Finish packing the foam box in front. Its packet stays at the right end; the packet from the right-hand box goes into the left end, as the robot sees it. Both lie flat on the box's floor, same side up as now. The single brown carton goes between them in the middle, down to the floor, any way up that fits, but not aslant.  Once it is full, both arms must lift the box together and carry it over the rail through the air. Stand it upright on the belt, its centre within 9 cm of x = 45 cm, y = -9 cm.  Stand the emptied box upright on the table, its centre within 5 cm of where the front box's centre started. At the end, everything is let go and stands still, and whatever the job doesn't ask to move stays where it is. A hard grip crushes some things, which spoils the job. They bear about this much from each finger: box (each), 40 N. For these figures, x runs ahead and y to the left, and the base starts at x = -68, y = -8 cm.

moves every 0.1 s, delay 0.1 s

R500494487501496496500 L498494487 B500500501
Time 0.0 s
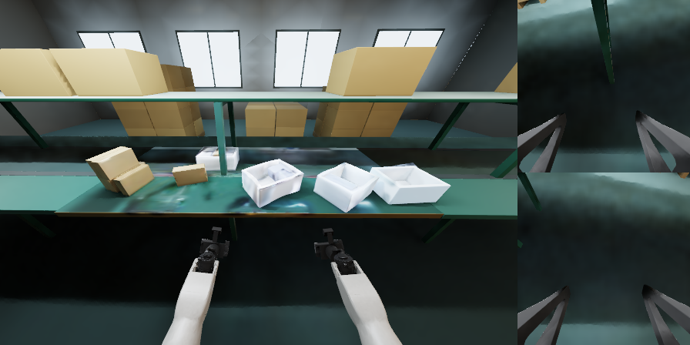C533 R588687356507560579599485502089e585656202 L445686357492560579599516497089e450657203 E500533

R498492471501491493500 L494489473
R501488462502489490500 L494486464
R503495457500489489500 L492492460
R503496463500490489500 L492488463498499499500
R503493470501490489500 L492480467498498499500
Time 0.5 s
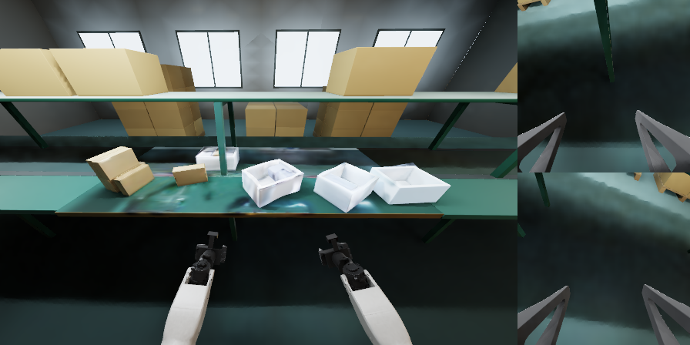C533 R589681343503556583594471516089e596653192 L443680344492560579599516498089e449656194 E500533

R504492476501491490500 L493480472498498499500
R505491480500492490500 L494476476497497498500
R507491482500492489500 L492473478496496498500
R507491482500492489500 L492469479497495498500
R505496487500495493500 L496479486498497498500
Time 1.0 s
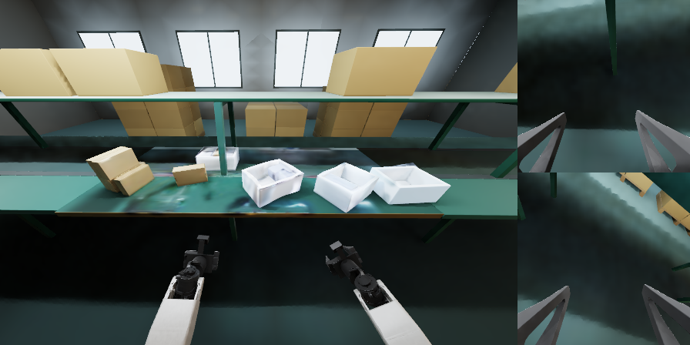C533 R592673336501553585585455528089e611647183 L439666332489564576599514503089e445654186 E500533

R505498487500495493500 L496478487497497498500e406476499
R506495488500494491500 L491475484494497499500e387468505
R509493486500493489500 L485463480493494499500e381460511
R508496489500495492500 L488463481494495499500e398462512
R508496490500495492500 L490459478492495498500e405460515
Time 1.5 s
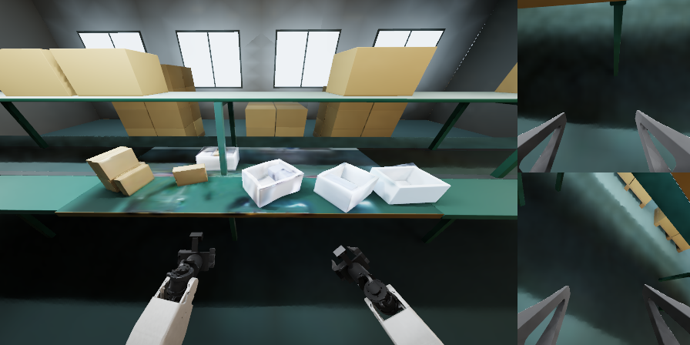C533 R595669331500551586575443534089e622640180 L437658329487565575599509509089e427649186 E500533

R508494490500494491500 L490455475491494498500e413460517
R508492488500493489500 L487449474491493498500e431466518
R509496491499495492500 L490457478492495499500e450474513
R508496491500495492500 L492457480496497498500e470473502
R504499493500497495500 L494470488496497500500e491474497
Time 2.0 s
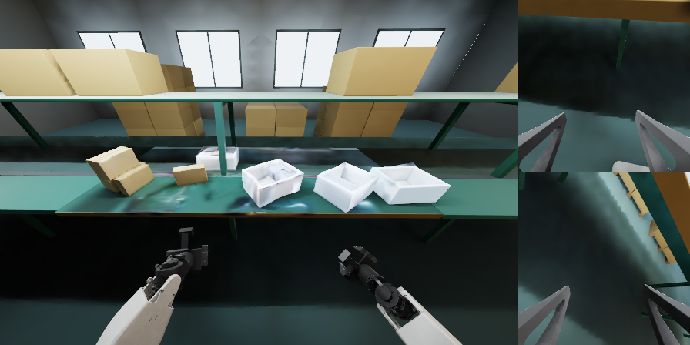C533 R599664328498549587562432540089e632630178 L433641321484571568598506517089e408638188 E500533

R507495490499496493500 L493472490499497499500
R505497492499497495500 L500485491495497499500
R508491492500496493500 L496479489497498498500
R507493494500498495500 L496481493497498499500
R502497494 L498488496496497500500
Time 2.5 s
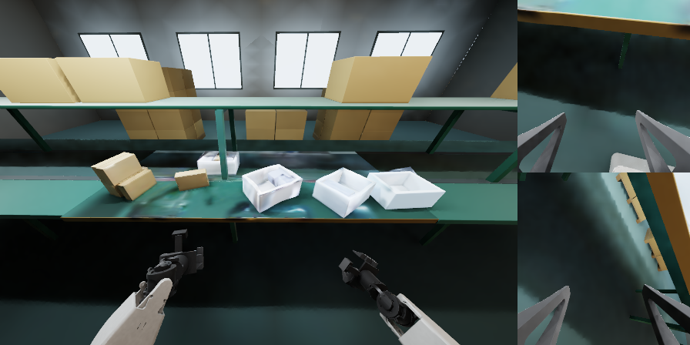C534 R598670333497549587554427542089e632626183 L428642325483573566598505520089e405637193 E500533

R502498496499500498500 L499491498496497500500
R508491491499496492500 L500489496496498499500
R513481487501492486500 L497482494497498499500
R517476485502489483500 L496481493497497499500
R520476483501489482500 L495482493497497499500
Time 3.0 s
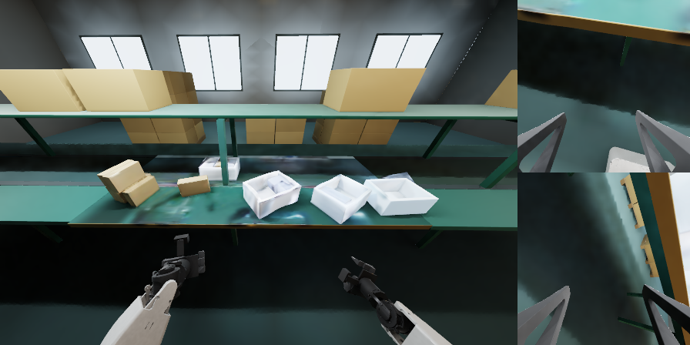C534 R607681326496547588535418545089e642625180 L432654320481576562597505524089e414643187 E500533

R518478482500488483500 L496482493497497498500
R518479483500488484500 L497482492497497498500
R517480483500487484500 L496482493497497499500
R516479483500486485500 L497482493497498499500
R515479483500485485500 L496482493497498499500
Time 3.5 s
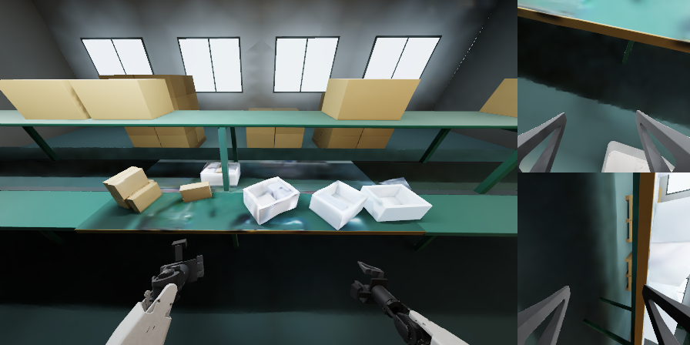C534 R612682322490547588505412547089e652611182 L430658319481579559596503527089e415644186 E500533

R516479484499485486500 L495481493498497499500
R516480484499485486500 L495482492498497499500
R515480485499485486500 L496483492497497498500
R515481485498484487500 L496483492497498498500
R515480486498484488500 L496482493497498499500
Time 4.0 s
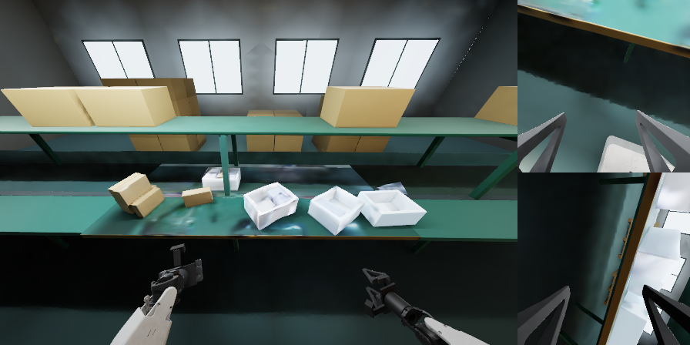C533 R619686315478550584472415544089e663597186 L428664315479580556595502532089e420645182 E500533

R514480486498483488500 L496482493497497499500
R514481486498483488500 L496482492497497499500
R513481486497483489500 L496482492497497499500
R514480488497483489500 L496482492497498499500
R513479488497483490500e512444523 L495481493498497499500
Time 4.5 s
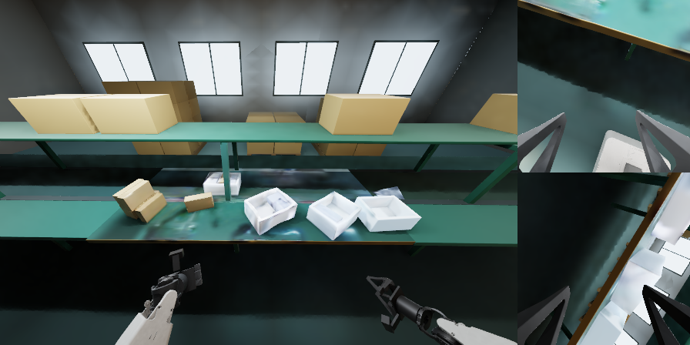C534 R623687311465558573445424534089e669583195 L427667313479583552594502535089e423644180 E500533

R513479489497483490500e510447522 L495481493498497498500
R514479491498482489500 L496482492497497498500
R514476494499483490500 L497483492497498499500
R513476493498483491500 L497482492497498499500
R512478490497483490500 L496482492497498498500
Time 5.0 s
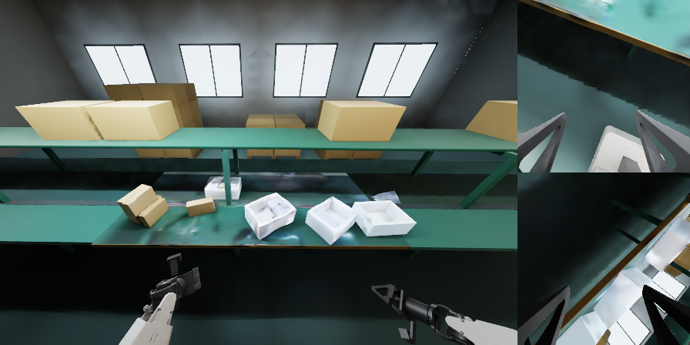C533 R627689307455568557425436517089e671573204 L424669311478584549592501539089e426642179 E500533

R513479491497483490500 L495482492498497498500
R512478492498483491500 L495482492498497499500
R514480491497482490500e499472503 L497484492497497499500e510470496
R514479492498483490500e497476499 L499482492496497499500e510466497
R510480488497484492500 L497481493496497499500e509464498
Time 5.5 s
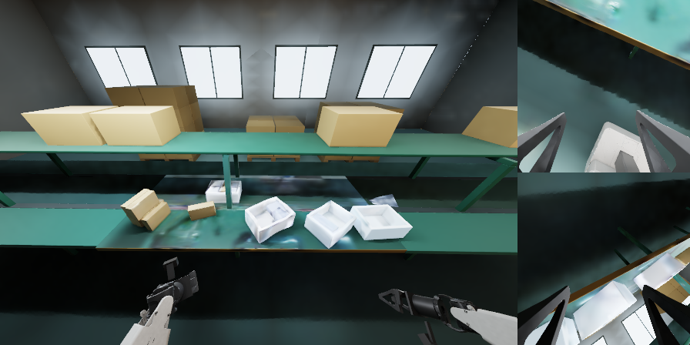C534 R634692305453579540413452492089e674571209 L423674306477586546590500544089e430645175 E500533

R509482485496484492500 L497482492496497498500e508464498
R510479491498484491500 L496482492496497498500e507464498
R510477494498484491500 L495481492496497499500e507465498
R511477493498484492500 L497481492496498499500
R510477492498483492500 L496481492497497499500
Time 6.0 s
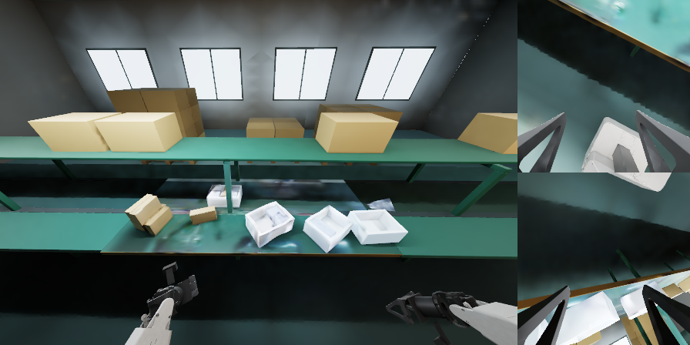C533 R642693301458588521412466468089e675571211 L424676306478588542588500547089e436642176 E500533

R510479490497483492500 L495481492497497499500
R509479491497484492500 L496482492497497498500
R509478494498484491500 L497482492497498498500
R509478492498483491500e499471509 L496481492497497499500
R504485495498490496500e500478508 L498487494
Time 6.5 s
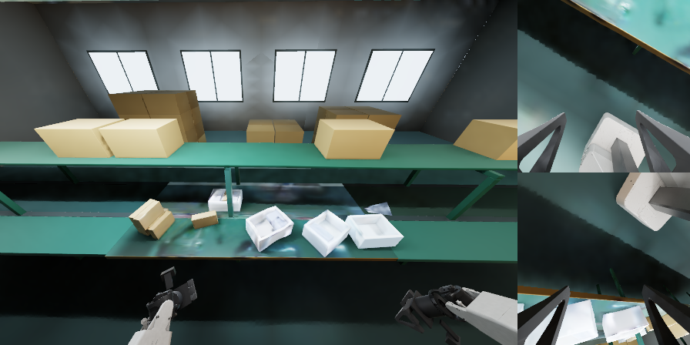C533 R646699293469595506419477446089e673576209 L421681302478589539586500551089e438645174 E500533

R502490500500496499500 L499494496
R503494505 L499499497
R503497503 L498501498
R501501496 L498501498
R500503495 L499501498
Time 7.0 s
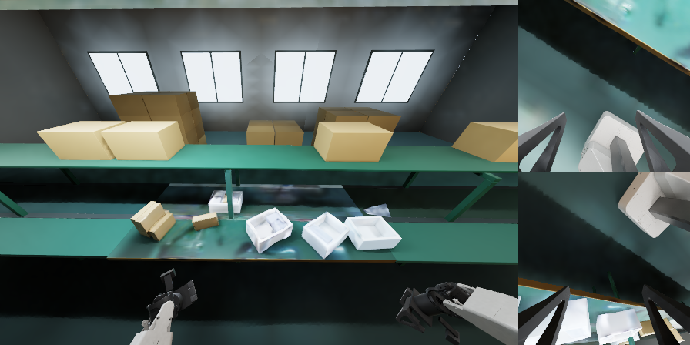C534 R648703298470595506421478443089e675579214 L423688305478590538586500551089e441649177 E500533

R499503495
R500502496
R500501498
hold
hold
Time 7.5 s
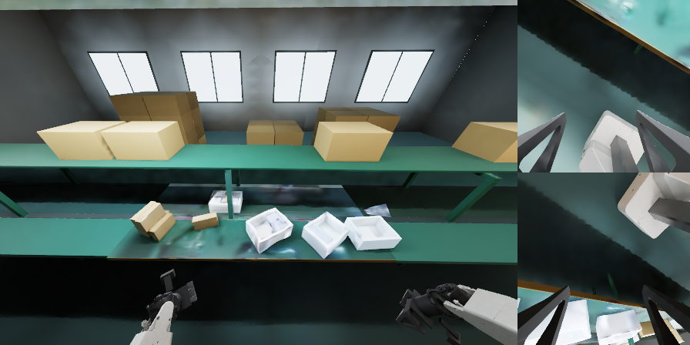C534 R649704297470595505421478443089e675579214 L423688304477590537586500551089e441648177 E500533

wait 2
B505501500
B509503500
B514505500
B517506500
B519507500
B519507500
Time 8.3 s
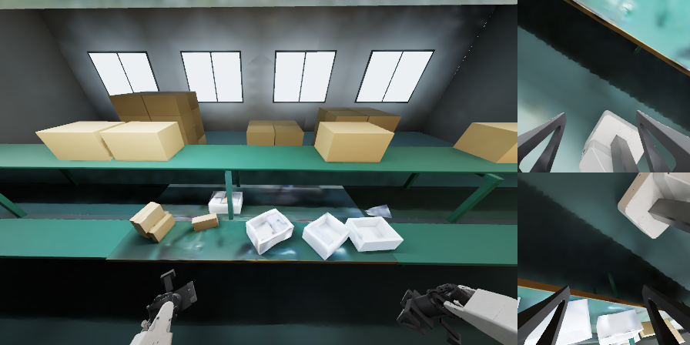C532 R645703302470595504422478442089e672578219 L419687306477590537585500553089e439647178 E500533

B519507500
B519507500
B518508500
B518508500
B518508500
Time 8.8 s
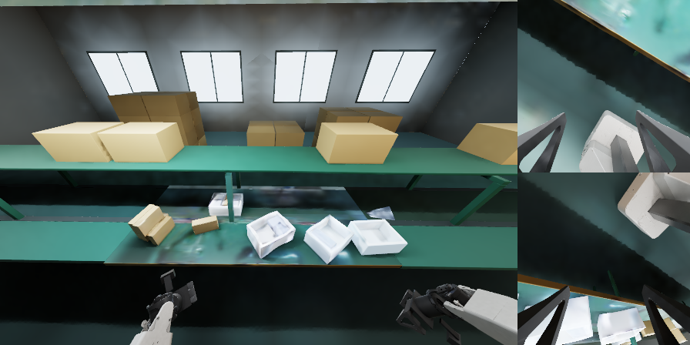C533 R645701299470595504422478441089e673577217 L420685303477590537585500553089e440646175 E500533

B518507500
B519507500
B519507500
B519507500
B519508500
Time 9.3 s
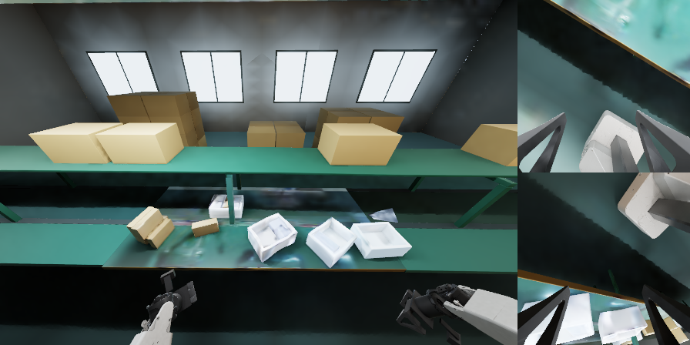C533 R644702296470595505421478442089e671578214 L418686301477590537585500552089e437647174 E500533

B519508500
B518508500
B518508500
B518507500
B519507500
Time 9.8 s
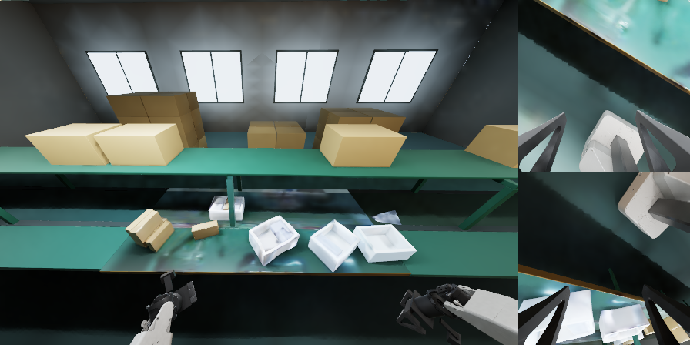C533 R644704296470595505421478442089e671579213 L419688302477590537585500552089e437648174 E500533

B519507500
B519507500
B519508500
B519508500
B518508500
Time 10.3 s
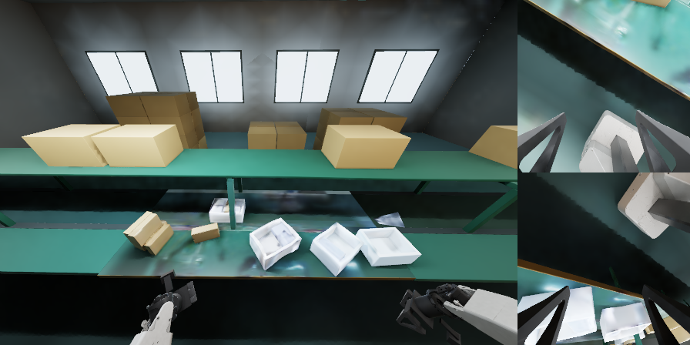C533 R645701299470595505421478443089e671577216 L419685305477590537586500552089e438646178 E500533

B518508500
B518507500
B519507500
B519507500
B519507500
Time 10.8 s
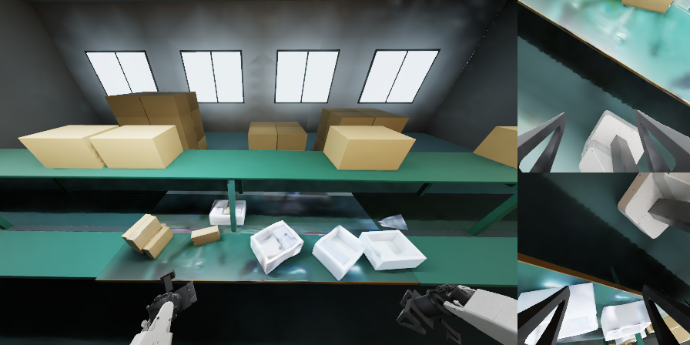C533 R649703295470595505422478442089e676578212 L424687299477590537585500552089e443647172 E500533

B519508500
B519508500
B518508500
B518508500
B518507500
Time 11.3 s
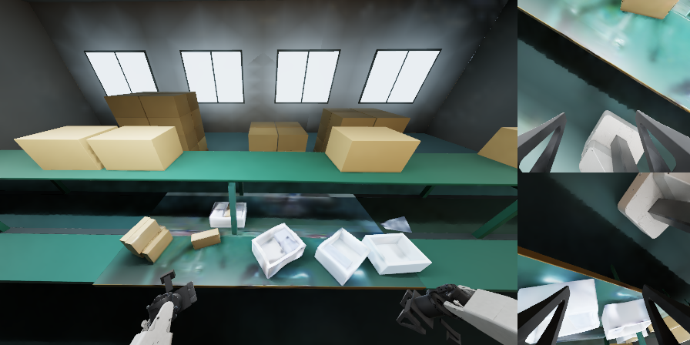C534 R649704298470595505421478443089e675580215 L423688306478590537586500551089e441649178 E500533

B519507500
B519507500
B519507500
B519508500
B518508500
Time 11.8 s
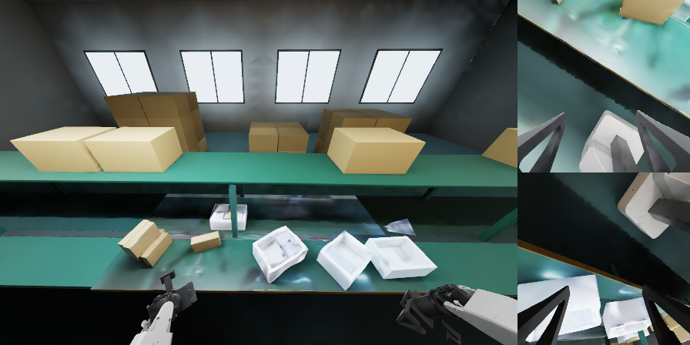C533 R643705297470595505421478443089e669580214 L417689304477590537586500552089e436649176 E500533

B518508500
B518507500
B519507500
B519507500
B519507500
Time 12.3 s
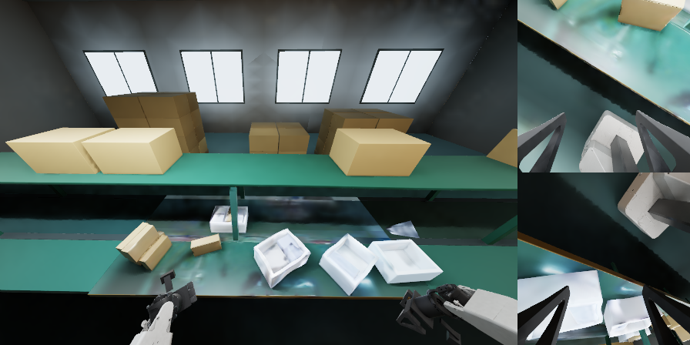C533 R647698297470595504422478441089e674573215 L421682299477590537585500553089e441642172 E500533

B519508500
B518508500
B518508500
B518508500
B519507500
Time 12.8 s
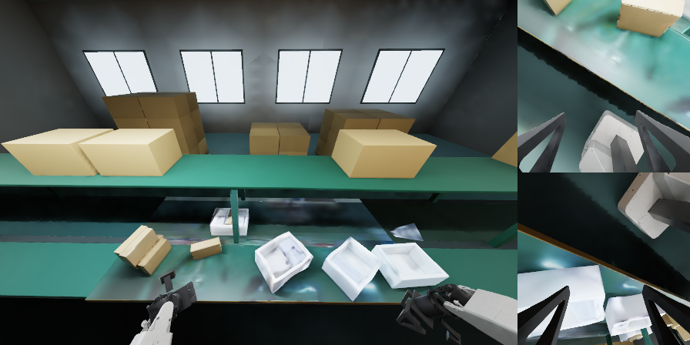C534 R644706295470595505421478443089e670582212 L418690302477590537586500552089e436651174 E500533

B519507500
B519507500
B519507500
B518508500
B518508500
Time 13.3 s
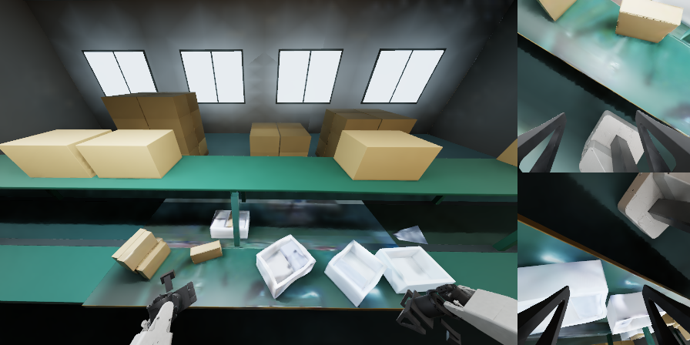C533 R642703297470595505421478442089e669578214 L417687302477590537585500552089e436647174 E500533

B518508500
B519507500
B519507500
B519507500
B519507500
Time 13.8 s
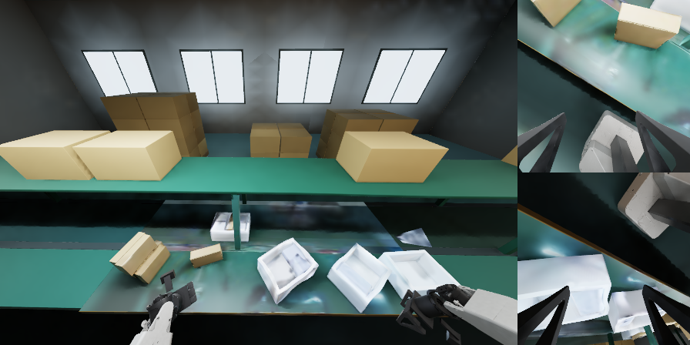C533 R645704295470595505421478442089e672579212 L420688301477590537585500552089e438648174 E500533

B518508500
B518508500
B518508500
B519507500
B519507500
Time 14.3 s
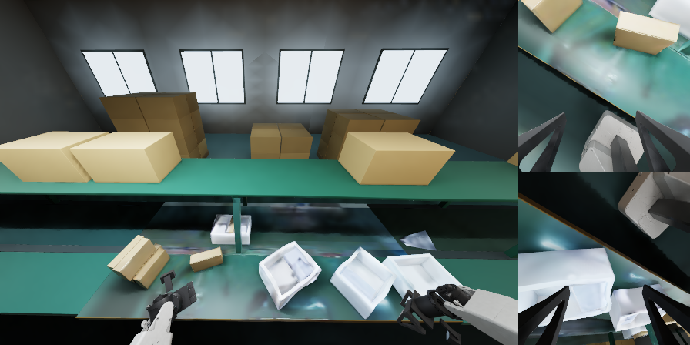C533 R646705296470595505421478443089e671580213 L420689304478590537586500551089e437649177 E500533

B519507500
B519507500
B518508500
B518508500
B518508500
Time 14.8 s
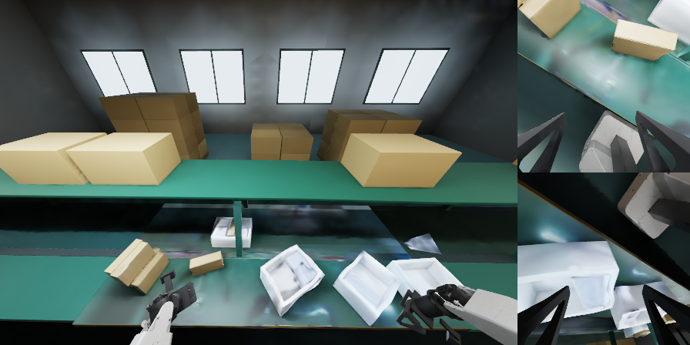C533 R645704297470595505421478442089e672580214 L419688302477590537585500552089e438648175 E500533

B519507500
B519507500
B519507500
B519507500
B518508500
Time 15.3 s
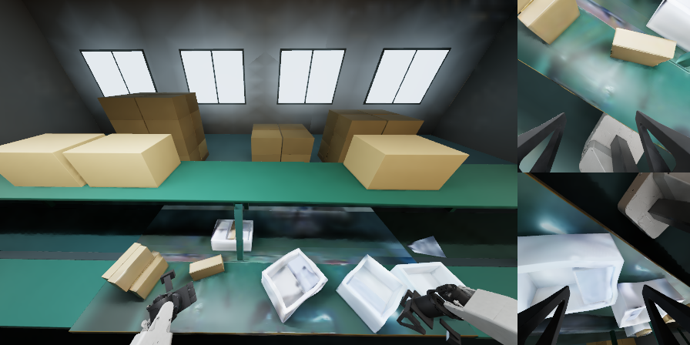C533 R646703295470595505421478443089e671578212 L420687303478590537586500551089e437647175 E500533

B518508500
B518508500
B519507500
B519507500
B519507500
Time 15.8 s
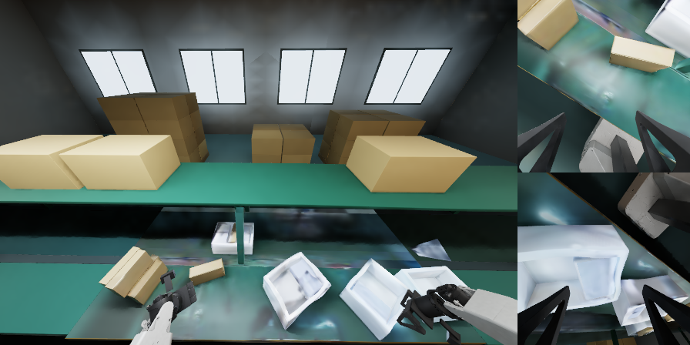C533 R647697301470595505421478442089e674573218 L422681307477590537585500552089e440641179 E500533

B519507500
B518508500
B518508500
B518508500
B519507500
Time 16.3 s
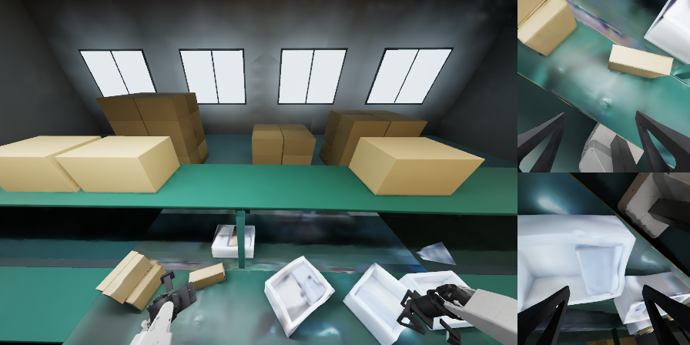C533 R645703294470595505421478443089e672579212 L420687301477590537586500552089e438647173 E500533

B519507500
B519507500
B519508500
B518508500
B518508500
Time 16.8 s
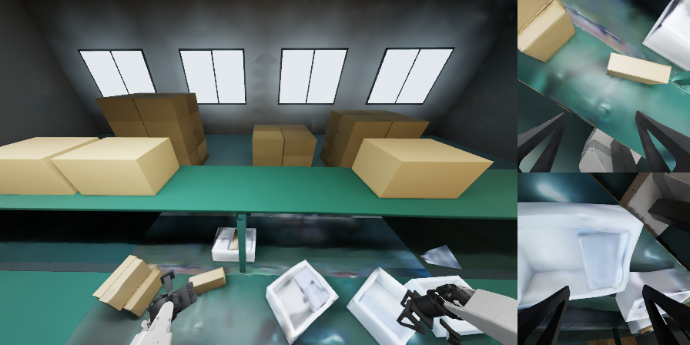C533 R647703299470595505421478443089e674578216 L422687306477590537586500552089e440647178 E500533

B518507500
B519507500
B514506500
B509504500
B505503500
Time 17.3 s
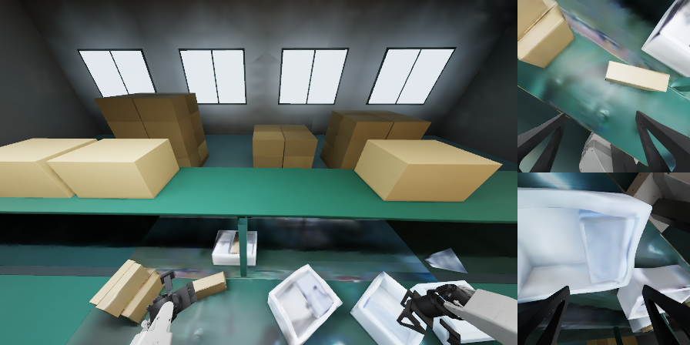C534 R644704293470595505421478443089e670580210 L419688302478590537586500551089e436649174 E500533

hold
hold
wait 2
R500501500 L498503503502508499500
R499503500 L497508507504516498500
R499505500 L491511506504520500500e408460493
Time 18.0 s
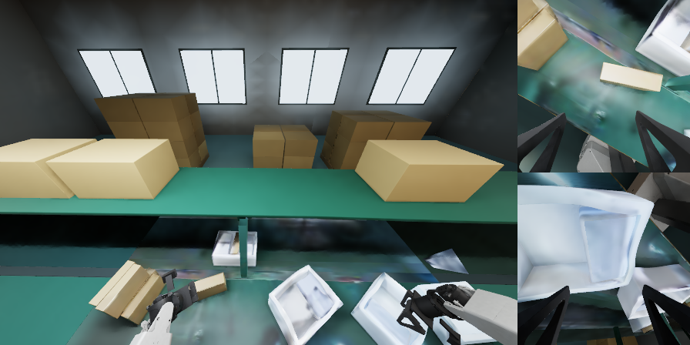C534 R645705292470595505421478443089e670581210 L422690303486589542590494543089e430646173 E500533

R499506500 L487511505504522501500e398450499
R499506500e499501505 L492512508506525499500e394442507
R499505501e500500507 L495515509506529498500e392434513
R500502506 L491517509507532499500e392428520
R502499511501501499500 L490519510508535499500e395425527
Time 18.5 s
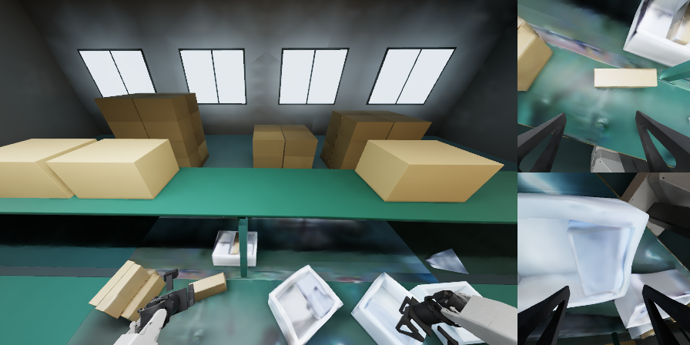C534 R643710289469595502421476443089e669583210 L419693306495587549597492525089e405635173 E500533

R502501509 L490520511509538498500e401425533
R500505503 L490521511509541498500e409427538
R498506501e500500506 L489522510509542498500e418431542
R498506500500501500500e500498507 L488521510509543498500e428436545
R501502506 L486521509509543499500e439444546
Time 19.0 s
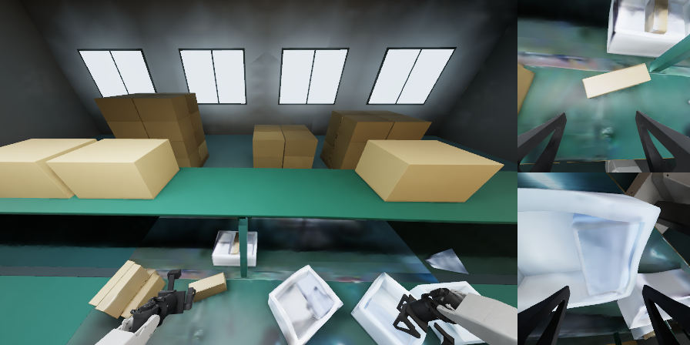C534 R642714289469595501421475444089e669585211 L419699310513582556599488494089e385621181 E500533

R503499512 L485520509509543499500e450453546
R502500510 L484518510509540499500e462464545
R501504503 L482514512508536500500e473476541
R499506501500501499500 L481511513507529501500e485489535
R498507500e499500506 L485506517507521500500
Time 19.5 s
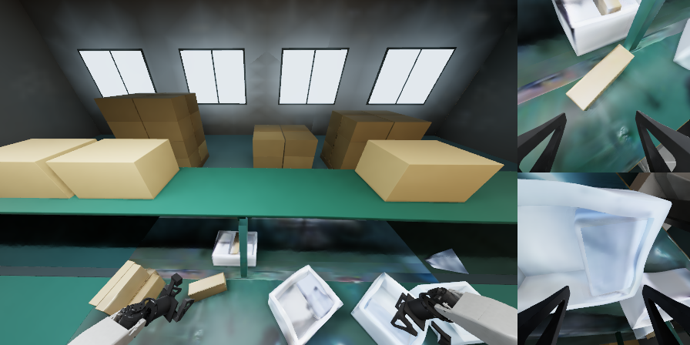C534 R643715292470595504420477445089e668587213 L414709312547574547578489438089e372611196 E500533

R499506500e500499507 L492505516507518498500
R501503505 L497507512506519498500
R503500512 L495509512506518499500
R502501510 L495508515507518498500
R499502503 L497502513505510499500
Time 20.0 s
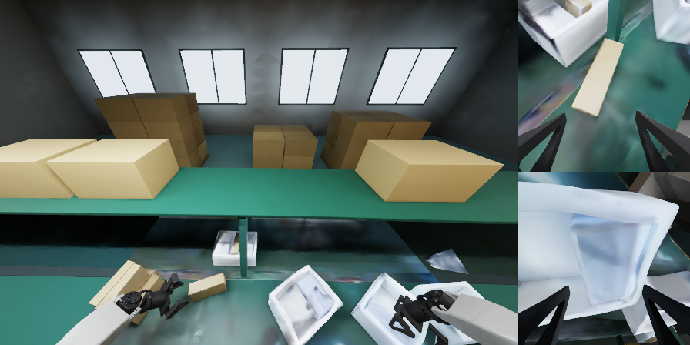C534 R643717293471595504419478445089e668588214 L413713315563568536555493416089e373613206 E500533

R498503500500501500500 L497502512504508499500
R499503500e501496506 L501503506503511498500
R501504500e501496507 L497507506503512499500
R502499504 L500501510503505499500
R503495512 L501500508503506499500
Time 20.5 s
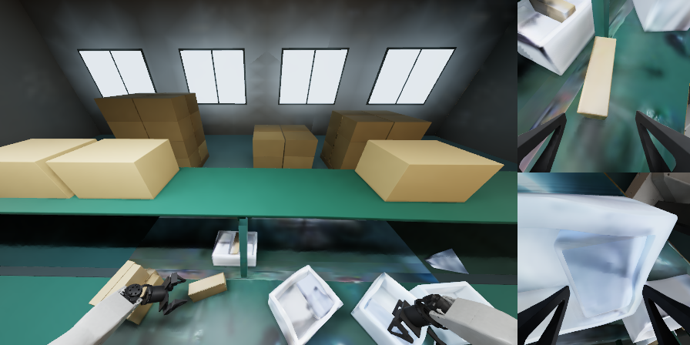C534 R641721290470595502420476446089e667589216 L411716319569566529541497409089e376618213 E500533

R502497510 L501502504503509499500
R501501503 L499507503502510499500
R502502501 L500504507503508499500
L500500508503504499500
Re501496504 L501498504
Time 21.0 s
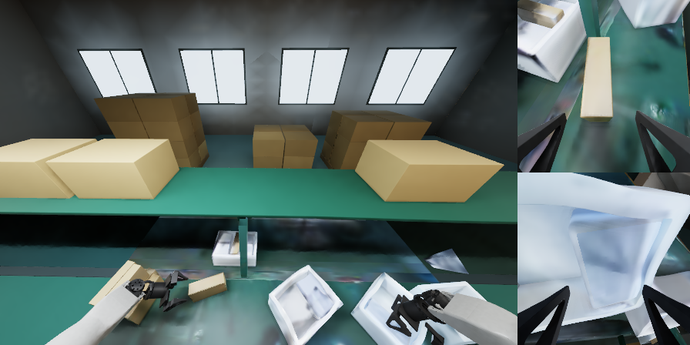C534 R642720293470595505419477446089e667589217 L411717321574564522529501404089e379621218 E500533

Re501495504
R502496504
R501495508
hold
R501502494
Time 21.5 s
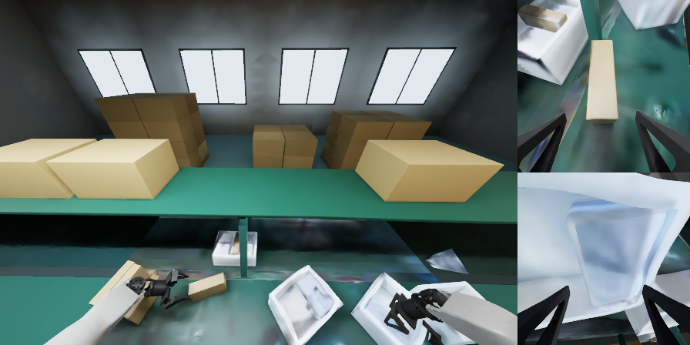C534 R641720294470595505419478445089e667589218 L411717321574563523529501404089e379622219 E500533

R501500497
hold
hold
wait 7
R499504505500496500500 L502503501
R498508510500492500500 L505508502
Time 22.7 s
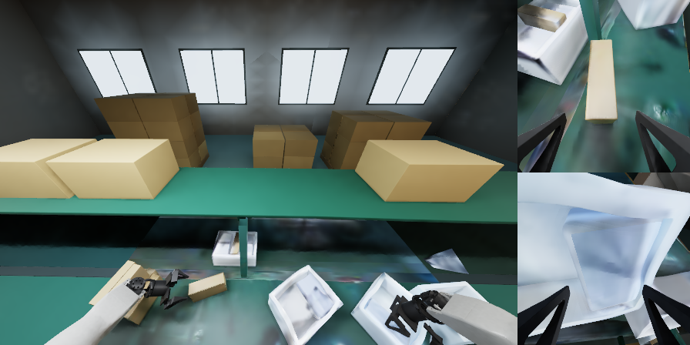C534 R642721293471596504420478445089e667590218 L411717321574563523528501404089e380623219 E500533

R497509509501494500500 L507512503499500500495
R489508505 L508512503500500500495
R487505496e500498506 L507509506501500500494
R488503491e501494506 L506509505
R489499494 L505510505500499500495
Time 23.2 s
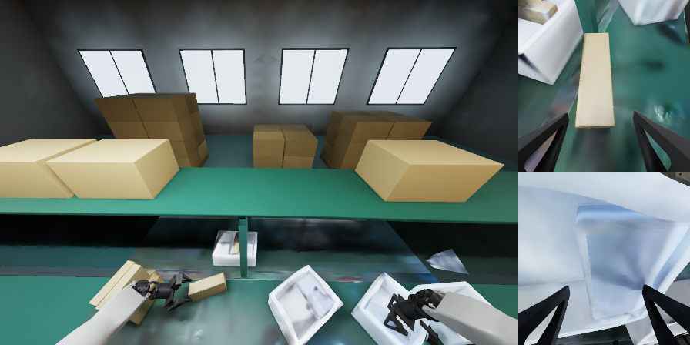C534 R641725293471596503422478441089e666592220 L414724320574564521527500404082e384626221 E500533

R488497498 L507510505
R492503496 L507511505500499500495
R496506496 L507511505
R497505497 L504506505
R498506499e499499508 L503504505
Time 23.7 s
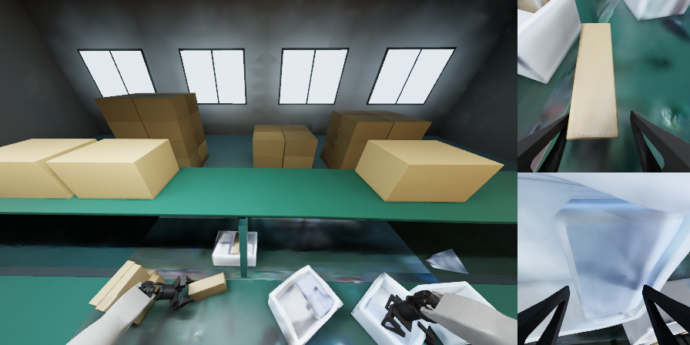C534 R639725294471596504423479440089e666591222 L418730321574564521528499404075e388630223 E500533

R499506500e499499509 L503504504
R501506500500500499500 L503506504
R498504503502500497493 L504506504501500500493
R499504501503500495493 L505506504501500500493
R499503500504500495492 L504505504
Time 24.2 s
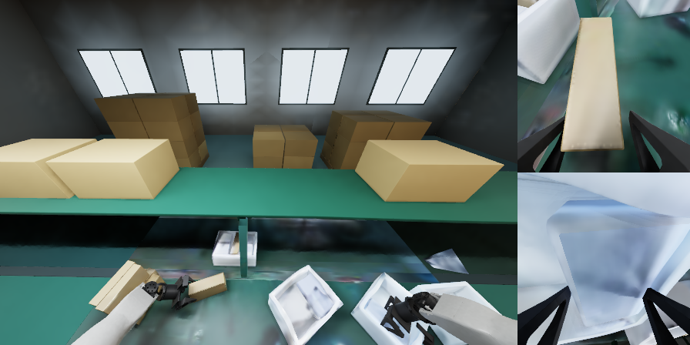C534 R638727294473596506422481440082e666591223 L419733322574564521528500404068e390632225 E500533

R501503500504500495500 L503504503
R501502500503500497486e501495503 L501501503500499500493
R502502500501499498486e500496505 L500499503500499500493
R504502500500499497486 L499499502500500500486
R504502502501499497486 L499498502501500500486
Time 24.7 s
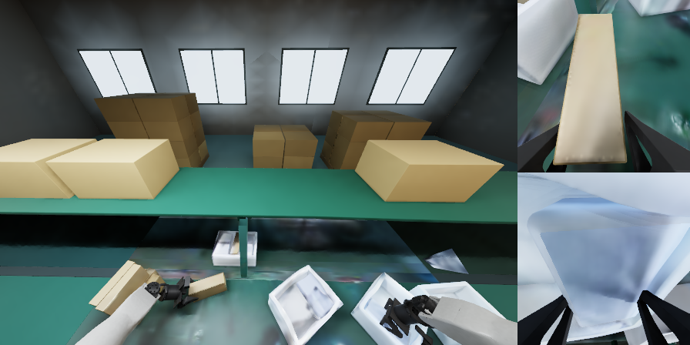C534 R637727293474596507422483440071e666590223 L419734322574564521528500404057e391632226 E500533

R504502502501500497493 L500498503501499500486
R504502502501500497493 L501499501500500500486
R504502502501500498493 L500499500500500500486
R504502502 L500498501500500500486
R504502502 L501499500500500500486
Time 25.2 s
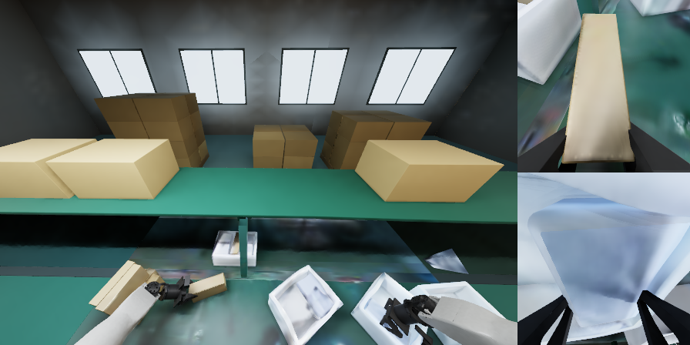C534 R637727293474596507422483440071e666590223 L419734323574564522528500404042e391632226 E500533

R504502502 L500499501500500500493
R505502502 L500499500500500500493
R505502502 L500499500500500500493
R504502502
R505502502
R504502502
R504502501
R504502502
R504502502
R504502502
R504502502
R504502502
R505502502
R504502502
R504502502
R504496503502499497490 L502484497
R504490505502499496490 L505470494500501502490
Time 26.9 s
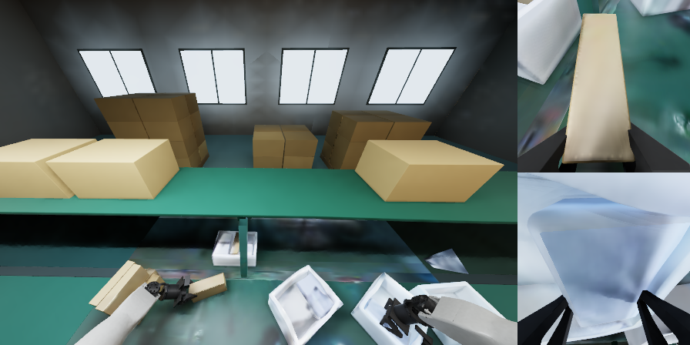C534 R637727293475597508422484440071e666589223 L422732322574564521528499404042e388630224 E500533

R504486506502499496490 L508460491
R504489503 L496471494
R503478505 L502475495504504507490
R501468508 L515473496506508513490
R500458509 L528471495507512513490
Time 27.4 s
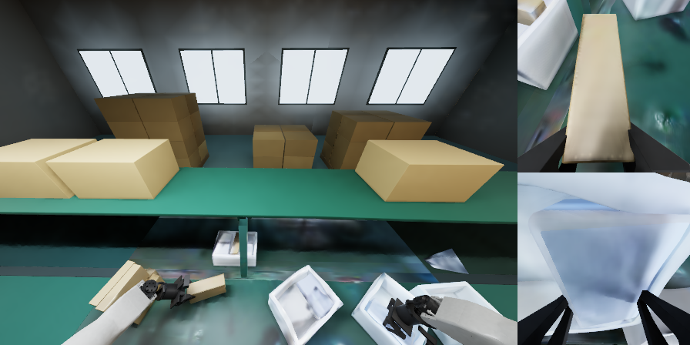C534 R638722292479597507422487439071e668585221 L423721318567572520523506403042e381623218 E500533

R503455510 L523477497506511512490
R502463507 L514486498504507509490
R502465504 L513488497504506509490
R500462504 L516485498505508511490
R499465504 L514485500505507509490
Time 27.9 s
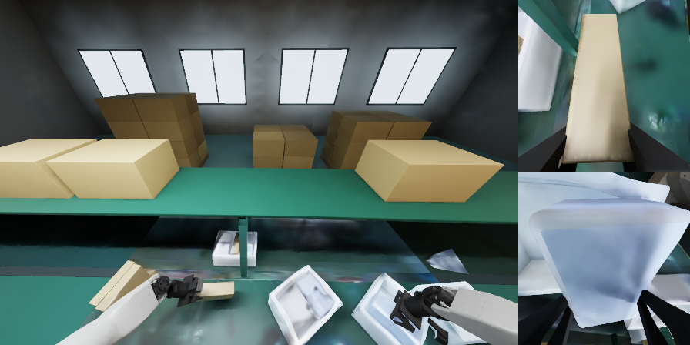C534 R639705294479597507422487439071e671575218 L434716315554582516505516401042e376618217 E500533

R491467508502501500490 L517482501506508509490
R480469508 L519482501507509513490
R480478504 L514485502505506509490
R474488506 L518484502504506507490
R470495506501501500490 L516485500505508512490
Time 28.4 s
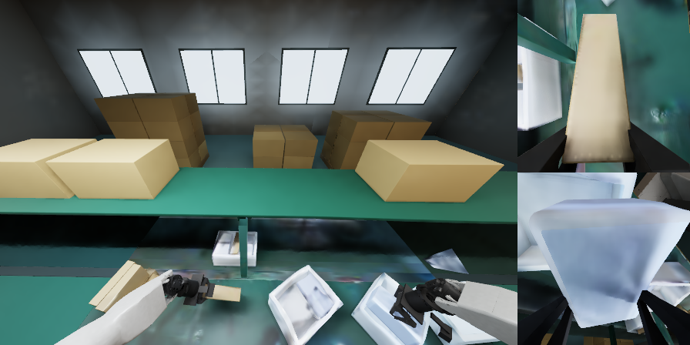C534 R633695295479597509421488440071e672570216 L441710315542589517491523403042e374615218 E500533

R463497507501502500490 L523479500507511515490
R453496507 L529476500507512513490
R452496507500500503490 L525478501507511514490
R457496507 L524480501507511514490
R459496507501501501490 L525479502508511514490
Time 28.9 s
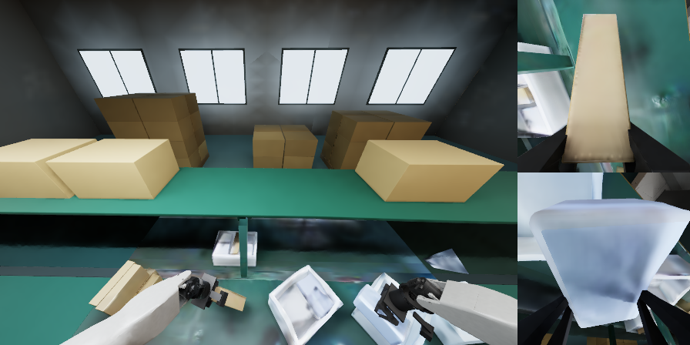C534 R617696297480598509419489443071e671575219 L450704311519596520465526410042e375616222 E500533

R457496507 L528478502508511514490
R457495507501501502490 L528478502508510514490
R458496506 L527478502507510514490
R455496505500500502490 L527478502507510513490
R455497505500501502490 L527478503508511513490
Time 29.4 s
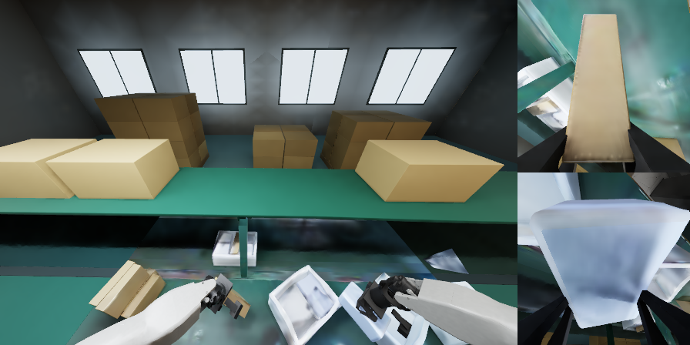C534 R600696299481598511417490445070e668582224 L462697309497596528442522422042e380620230 E500533

R455497504 L527478504508511513490
R456496504e490517519 L527479502507510514490
R456496504500500501490e489516520 L527479502507510514490
R456493509 L529478503508511513490
R454491513502501502490 L528479501507512514490
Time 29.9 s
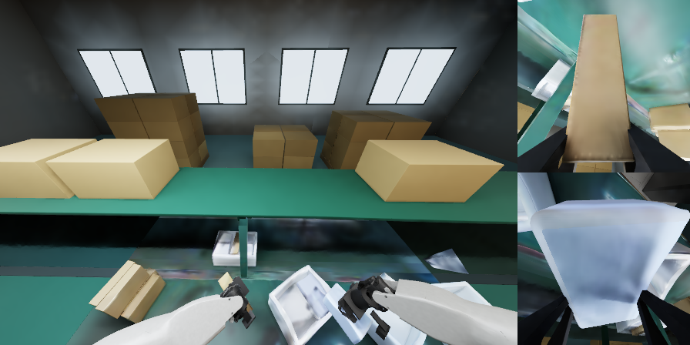C534 R581697300483598510415490448070e663593232 L474688308478587543422511438042e389627239 E500533

R454493509502501503490 L527479501507511514490
R455495504 L528479501507511514490
R455496503500500502490 L528479501508511513490
R454496503e483516525 L518486502505507507490
R454495505500500502490e482514527 L508492503502502502490
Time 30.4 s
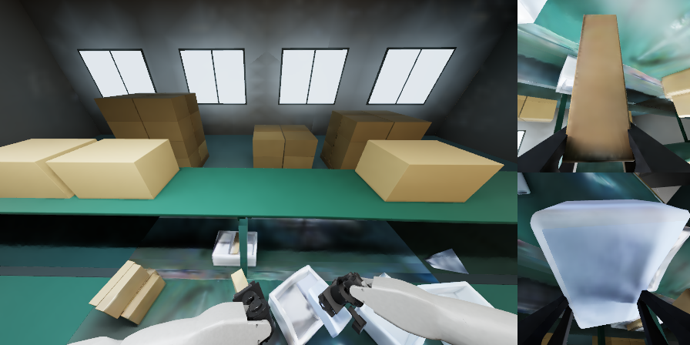C534 R565697302482598511414490450070e657602239 L486682306469577555412500452042e398632245 E500533

R458492509501501502490 L500495503e502503494
R463490513503501502490 L496496504e501503492
R469492509502500502490 L497498502
R480495503e492499516 L498501498
R484496503e494496517
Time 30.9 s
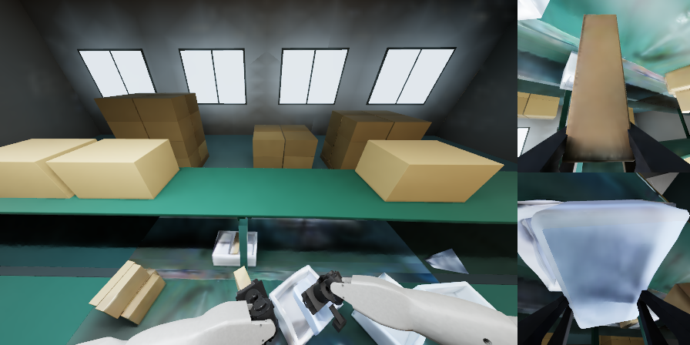C534 R551697303482598511413489452070e651607247 L486681307469577555412499452042e400634245 E500533

R484492508 L499497503
R484490511503501501490 L500497503
R483492507 L500498502e502504491
R484494502e495497513 Le502505489
R486495501e495495514
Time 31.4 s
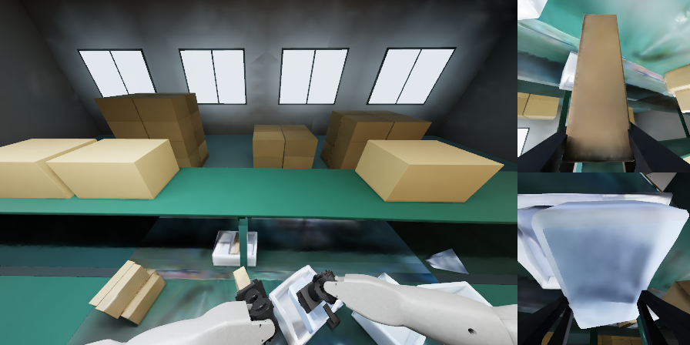C534 R547697304482598512413489453070e648608251 L484679309467576556413500450042e400634244 E500533

R487492507 L502502495
R488491510 L501498500
R490493507 L500497503
R493494503 L500497503e501502494
R494495502 L500498501e501502495
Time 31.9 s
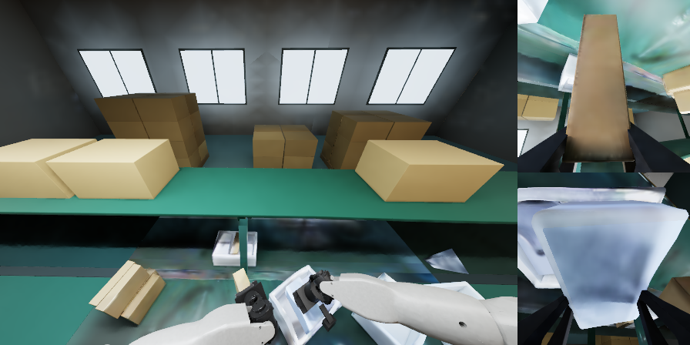C534 R545697304482598512413490452070e647607255 L485680308468576556413499451042e400635242 E500533

R495495502
R495495502 L500500497
R495495502
R495495502
R496495501
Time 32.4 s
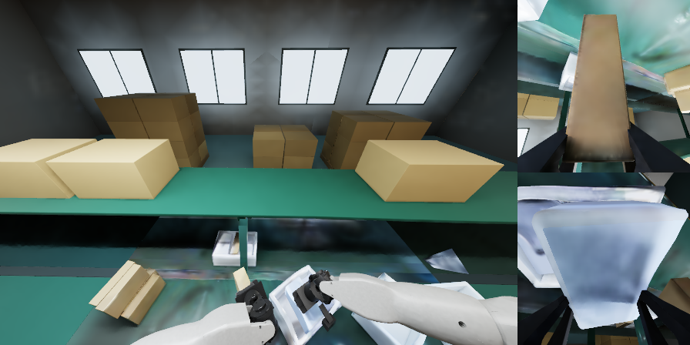C534 R544696305482598512413490452070e647608255 L485681307468577555413499451042e400636241 E500533

R498497501
R499498501
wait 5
R496508503497501500490
R492517506495502500490
R491526504497501500490
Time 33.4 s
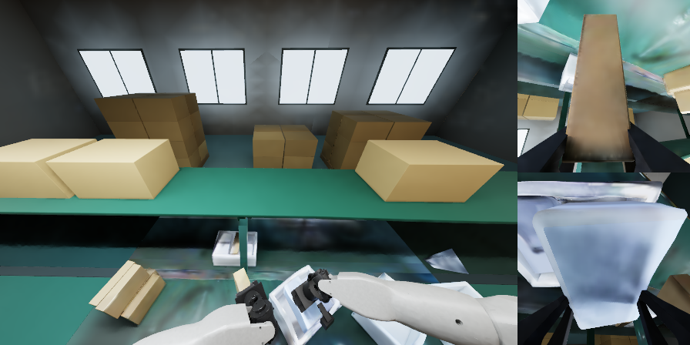C534 R542699306481598510412487454070e645609256 L485681307468577555413499451042e400636241 E500533

R495532501
R496537493
R496538491
R495528491
R494522490
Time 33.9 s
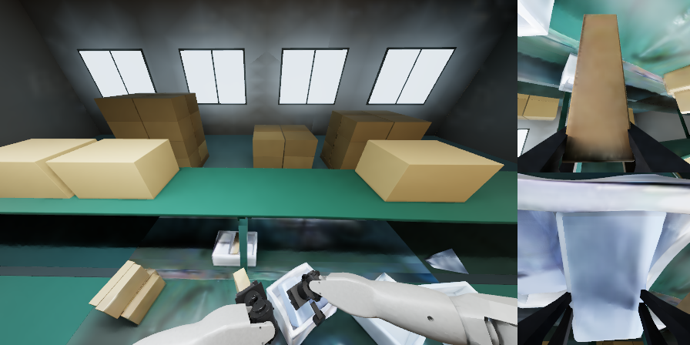C534 R541713308482598510412489454069e639615258 L485681307468577555413499451042e400636241 E500533

R493519491
R493517497
R496511496
R496509493
R496509493
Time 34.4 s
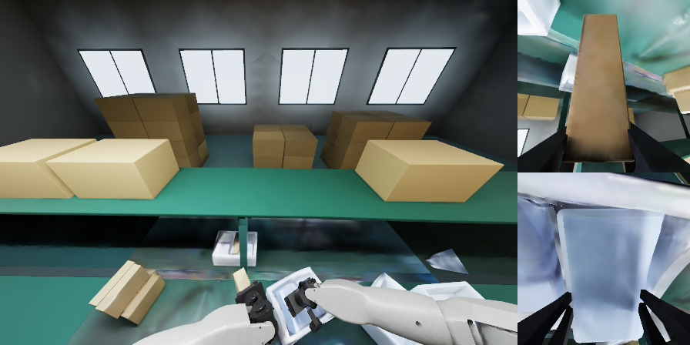C534 R539720306482598510412488454069e636618258 L485681307468577555413499451042e400636241 E500533

R495510492
R496510494
R497511495
R498510495e496507494
R498511495e495508493
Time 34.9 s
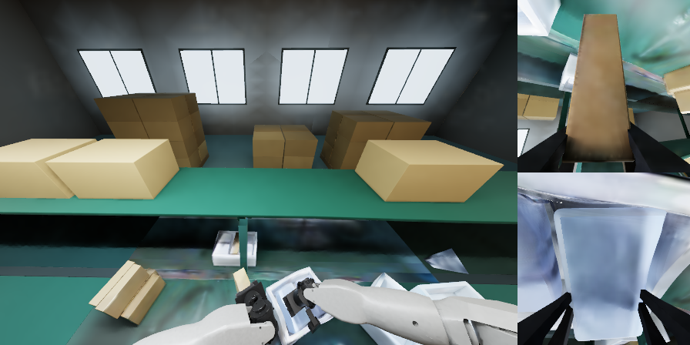C534 R537720307481598510412488453069e635619258 L485681307468577555413499451042e400636241 E500533

R499516493
R499514495
R500513495
R500513495
R500512495
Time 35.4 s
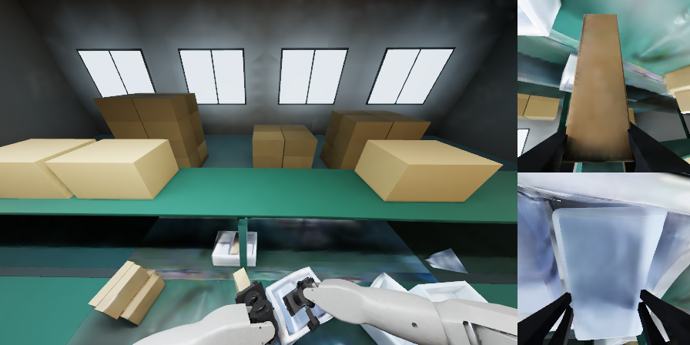C534 R537721307481598510413487453069e634620257 L485681307468577555413499451042e400636241 E500533

R500512495
R500512494
R500512494
R501512494
R501512494
R501512494
R501512494
R501512494
R501512494
R501512494
R501502499
R500492504
R499488503499506499490
R499488499499511499490
R498490500493509497490
R497494499486504496490
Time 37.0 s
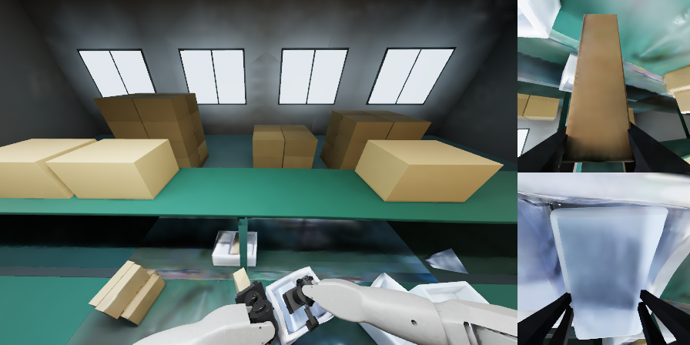C534 R537718307484598507408487464069e633621259 L485681307468577555413499451042e400636241 E500533

R496497504484501494490
R495497508485500493490e478493533
R495498505491499496490e486491526
R497496505497499499490e494493515
R500497504
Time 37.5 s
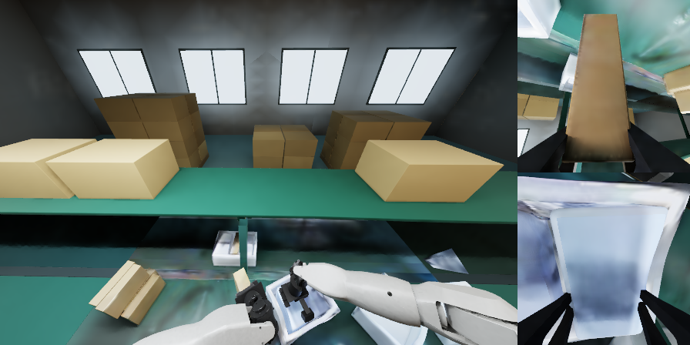C534 R535717309491599488407487467069e627620266 L485681307468577555413499451042e400636241 E500533

R502501498
R502501496
R502501496
R502501497
R501501498
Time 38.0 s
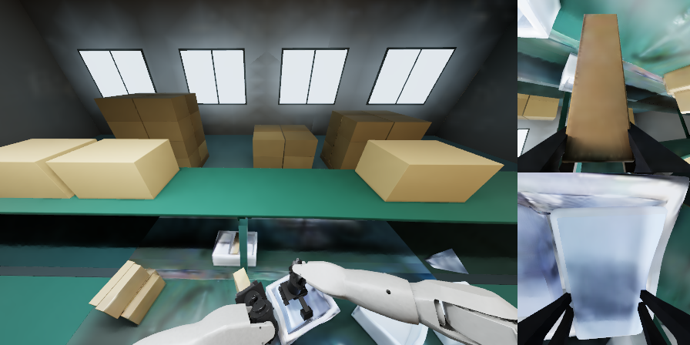C534 R535717308491599488407487467069e627620267 L485681307468577555413499451042e400636241 E500533

hold
hold
hold
R498504499
R495509498
R493512497500501499490
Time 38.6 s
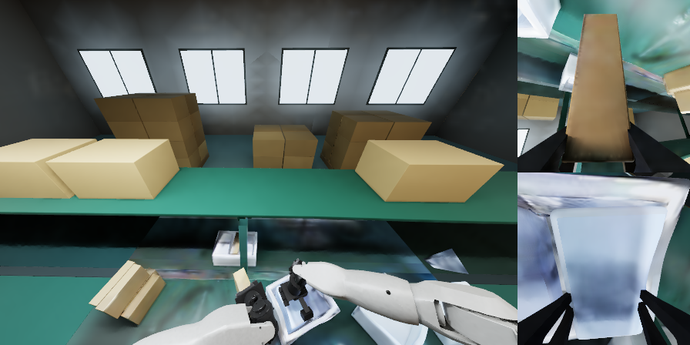C534 R536719308491599488406488467069e626621267 L485681307468577555413499451042e400636241 E500533

R491511497e491502506
R490507496e492500507
R494503502
R498503505
R500503504
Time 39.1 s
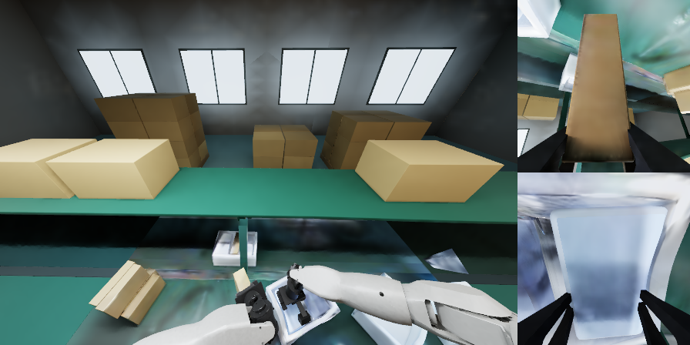C534 R534724307491599487406488468069e624622268 L485681307468577555413499451042e400636241 E500533

R499504502
R498505500
R498505500
R498502499
hold
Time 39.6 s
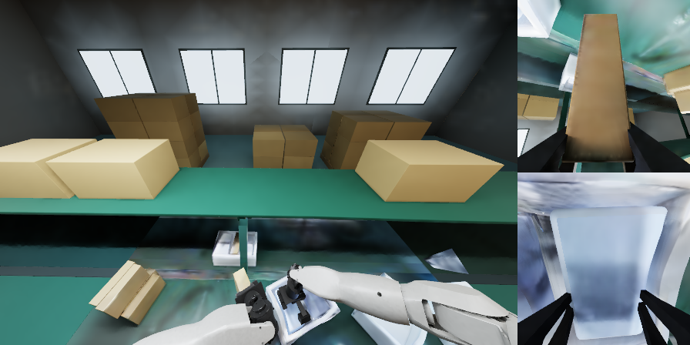C534 R534725308492599488406488468069e623622268 L485681307468577555413499451042e400636241 E500533

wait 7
R496499499
R494498498
R494499498
R494500499
R495501499
R495502499
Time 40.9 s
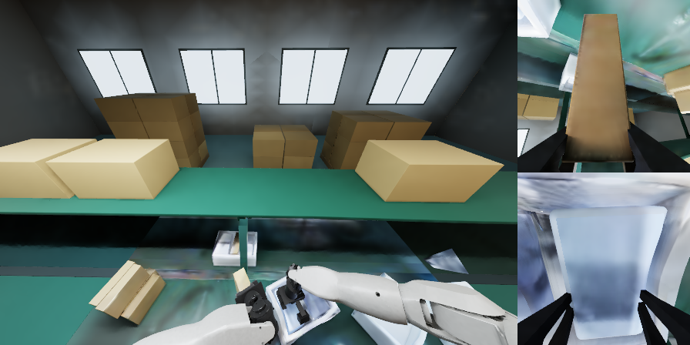C534 R533726308493599488406490467069e622623268 L485681307468577555413499451042e400636241 E500533

R495501499
R494500499
R494499499
R494499499
R494499499
R494499499
R494499499
R494499499
R494499499
R494499499
R494499499
R494499499
R494499499
R498499501499501502514
R501499502499501502505
R502499502500501502505
R507500502
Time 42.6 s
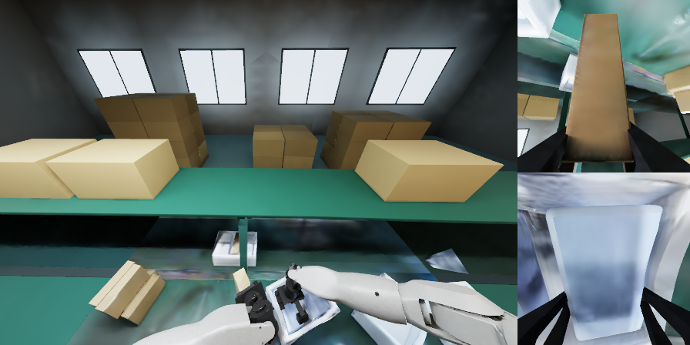C534 R532726308491599487406487468075e622623268 L485681307468577555413499451042e400636241 E500533

R507498502 Le502504492
R506495502 Le503504490
R505480502
R506467501 L503503496
R505470502
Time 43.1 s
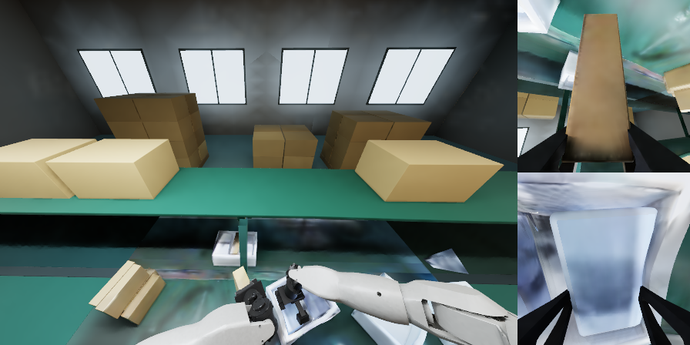C534 R531719307489599487406486468076e625621268 L485681307468577555413499451042e401637239 E500533

R508476515507500500500 L500498502
R512481522513501500500 L499499502e503504490
R515488528517502501493 L506498508500503500490e508506494
R515494529518502501493 L514499513500505499490
R514498528518502501489 L518500513499506500490
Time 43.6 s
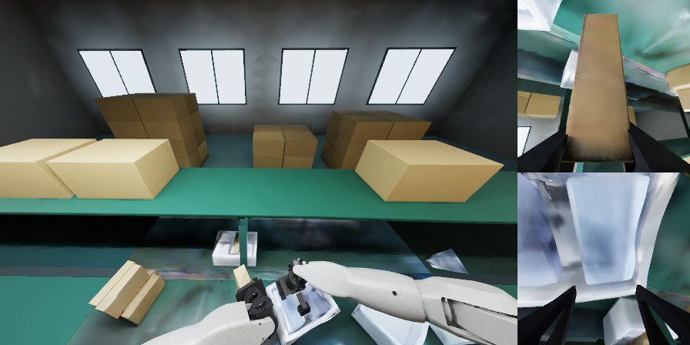C534 R532711318486599510407490466069e629617267 L487680309471577556411500454042e403638238 E500533

R514499526518502502494 L517497519500506500490
R512500514510501501500 L509495515501503500490
R512501512509501499495e506503488 L508496512501502500490e510505501
R510501515511501500495e505505488 L509497511500503500490e510506499
R510503513511502501500 L511498510500504500490
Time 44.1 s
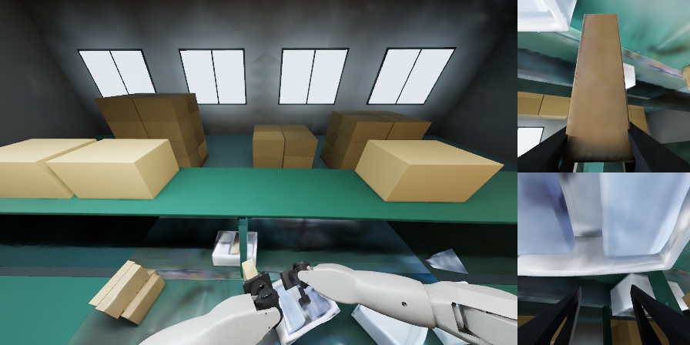C534 R534709330483592534406495465057e632617264 L493679317475576559408500461041e407640241 E500533

R511504504505502499500 L507501504
R511502506505501499496 L503500504
R509500509506501500495 L504499506499501500490
R510501509506501499500 L505498507500502500490
R512502507505502499500 L505497508e507504497
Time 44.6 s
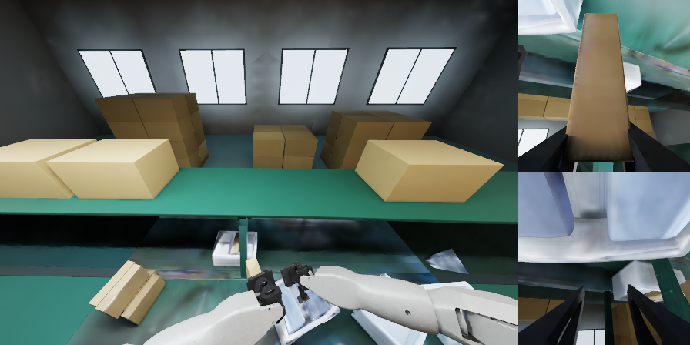C534 R535708334481588544406497465052e633618262 L497679319477577559407500464041e410642242 E500533

R510502506504502499500 L503498507500502501490e507505496
R510502506505501499500 L505499506
R510502507505501499500e503502493 L504501502
R509502503e502502493 L502500501
R509504498
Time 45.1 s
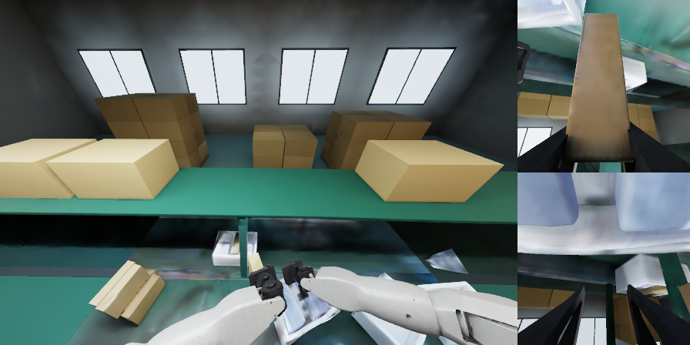C534 R536709336480584550406499465052e633619261 L498679321478577560406500466041e412643242 E500533

R509503499
R509502500
R509501501
R507500501
R504500501
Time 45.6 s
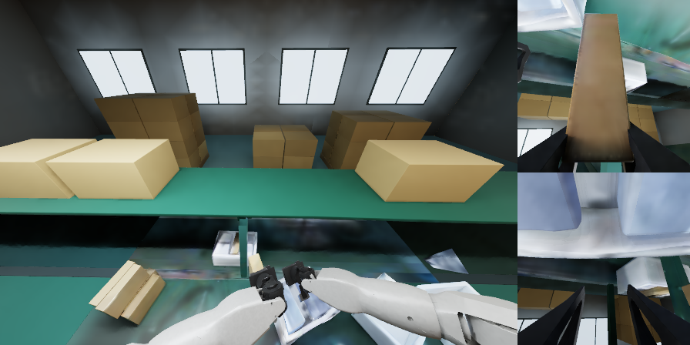C534 R537709336481585550406499466052e634619260 L498679321478577560406499466041e413643242 E500533

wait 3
B500496500
B498492500
B497487500
B496483500
B495481500
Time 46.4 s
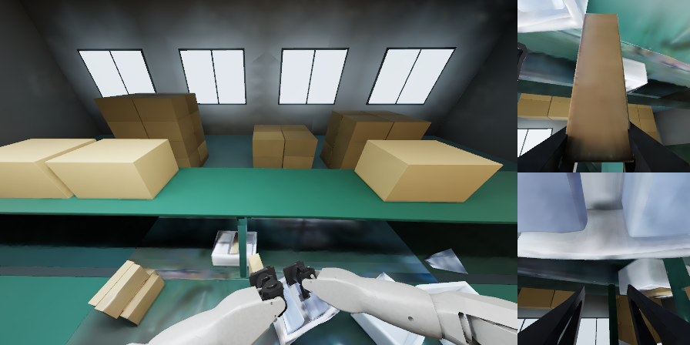C533 R538708337481585550406499465052e634618262 L498678322477577559406499465041e414642242 E500533

B495480500
B495480500
B495480500
B495481500
B495481500
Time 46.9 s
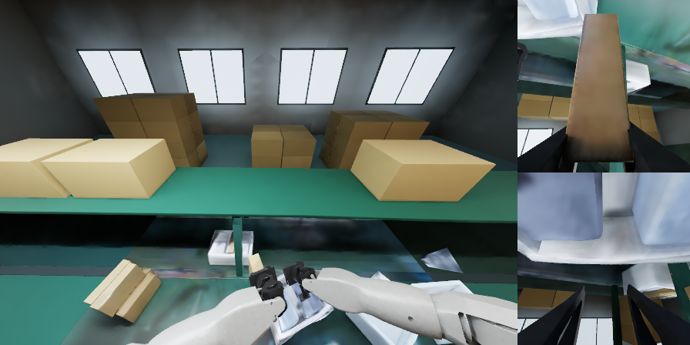C534 R540711339480585549407499464052e638620266 L501680323476577559407499464041e417644242 E500533

B495481500
B495481500
B494480500
B494480500
B494480501
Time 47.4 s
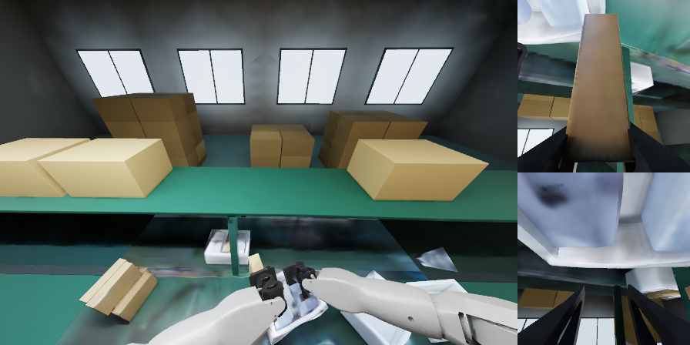C533 R539707338481585550406500465052e636617262 L500677322477577559406499465042e415640243 E500533

B495480501
B495481500
B495481500
B495481500
B495481500
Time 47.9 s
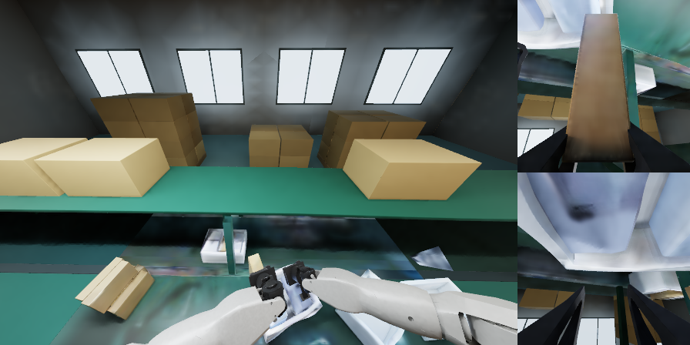C534 R536709334481585550406500466052e632618258 L497678319477577560406499465042e411642240 E500533

B495480500
B495480500
B494480500
B494481500
B494481500
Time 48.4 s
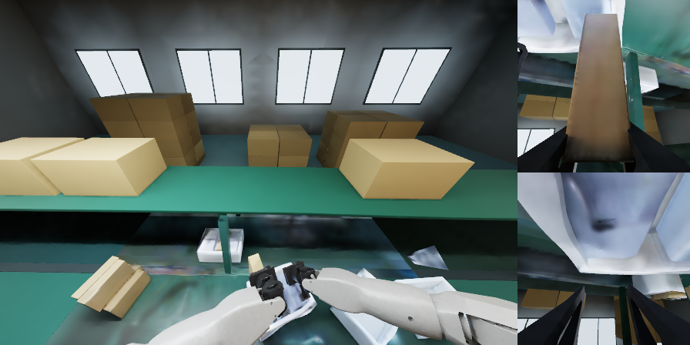C533 R542711336481585550406500465052e639621260 L503681320477577559406499465042e418644240 E500533

B495481500
B495481500
B495480500
B495480500
B495480500
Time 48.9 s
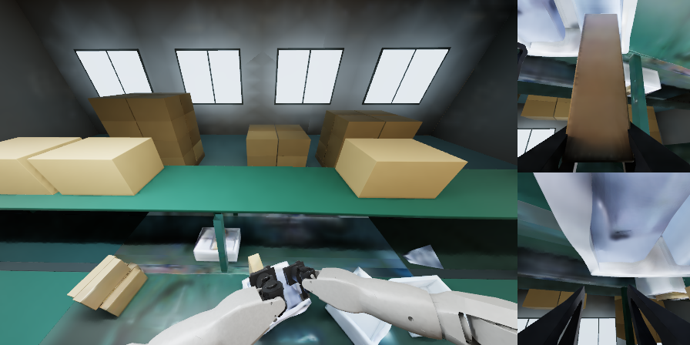C533 R536706337481585550406500465052e633616262 L497676321477577559406499465042e412640241 E500533

B494481500
B494481500
B494481500
B495481500
B495480500
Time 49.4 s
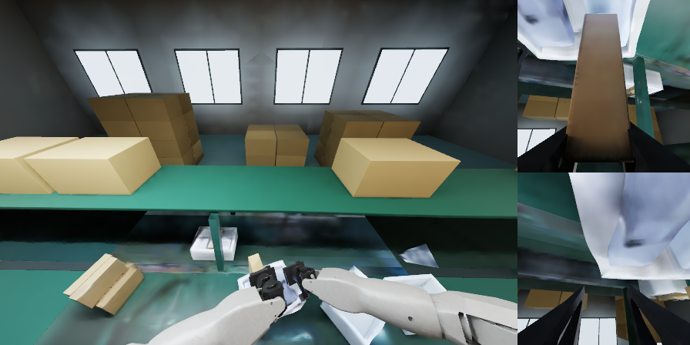C533 R540707337481585550406500465052e637617262 L501677321477577559406499465042e416640241 E500533

B495480500
B495480500
B495480500
B495481500
B495481500
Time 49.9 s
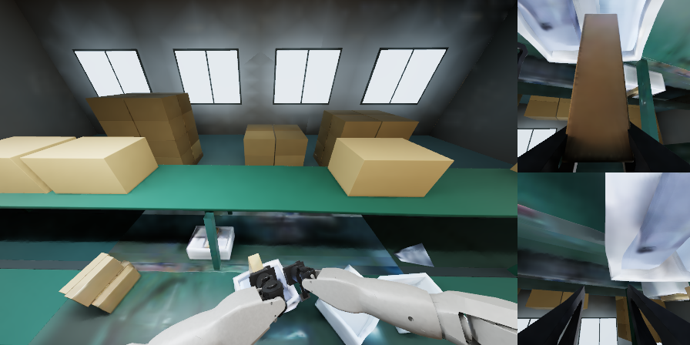C534 R543707334481585550406500465052e640617259 L504677318477577559407499464042e419641238 E500533

B494481500
B494481500
B494480500
B496485500
B497490500
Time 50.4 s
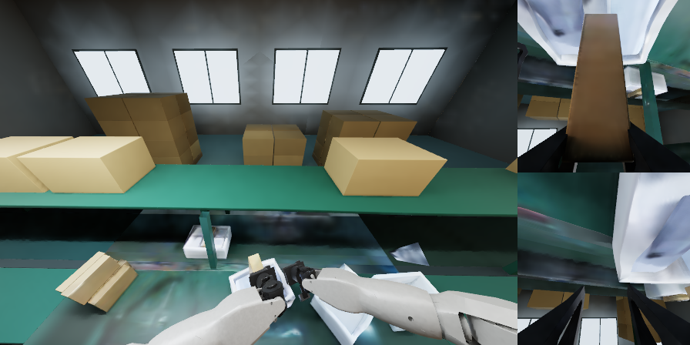C533 R539706337481585550406500465052e635616262 L499676321477577559406499465042e414639241 E500533

B498495500
hold
hold
hold
L501507500501500499490
L502515501
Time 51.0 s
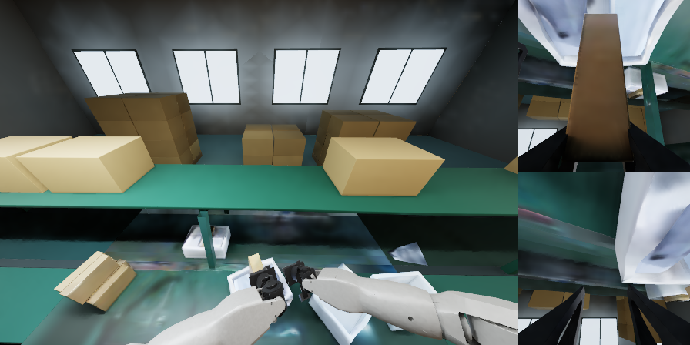C533 R538706337481585550406500465052e634616262 L499676322478577561406501465042e414640241 E500533

L502519501500499499490
L501521500
L502519499
L501518500e506505489
L500521500e507506488
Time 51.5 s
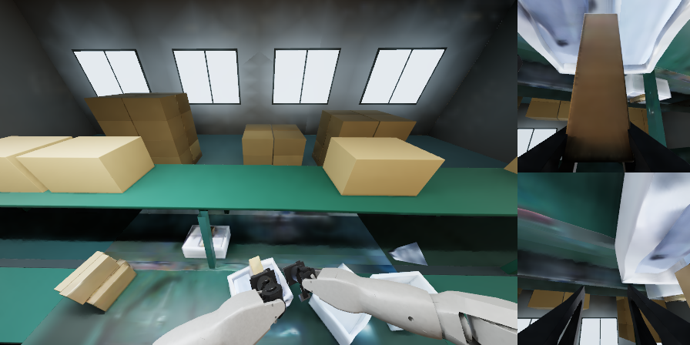C533 R538706337481585550406500465052e634616262 L499686323478577560407501464042e415641239 E500533

L501525499
L501529497
L501526499
L500522500
L501511501
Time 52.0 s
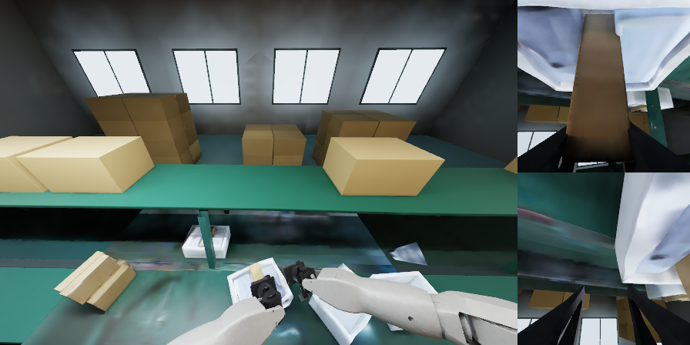C533 R538706337481585550406500465052e634616262 L499699321478577559406500465042e418643236 E500533

L501509501
L501509500
L501510500
L500509500
L501508500
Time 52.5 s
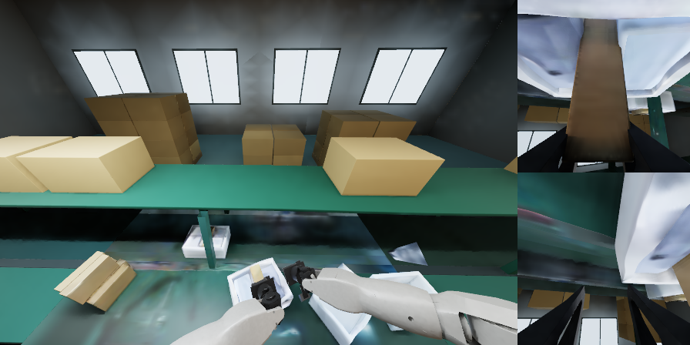C533 R538706337481585550406500465052e634616262 L499703322477577559407500464042e419644235 E500533

L501507500
L501507500
L501507500
L501504500
L502502500
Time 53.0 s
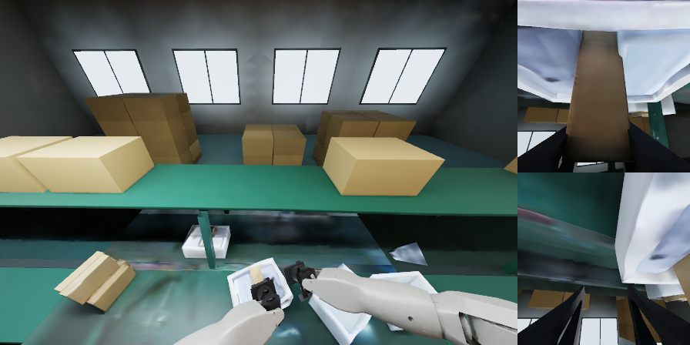C533 R538706337481585550406500465052e634616262 L499705322477577560407500464042e419644235 E500533

L501502500
L501502500
L501502500
L501502500
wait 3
L501501501501500499519
L501501501501500499519
L499501500500500500515
L498498499
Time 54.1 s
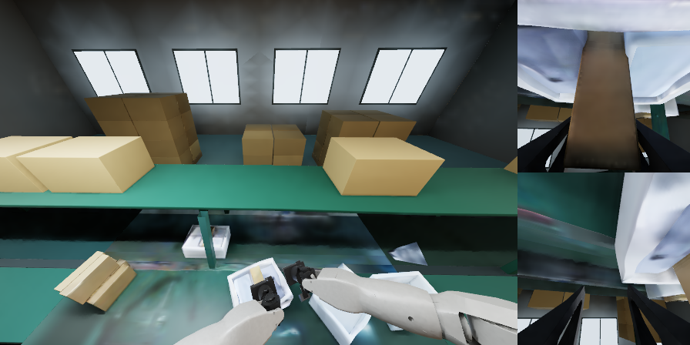C533 R538706337481585550406500465052e634616262 L500706323479577561407502464059e420644235 E500533

L499498499
L499498499
hold
L501484496
L503470493
L505462493
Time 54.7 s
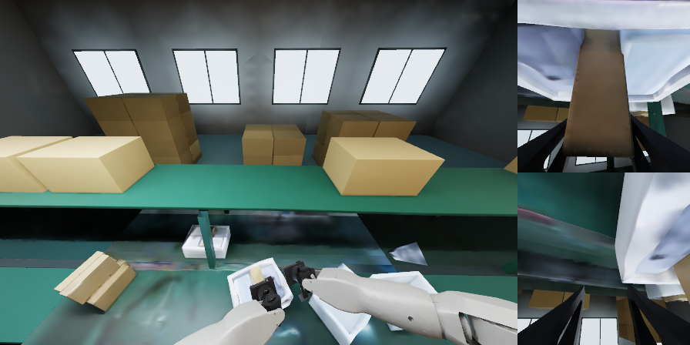C533 R538706337481585550406500465052e634616262 L501701321478577560407502464060e418644235 E500533

L493470491499500499500
L480478491497500499500
L468489491497500500495
L463499490496501500495
L463504489495501500494
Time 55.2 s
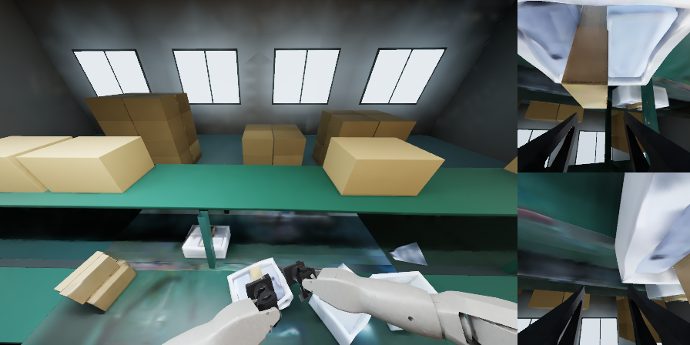C533 R538706337481585550406500465052e634616262 L493691317480579558407503464055e410639233 E500533

L463504489495501500500
R495502498 L465504491496501499495
R490505496 L465505492496501499500e473483484
R488507495 L468514492497500500500e479487485
R483508492 L473522491497500500500
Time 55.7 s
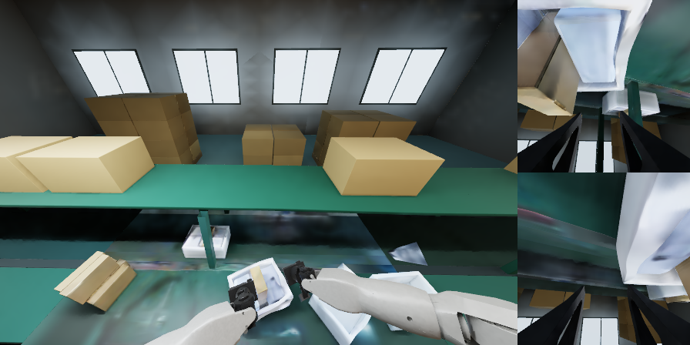C533 R537707337482585550406500466052e633617262 L476694314482583553406502465049e398633227 E500533

R484507492 L485527492
R488506494 L491527495
R491505496 L498522497
R495503498 L500512499
R495503497 L500510500
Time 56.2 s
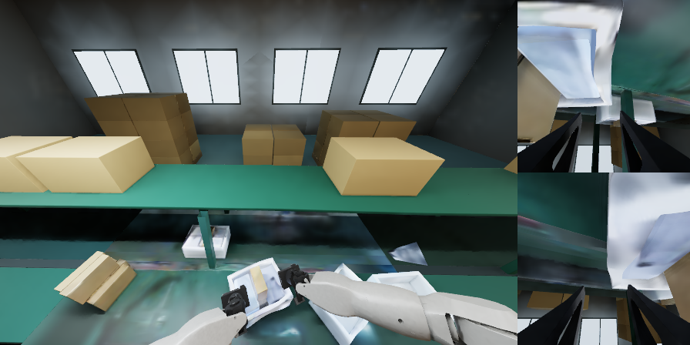C533 R532710335481585550406500465052e630619263 L471705311482585550406500466049e395632224 E500533

R495503497 L500509501
R496503497 L501511500
R496503497 L501509499
R496502497 L501509499
R496502498 L500508499
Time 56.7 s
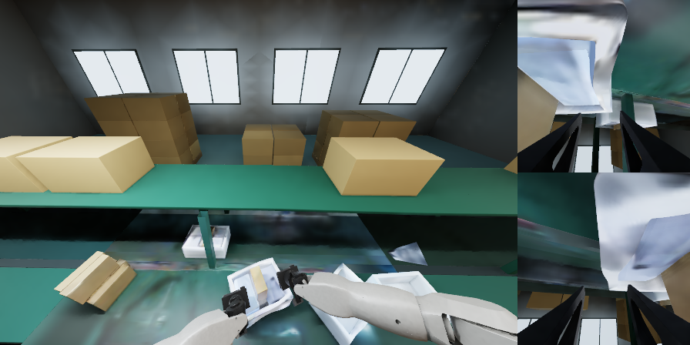C533 R530711334482585550406500465052e628621263 L472709312482584551406501466049e396633224 E500533

R495502497 L500508500
R496502498e497505496 L500507500
R498502498 L500504500
R499503496
R499501498
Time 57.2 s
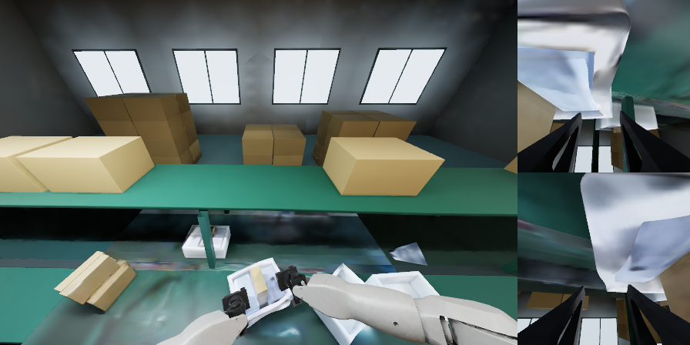C533 R529712334482585550406500466052e627622262 L471711312482584550406500465049e397633224 E500533

hold
hold
R499504499 L500505498
R498508499 L500509496
R499510500500500501494 L500511496499500500494
R498511498499500501494 L500511497499500500494
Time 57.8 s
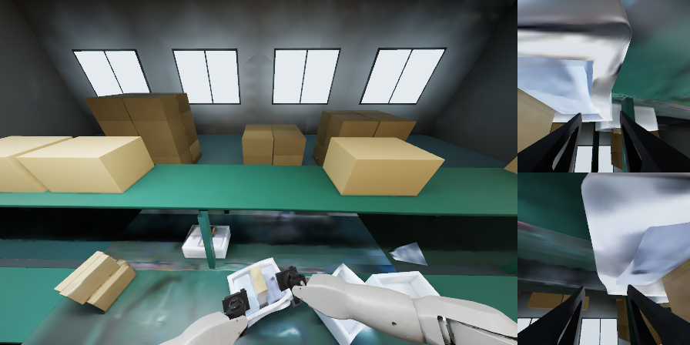C533 R529714334482584550406500466049e627623262 L471714311482585550406500466047e398634224 E500533

R499511497499500500487 L500510500499500500487
R499510498500500500488 L500509501500500500488
R498509498500500501491 L501509501500500500490
R499510498 L501509500
R500507498500500500487 L501505500500500500487
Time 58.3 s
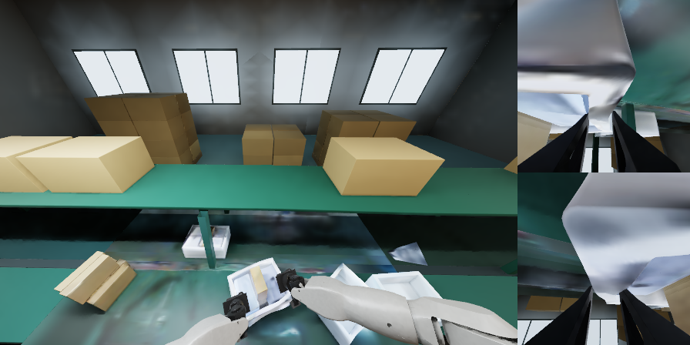C533 R529719334481585550406499466030e625624262 L471719311481585550406500465026e399635223 E500533

R500503499500500500494 L500503500500500499494
R501501499500500499487 L501501500500500499487
R501501499500500499494 L502501500500501499488
R501501499500500500494 L502501500500501499494
R501501499500500500494 L502501500500501499494
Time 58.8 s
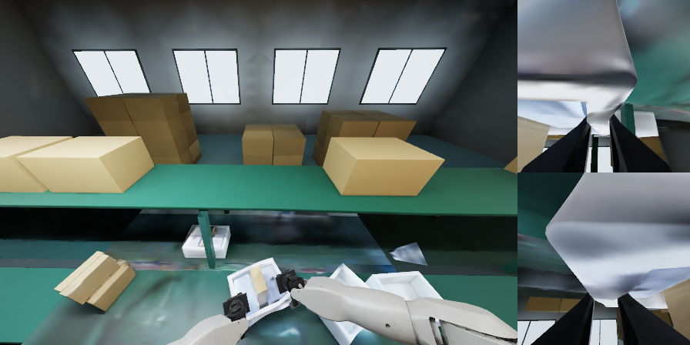C533 R528719334481585550406499465027e625624262 L471719311481584550406500465022e399635223 E500533

R501489502500500500504 L502489504500501499494
R501477506 L502477507
R502466511 L502466510
R499458515 L503456515
R498464520503500501500 L501464520504500500490
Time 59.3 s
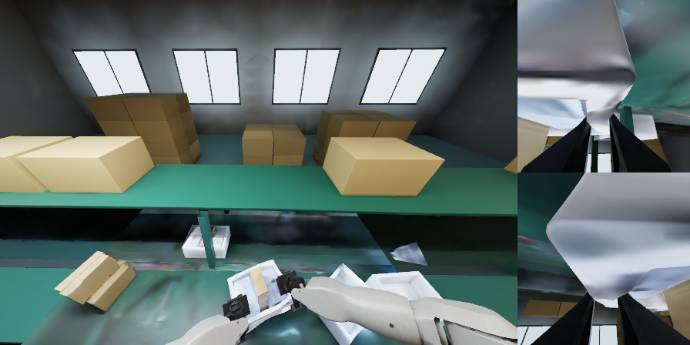C533 R529714331482587546406499465027e626623262 L472714308482587545406499465022e398634224 E500533

R497476518504500501500 L502476519504500499490
R499489509 L502488510
R499494503 L501492504
R498494504 L501491505
R498493505 L501490507
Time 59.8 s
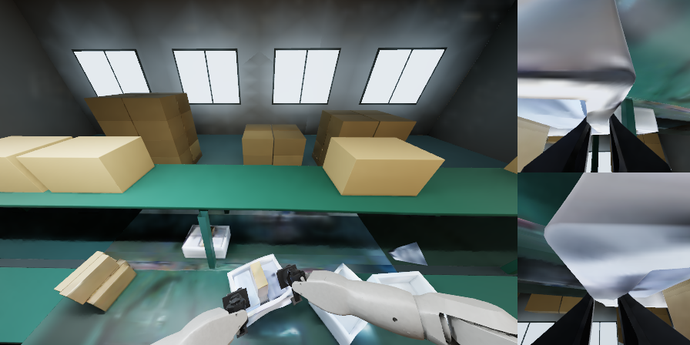C533 R529710335482586548406500465027e627621263 L472711312482587547406500465022e397633225 E500533

R498493505 L502490507
R499494505 L502492506
R499495504 L501494504
R500498501 L500497502
L501498501
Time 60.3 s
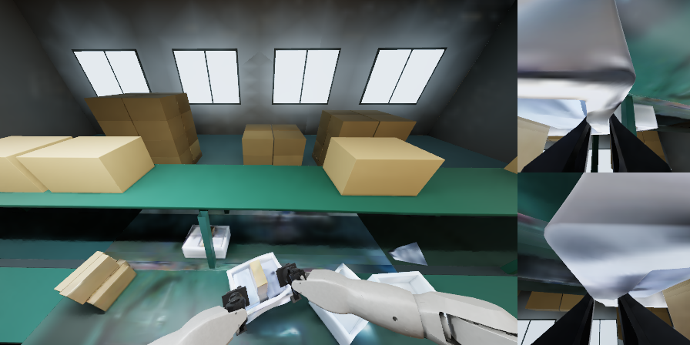C533 R528708336481585549406500465027e627621264 L471709313482586548406500465022e397633226 E500533

L502499500
hold
R504500510500502500500 L503499515501502500490
R508500521500503500500 L505499529501504500490
R509498529499504500500 L506498540501505500490
R510497533500505500500 L506497543501504500490
R509497532500505500500 L505497542500504500490
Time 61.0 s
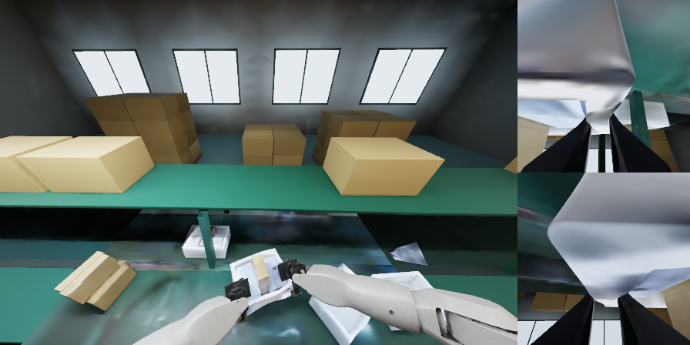C533 R532708346484585550404499471027e626620266 L474708327485585550404500472022e401634233 E500533

R510499531500505500500 L506499539500504500490
R510499530500505500500 L507499538500503500490
R509498531500505500500 L507500539500503500490
R510498531500505500500 L507499539500504500490
R509498531500504500500 L507499539500504500490
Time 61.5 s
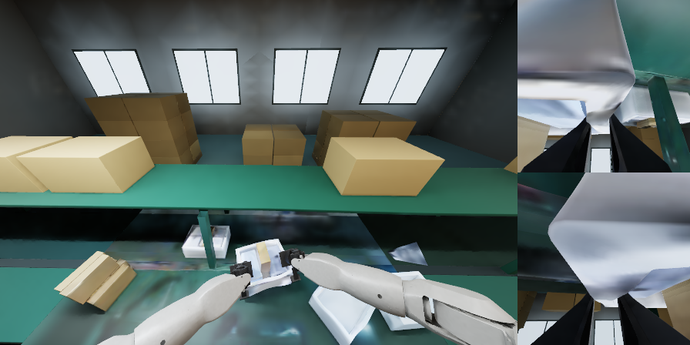C533 R536708358488585551402499478027e622620270 L476708344489585551402500479022e406634244 E500533

R508498531500504500500 L506499539500504500490
R509499531500505500500 L507500540500504500490
R509499531500505500500 L507500540500504500490
R508499531500505500500 L507500539500503500490
R508499531500505500500 L507500539500503500490
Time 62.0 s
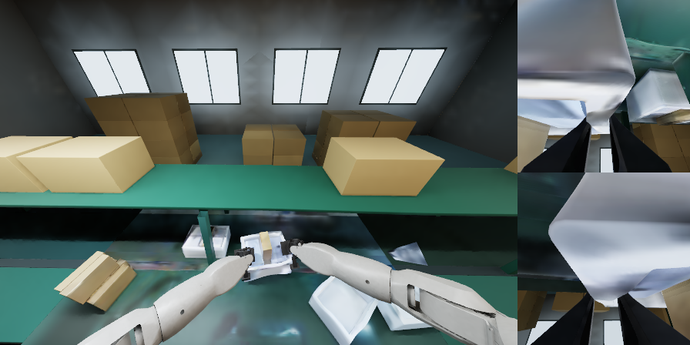C533 R541709373492586551401499486027e616620275 L480709363493585551401500487022e415633257 E500533

R508499531501505500500 L507500540500504500490
R508499532501505500500 L507500540500504500490
R508499532500504500500 L507499540500503500490
R508498532500504500500 L508499540500503500490
R508497532501505499500 L508499540500503500490
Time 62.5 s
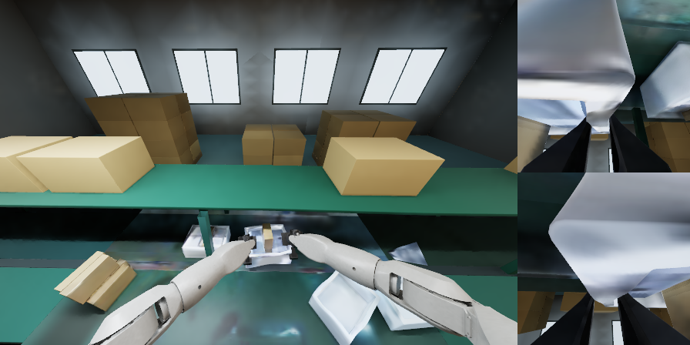C533 R544710385495586551400499492027e609620280 L483710380497586552400500494022e423631267 E500533

R505497521501503500500 L505498526
R503502517500502500500 L503502522500501500490
R504506516500502500500 L505508519500502499490
R503506513 L504508516
R500507509 L501508509
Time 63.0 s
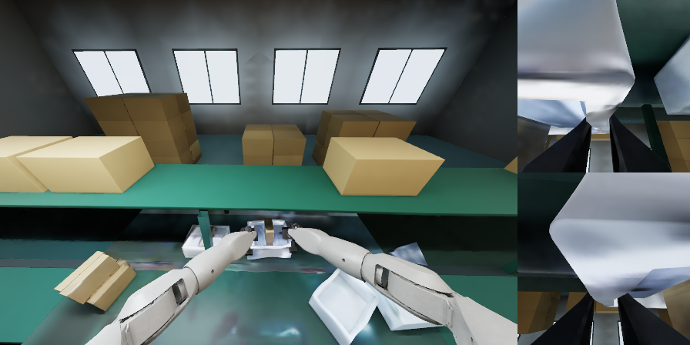C533 R546713393498586551400499497027e602620283 L485713391499585552400499498022e431629275 E500533

R500508506 L501511505
R500510504 L501512503
R500510501 L500512500
R499508501 L499509500
R499506501 L500508500
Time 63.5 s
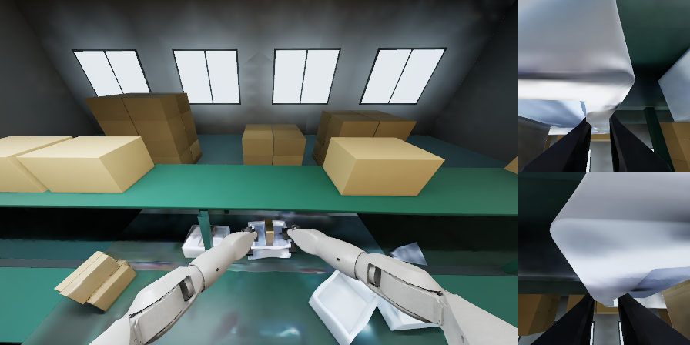C533 R547717394498586552400499497027e599621284 L485717391499585552400500499022e435629276 E500533

R500503501 L500506500
R500504499 L500506498
R501505498 L500507497
R500506498 L499508496
R500504498 L500506497
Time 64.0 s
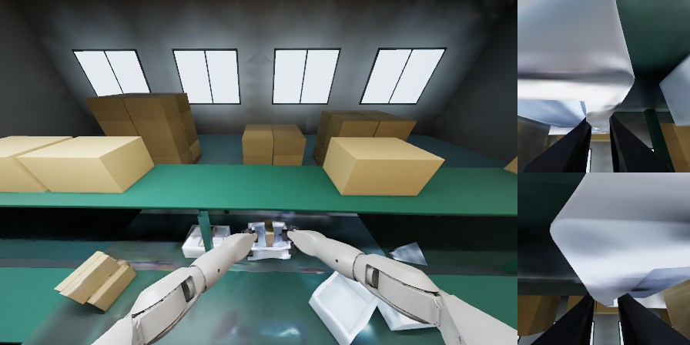C533 R547719394498585552400500497027e598621284 L485719391499585553400500499022e436629276 E500533

R499503499 L500504497
R500503499 L499504497
R500503498 L500504497
R500503498 L500504498
R500503499 L500504497
R500502499 L500503498
L499503498
R500501499 L499502498
R500501499 L500502498
L500502499
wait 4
R500500499500501500514 L501501499500500500514
R500501499500501500508 L501500499500500500507
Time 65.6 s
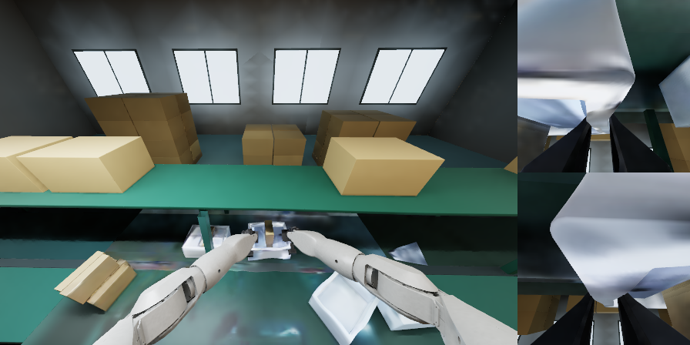C533 R547719394498585553400499497030e597622284 L485719391499585553400500498024e436630276 E500533

R500501498
R499500498
L499500498
hold
hold
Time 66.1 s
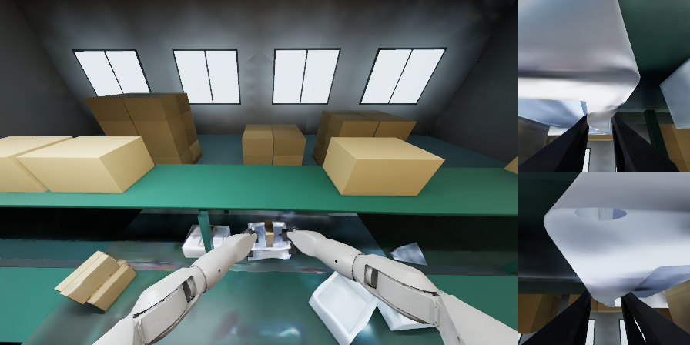C533 R547719394498585553400499497035e599621283 L485719391499585553400500497029e435630276 E500533

R500486496 L499487497
R500472494 L499475495
R506471487 L499473487
R520477484 L498479480
R534487479500501499509 L492489474499500501505
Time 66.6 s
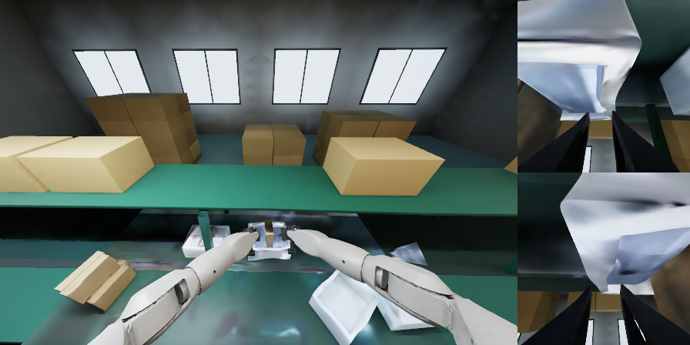C533 R545709390496584554400498496035e607620281 L489708388501584554400502499029e429630273 E500533

R540494477499501499509 L489500469498500501505
R540500474499500499510 L487504467499499501507
R537501474498499499505 L488503469
R535501475498497499505 L491500470499499501506
R534500476498496499500 L491498471
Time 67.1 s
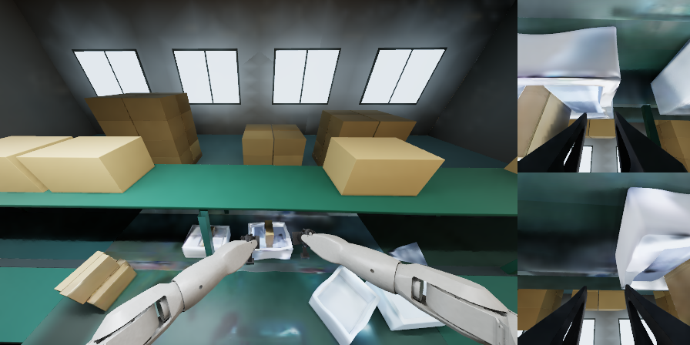C533 R562707380497585552400499495048e624616273 L487708373501585553400502499037e420631264 E500533

R535500476497495499500 L492497472500499501506
R537501476497495498500 L490498472
R537502476497495498500 L488499471500499501505
R535503476496494498500 L487499470
R535503476496494498500 L485498472499499501505
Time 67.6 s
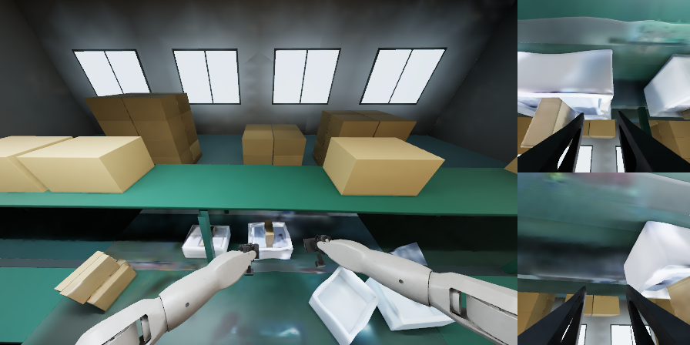C533 R576708368493588547401500485049e637610265 L486706360501585553400502499044e412632256 E500533

R535502476496494498500 L484497473
R535501477497494499500 L481495475
R536501477497494499500 L480495475
R536501477496494498500 L477495476
R536500477496494498500 L476495477
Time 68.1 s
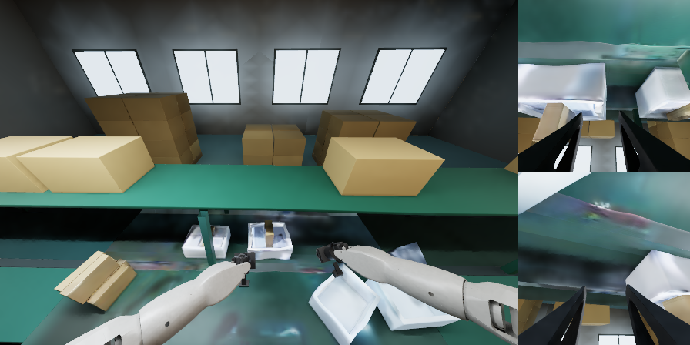C533 R591710356490591540403501474049e647603258 L481703348502585553400502499046e402630248 E500533

R534500478497494498500 L474494478
R534499479497494498500 L473494480
R535500479497495498500 L472493481
R535500478497495498500 L471493482
R535500478497494498500 L470493483
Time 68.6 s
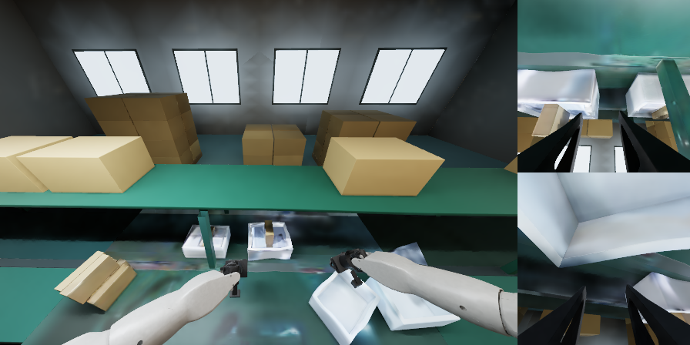C533 R605711345488594533407501464049e655596251 L472699338501585553400502499046e392624240 E500533

R534500477496494498500 L470493483
R534499479496494498500 L470493483
R534498479497494499500 L471492483
R532498481497495499500 L473493484
R530499483498496498500e509492484 L476494487
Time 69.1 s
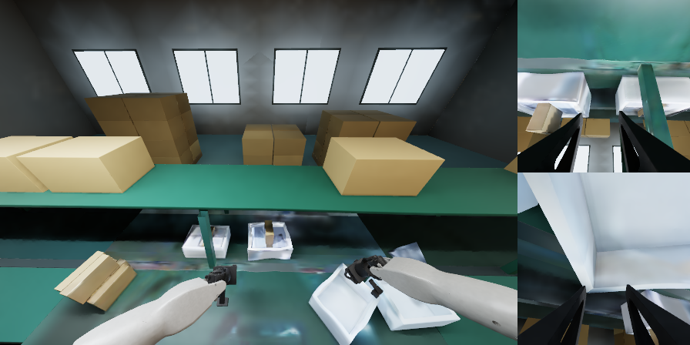C533 R619712334486596525412500453049e661590246 L460696330501585553400502498046e382617234 E500533

R523499487498497499500e506495487 L480496489
R514500491 L487498493
R511504486498498499500 L489498495
R512502489 L489497496
R512500491499498500500 L489497495
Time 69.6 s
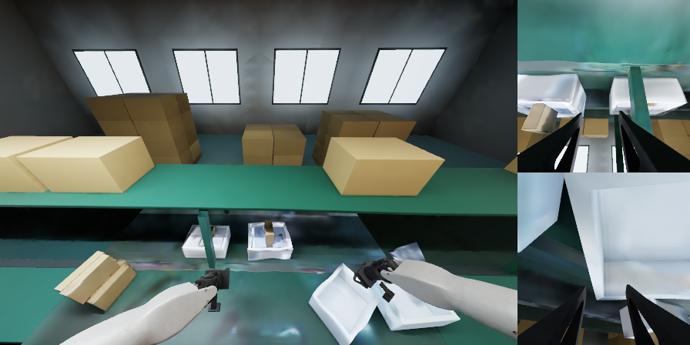C533 R626712331487596523414500449049e663588242 L456694327501585553400502498046e378612231 E500533

R511500493 L489498495
R510500494499499499500 L488498496
R509499495499499499500 L490498496
R509499494 L491498497
R510500494499498500500 L491498497
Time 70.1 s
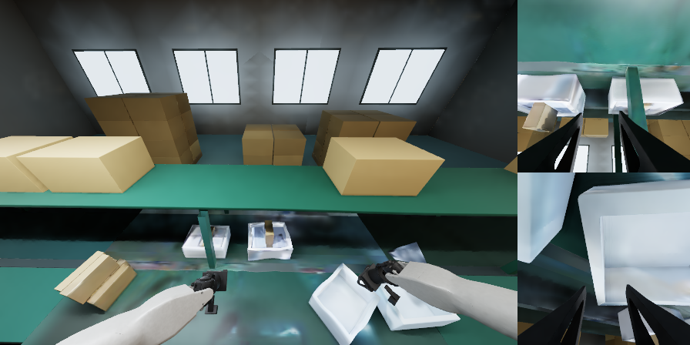C533 R629712327486597521415499447049e664587240 L453693325500585553400502498046e376610229 E500533

R508500496 L493499498
R506499498 L494499499
R503498499 L495500500
R502498500 L495500500
R503498500 L495500500
R502499500 L495500500
R502499500 L496500500
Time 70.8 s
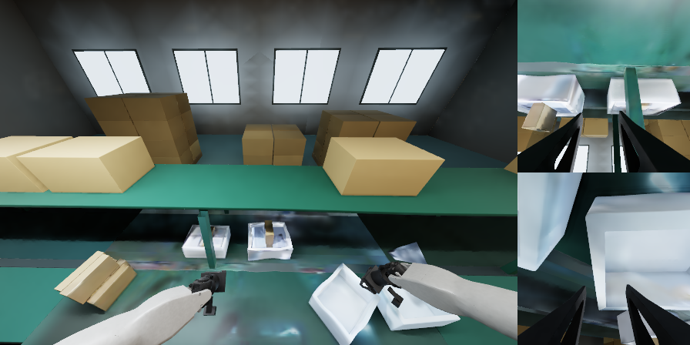C533 R631713326486597520416499446049e664587240 L452693324500585553400501498046e375609229 E500533

L497500500
hold
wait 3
R500506503
R501512507500499499500
R500517508
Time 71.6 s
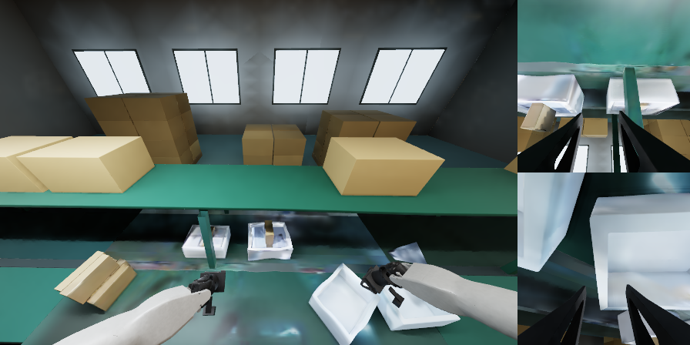C533 R634715328488597521416501447049e663588241 L452693324500585553400501498046e375609229 E500533

R491519506
R489521505500499501494
R491524505500499501494
R495517501499500500488
R496508498499500500488
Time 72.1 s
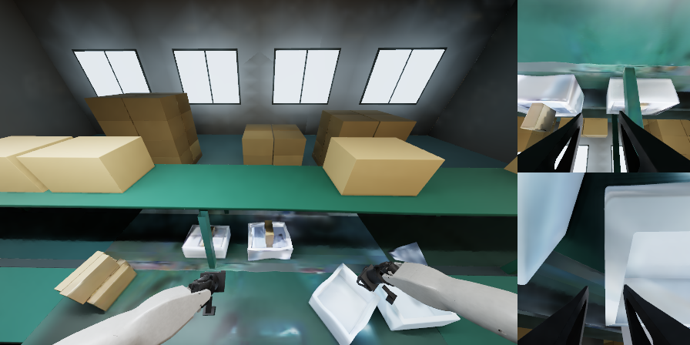C533 R632723331487597521416501446039e660593245 L452693324500585553400501498046e375609229 E500533

R496501499499500500488
R498500500500500500488
R499500501500500500488
R499500500500500500488
R499500500500500500490
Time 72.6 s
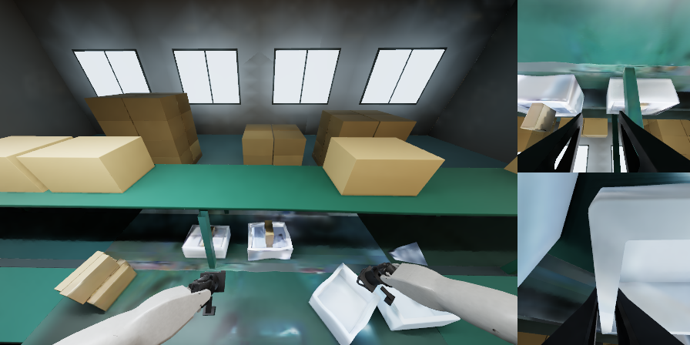C533 R631724330487597520416500445016e659594246 L452693324500585553400501498046e375609229 E500533

R500499500500500500491
R500499501500500500495
R500499500500500500495
R499490500500500500495
R498480500500500500504
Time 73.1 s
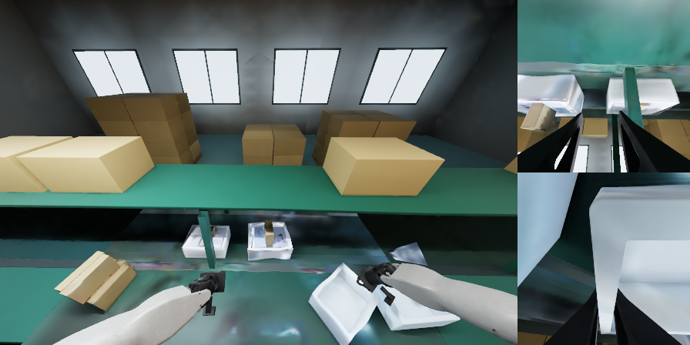C533 R630723330487597520416500445016e660593245 L452693324500585553400501498046e375609229 E500533

R493473499
R492470502
R495479504
R497490504
R500498501
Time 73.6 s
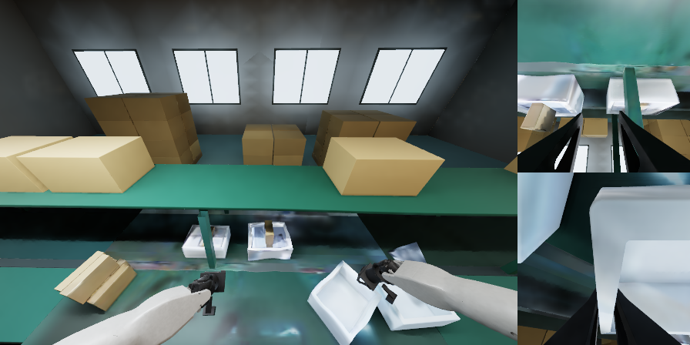C533 R627714330486597520417500445016e662589243 L452693324500585553400501498046e375609229 E500533

hold
hold
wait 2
R485499499500502500500
R470499498500504500500
R460498498500504501500
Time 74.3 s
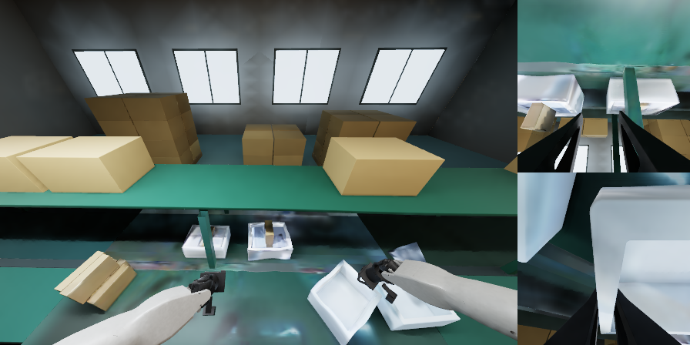C533 R626713331490597522414503449016e662590243 L452693324500585553400501498046e375609229 E500533

R452501496499503502500
R454502495499504501500
R457500497500504501500
R457499497500504502500
R458500497500504501500
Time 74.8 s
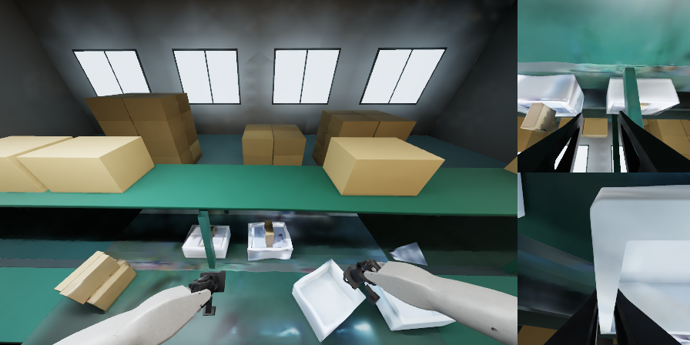C533 R606714330490597522410501456016e658595246 L452693324500585553400501498046e375609229 E500533

R457501496500504501500
R456501496500504501500
R456500495499504502500
R457500496500504501500
R457499497500504501500
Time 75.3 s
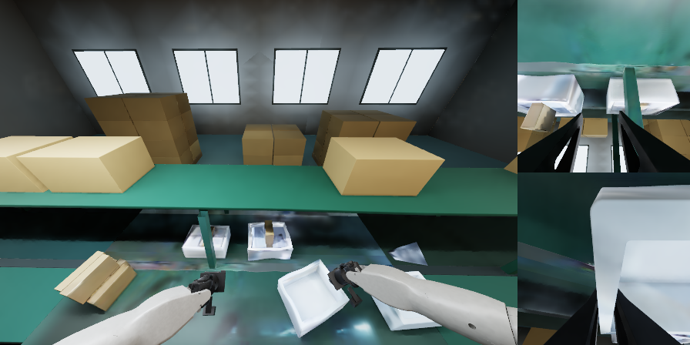C533 R588714328493597523407501464016e653602249 L452693324500585553400501498046e375609229 E500533

R456500497500504501500
R454499497500504502500
R455499498500504502500
R456499497500504502500
R457499497500504501500
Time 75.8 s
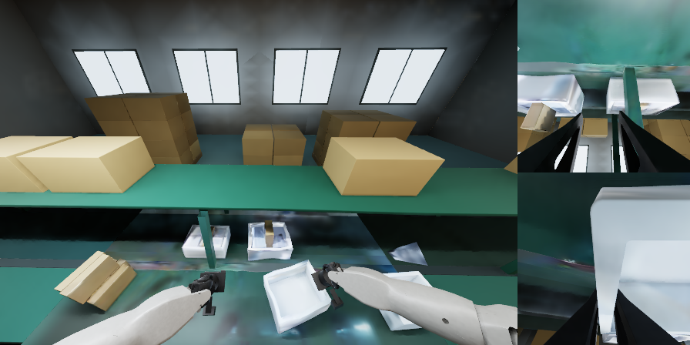C533 R570714327494597523404501472016e645611252 L452693324500585553400501498046e375609229 E500533

R456499497500504501500
R455499497500504501500
R455499498501504502500
R455499497501504502500
R457499497500505501500
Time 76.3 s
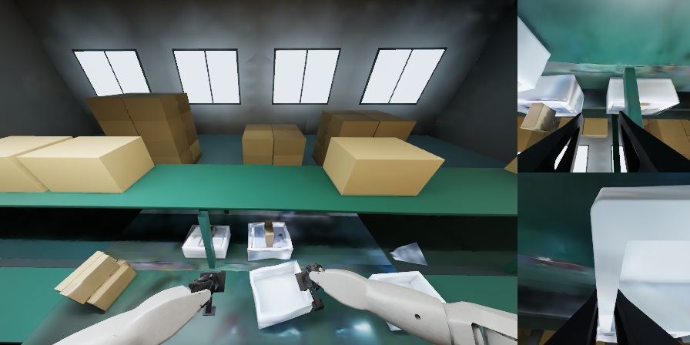C533 R549714326496597524402501480016e633620257 L452693324500585553400501498046e375609229 E500533

R457499497500505501500
R458501498500504501500
R465504498500503501500
R473504498500503501500
R486508499
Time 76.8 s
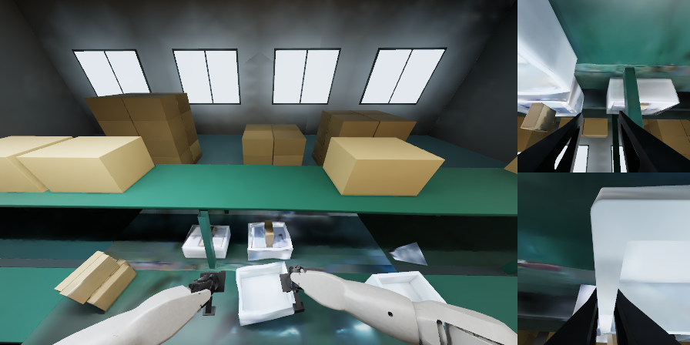C533 R534716325497597524401500486016e624626259 L452693324500585553400501498046e375609229 E500533

R494512500
R498513501
R498509501
R498507500
R496506499
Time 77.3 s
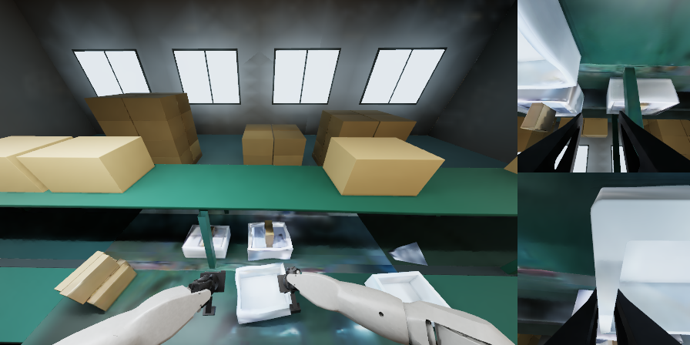C533 R534721326498597524401501488016e620629259 L452693324500585553400501498046e375609229 E500533

R496506499
R497507500
R497508500
R498504500
R498501499
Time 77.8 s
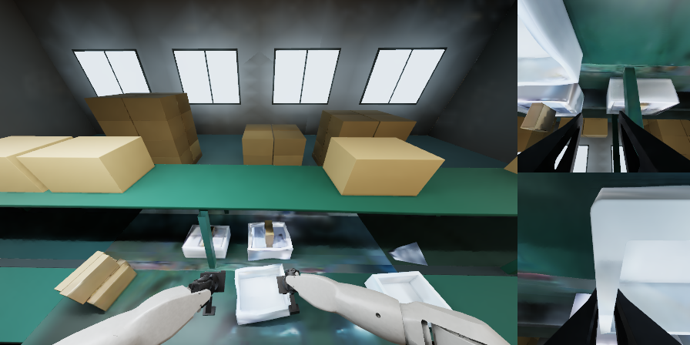C533 R533724326497597524401500488016e619629259 L452693324500585553400501498046e375609229 E500533

R498500499
R498500499
R497500499
R498500499
R498500499
R498500498
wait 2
R499500499500500501525
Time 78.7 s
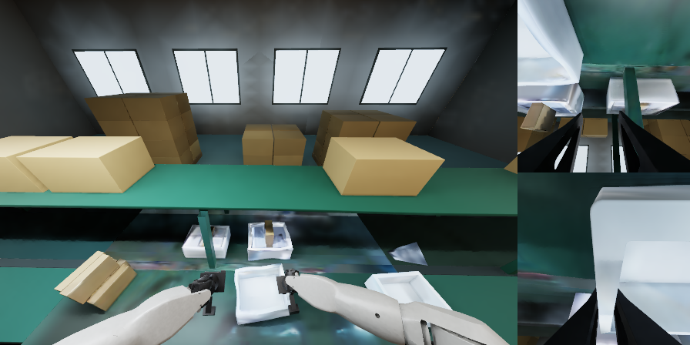C533 R533724326497597524401500488016e619630259 L452693324500585553400501498046e375609229 E500533

R500500499500500500525
R500500499499500500517
R502498502
R503497504
R503498502
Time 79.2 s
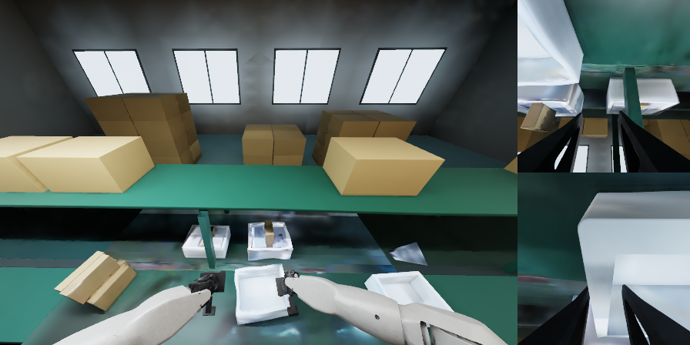C533 R532724324497597523401500488039e620629258 L452693324500585553400501498046e375609229 E500533

R502499501
R501486497
R501473492
R501464488501499501506
R505463486501499500506
R510462482500500500519
R512460479500500500516
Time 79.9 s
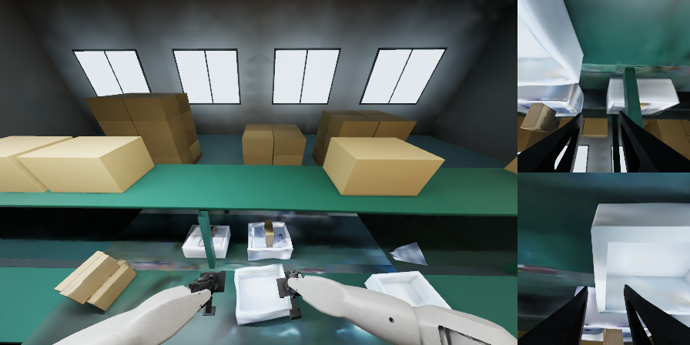C533 R533710318497597524401500487051e625627257 L452693324500585553400501498046e375609229 E500533

R509475486500500500509
R506491495
R504501501
hold
hold
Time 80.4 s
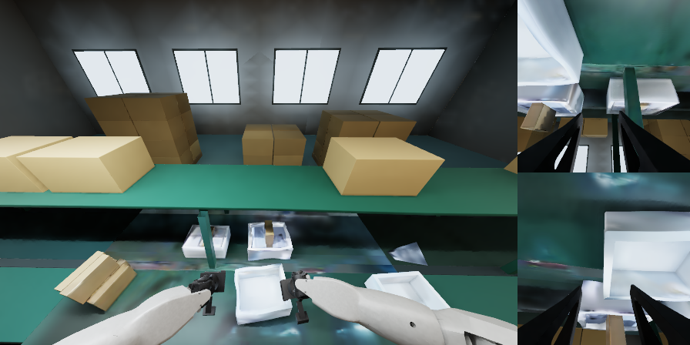C533 R536703315497597524401500486059e631623255 L452693324500585553400501498046e375609229 E500533

hold
hold
hold
hold
hold
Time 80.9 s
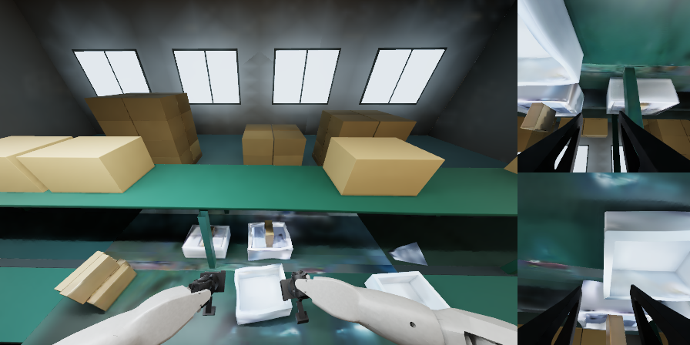C533 R536703315497597524401500487059e631623255 L452693324500585553400501498046e375609229 E500533

hold
hold
hold
hold
hold
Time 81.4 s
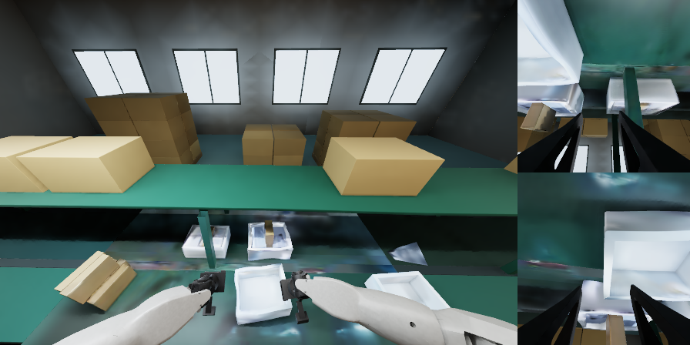C533 R536703315497597524401500487059e631623255 L452693324500585553400501498046e375609229 E500533

done
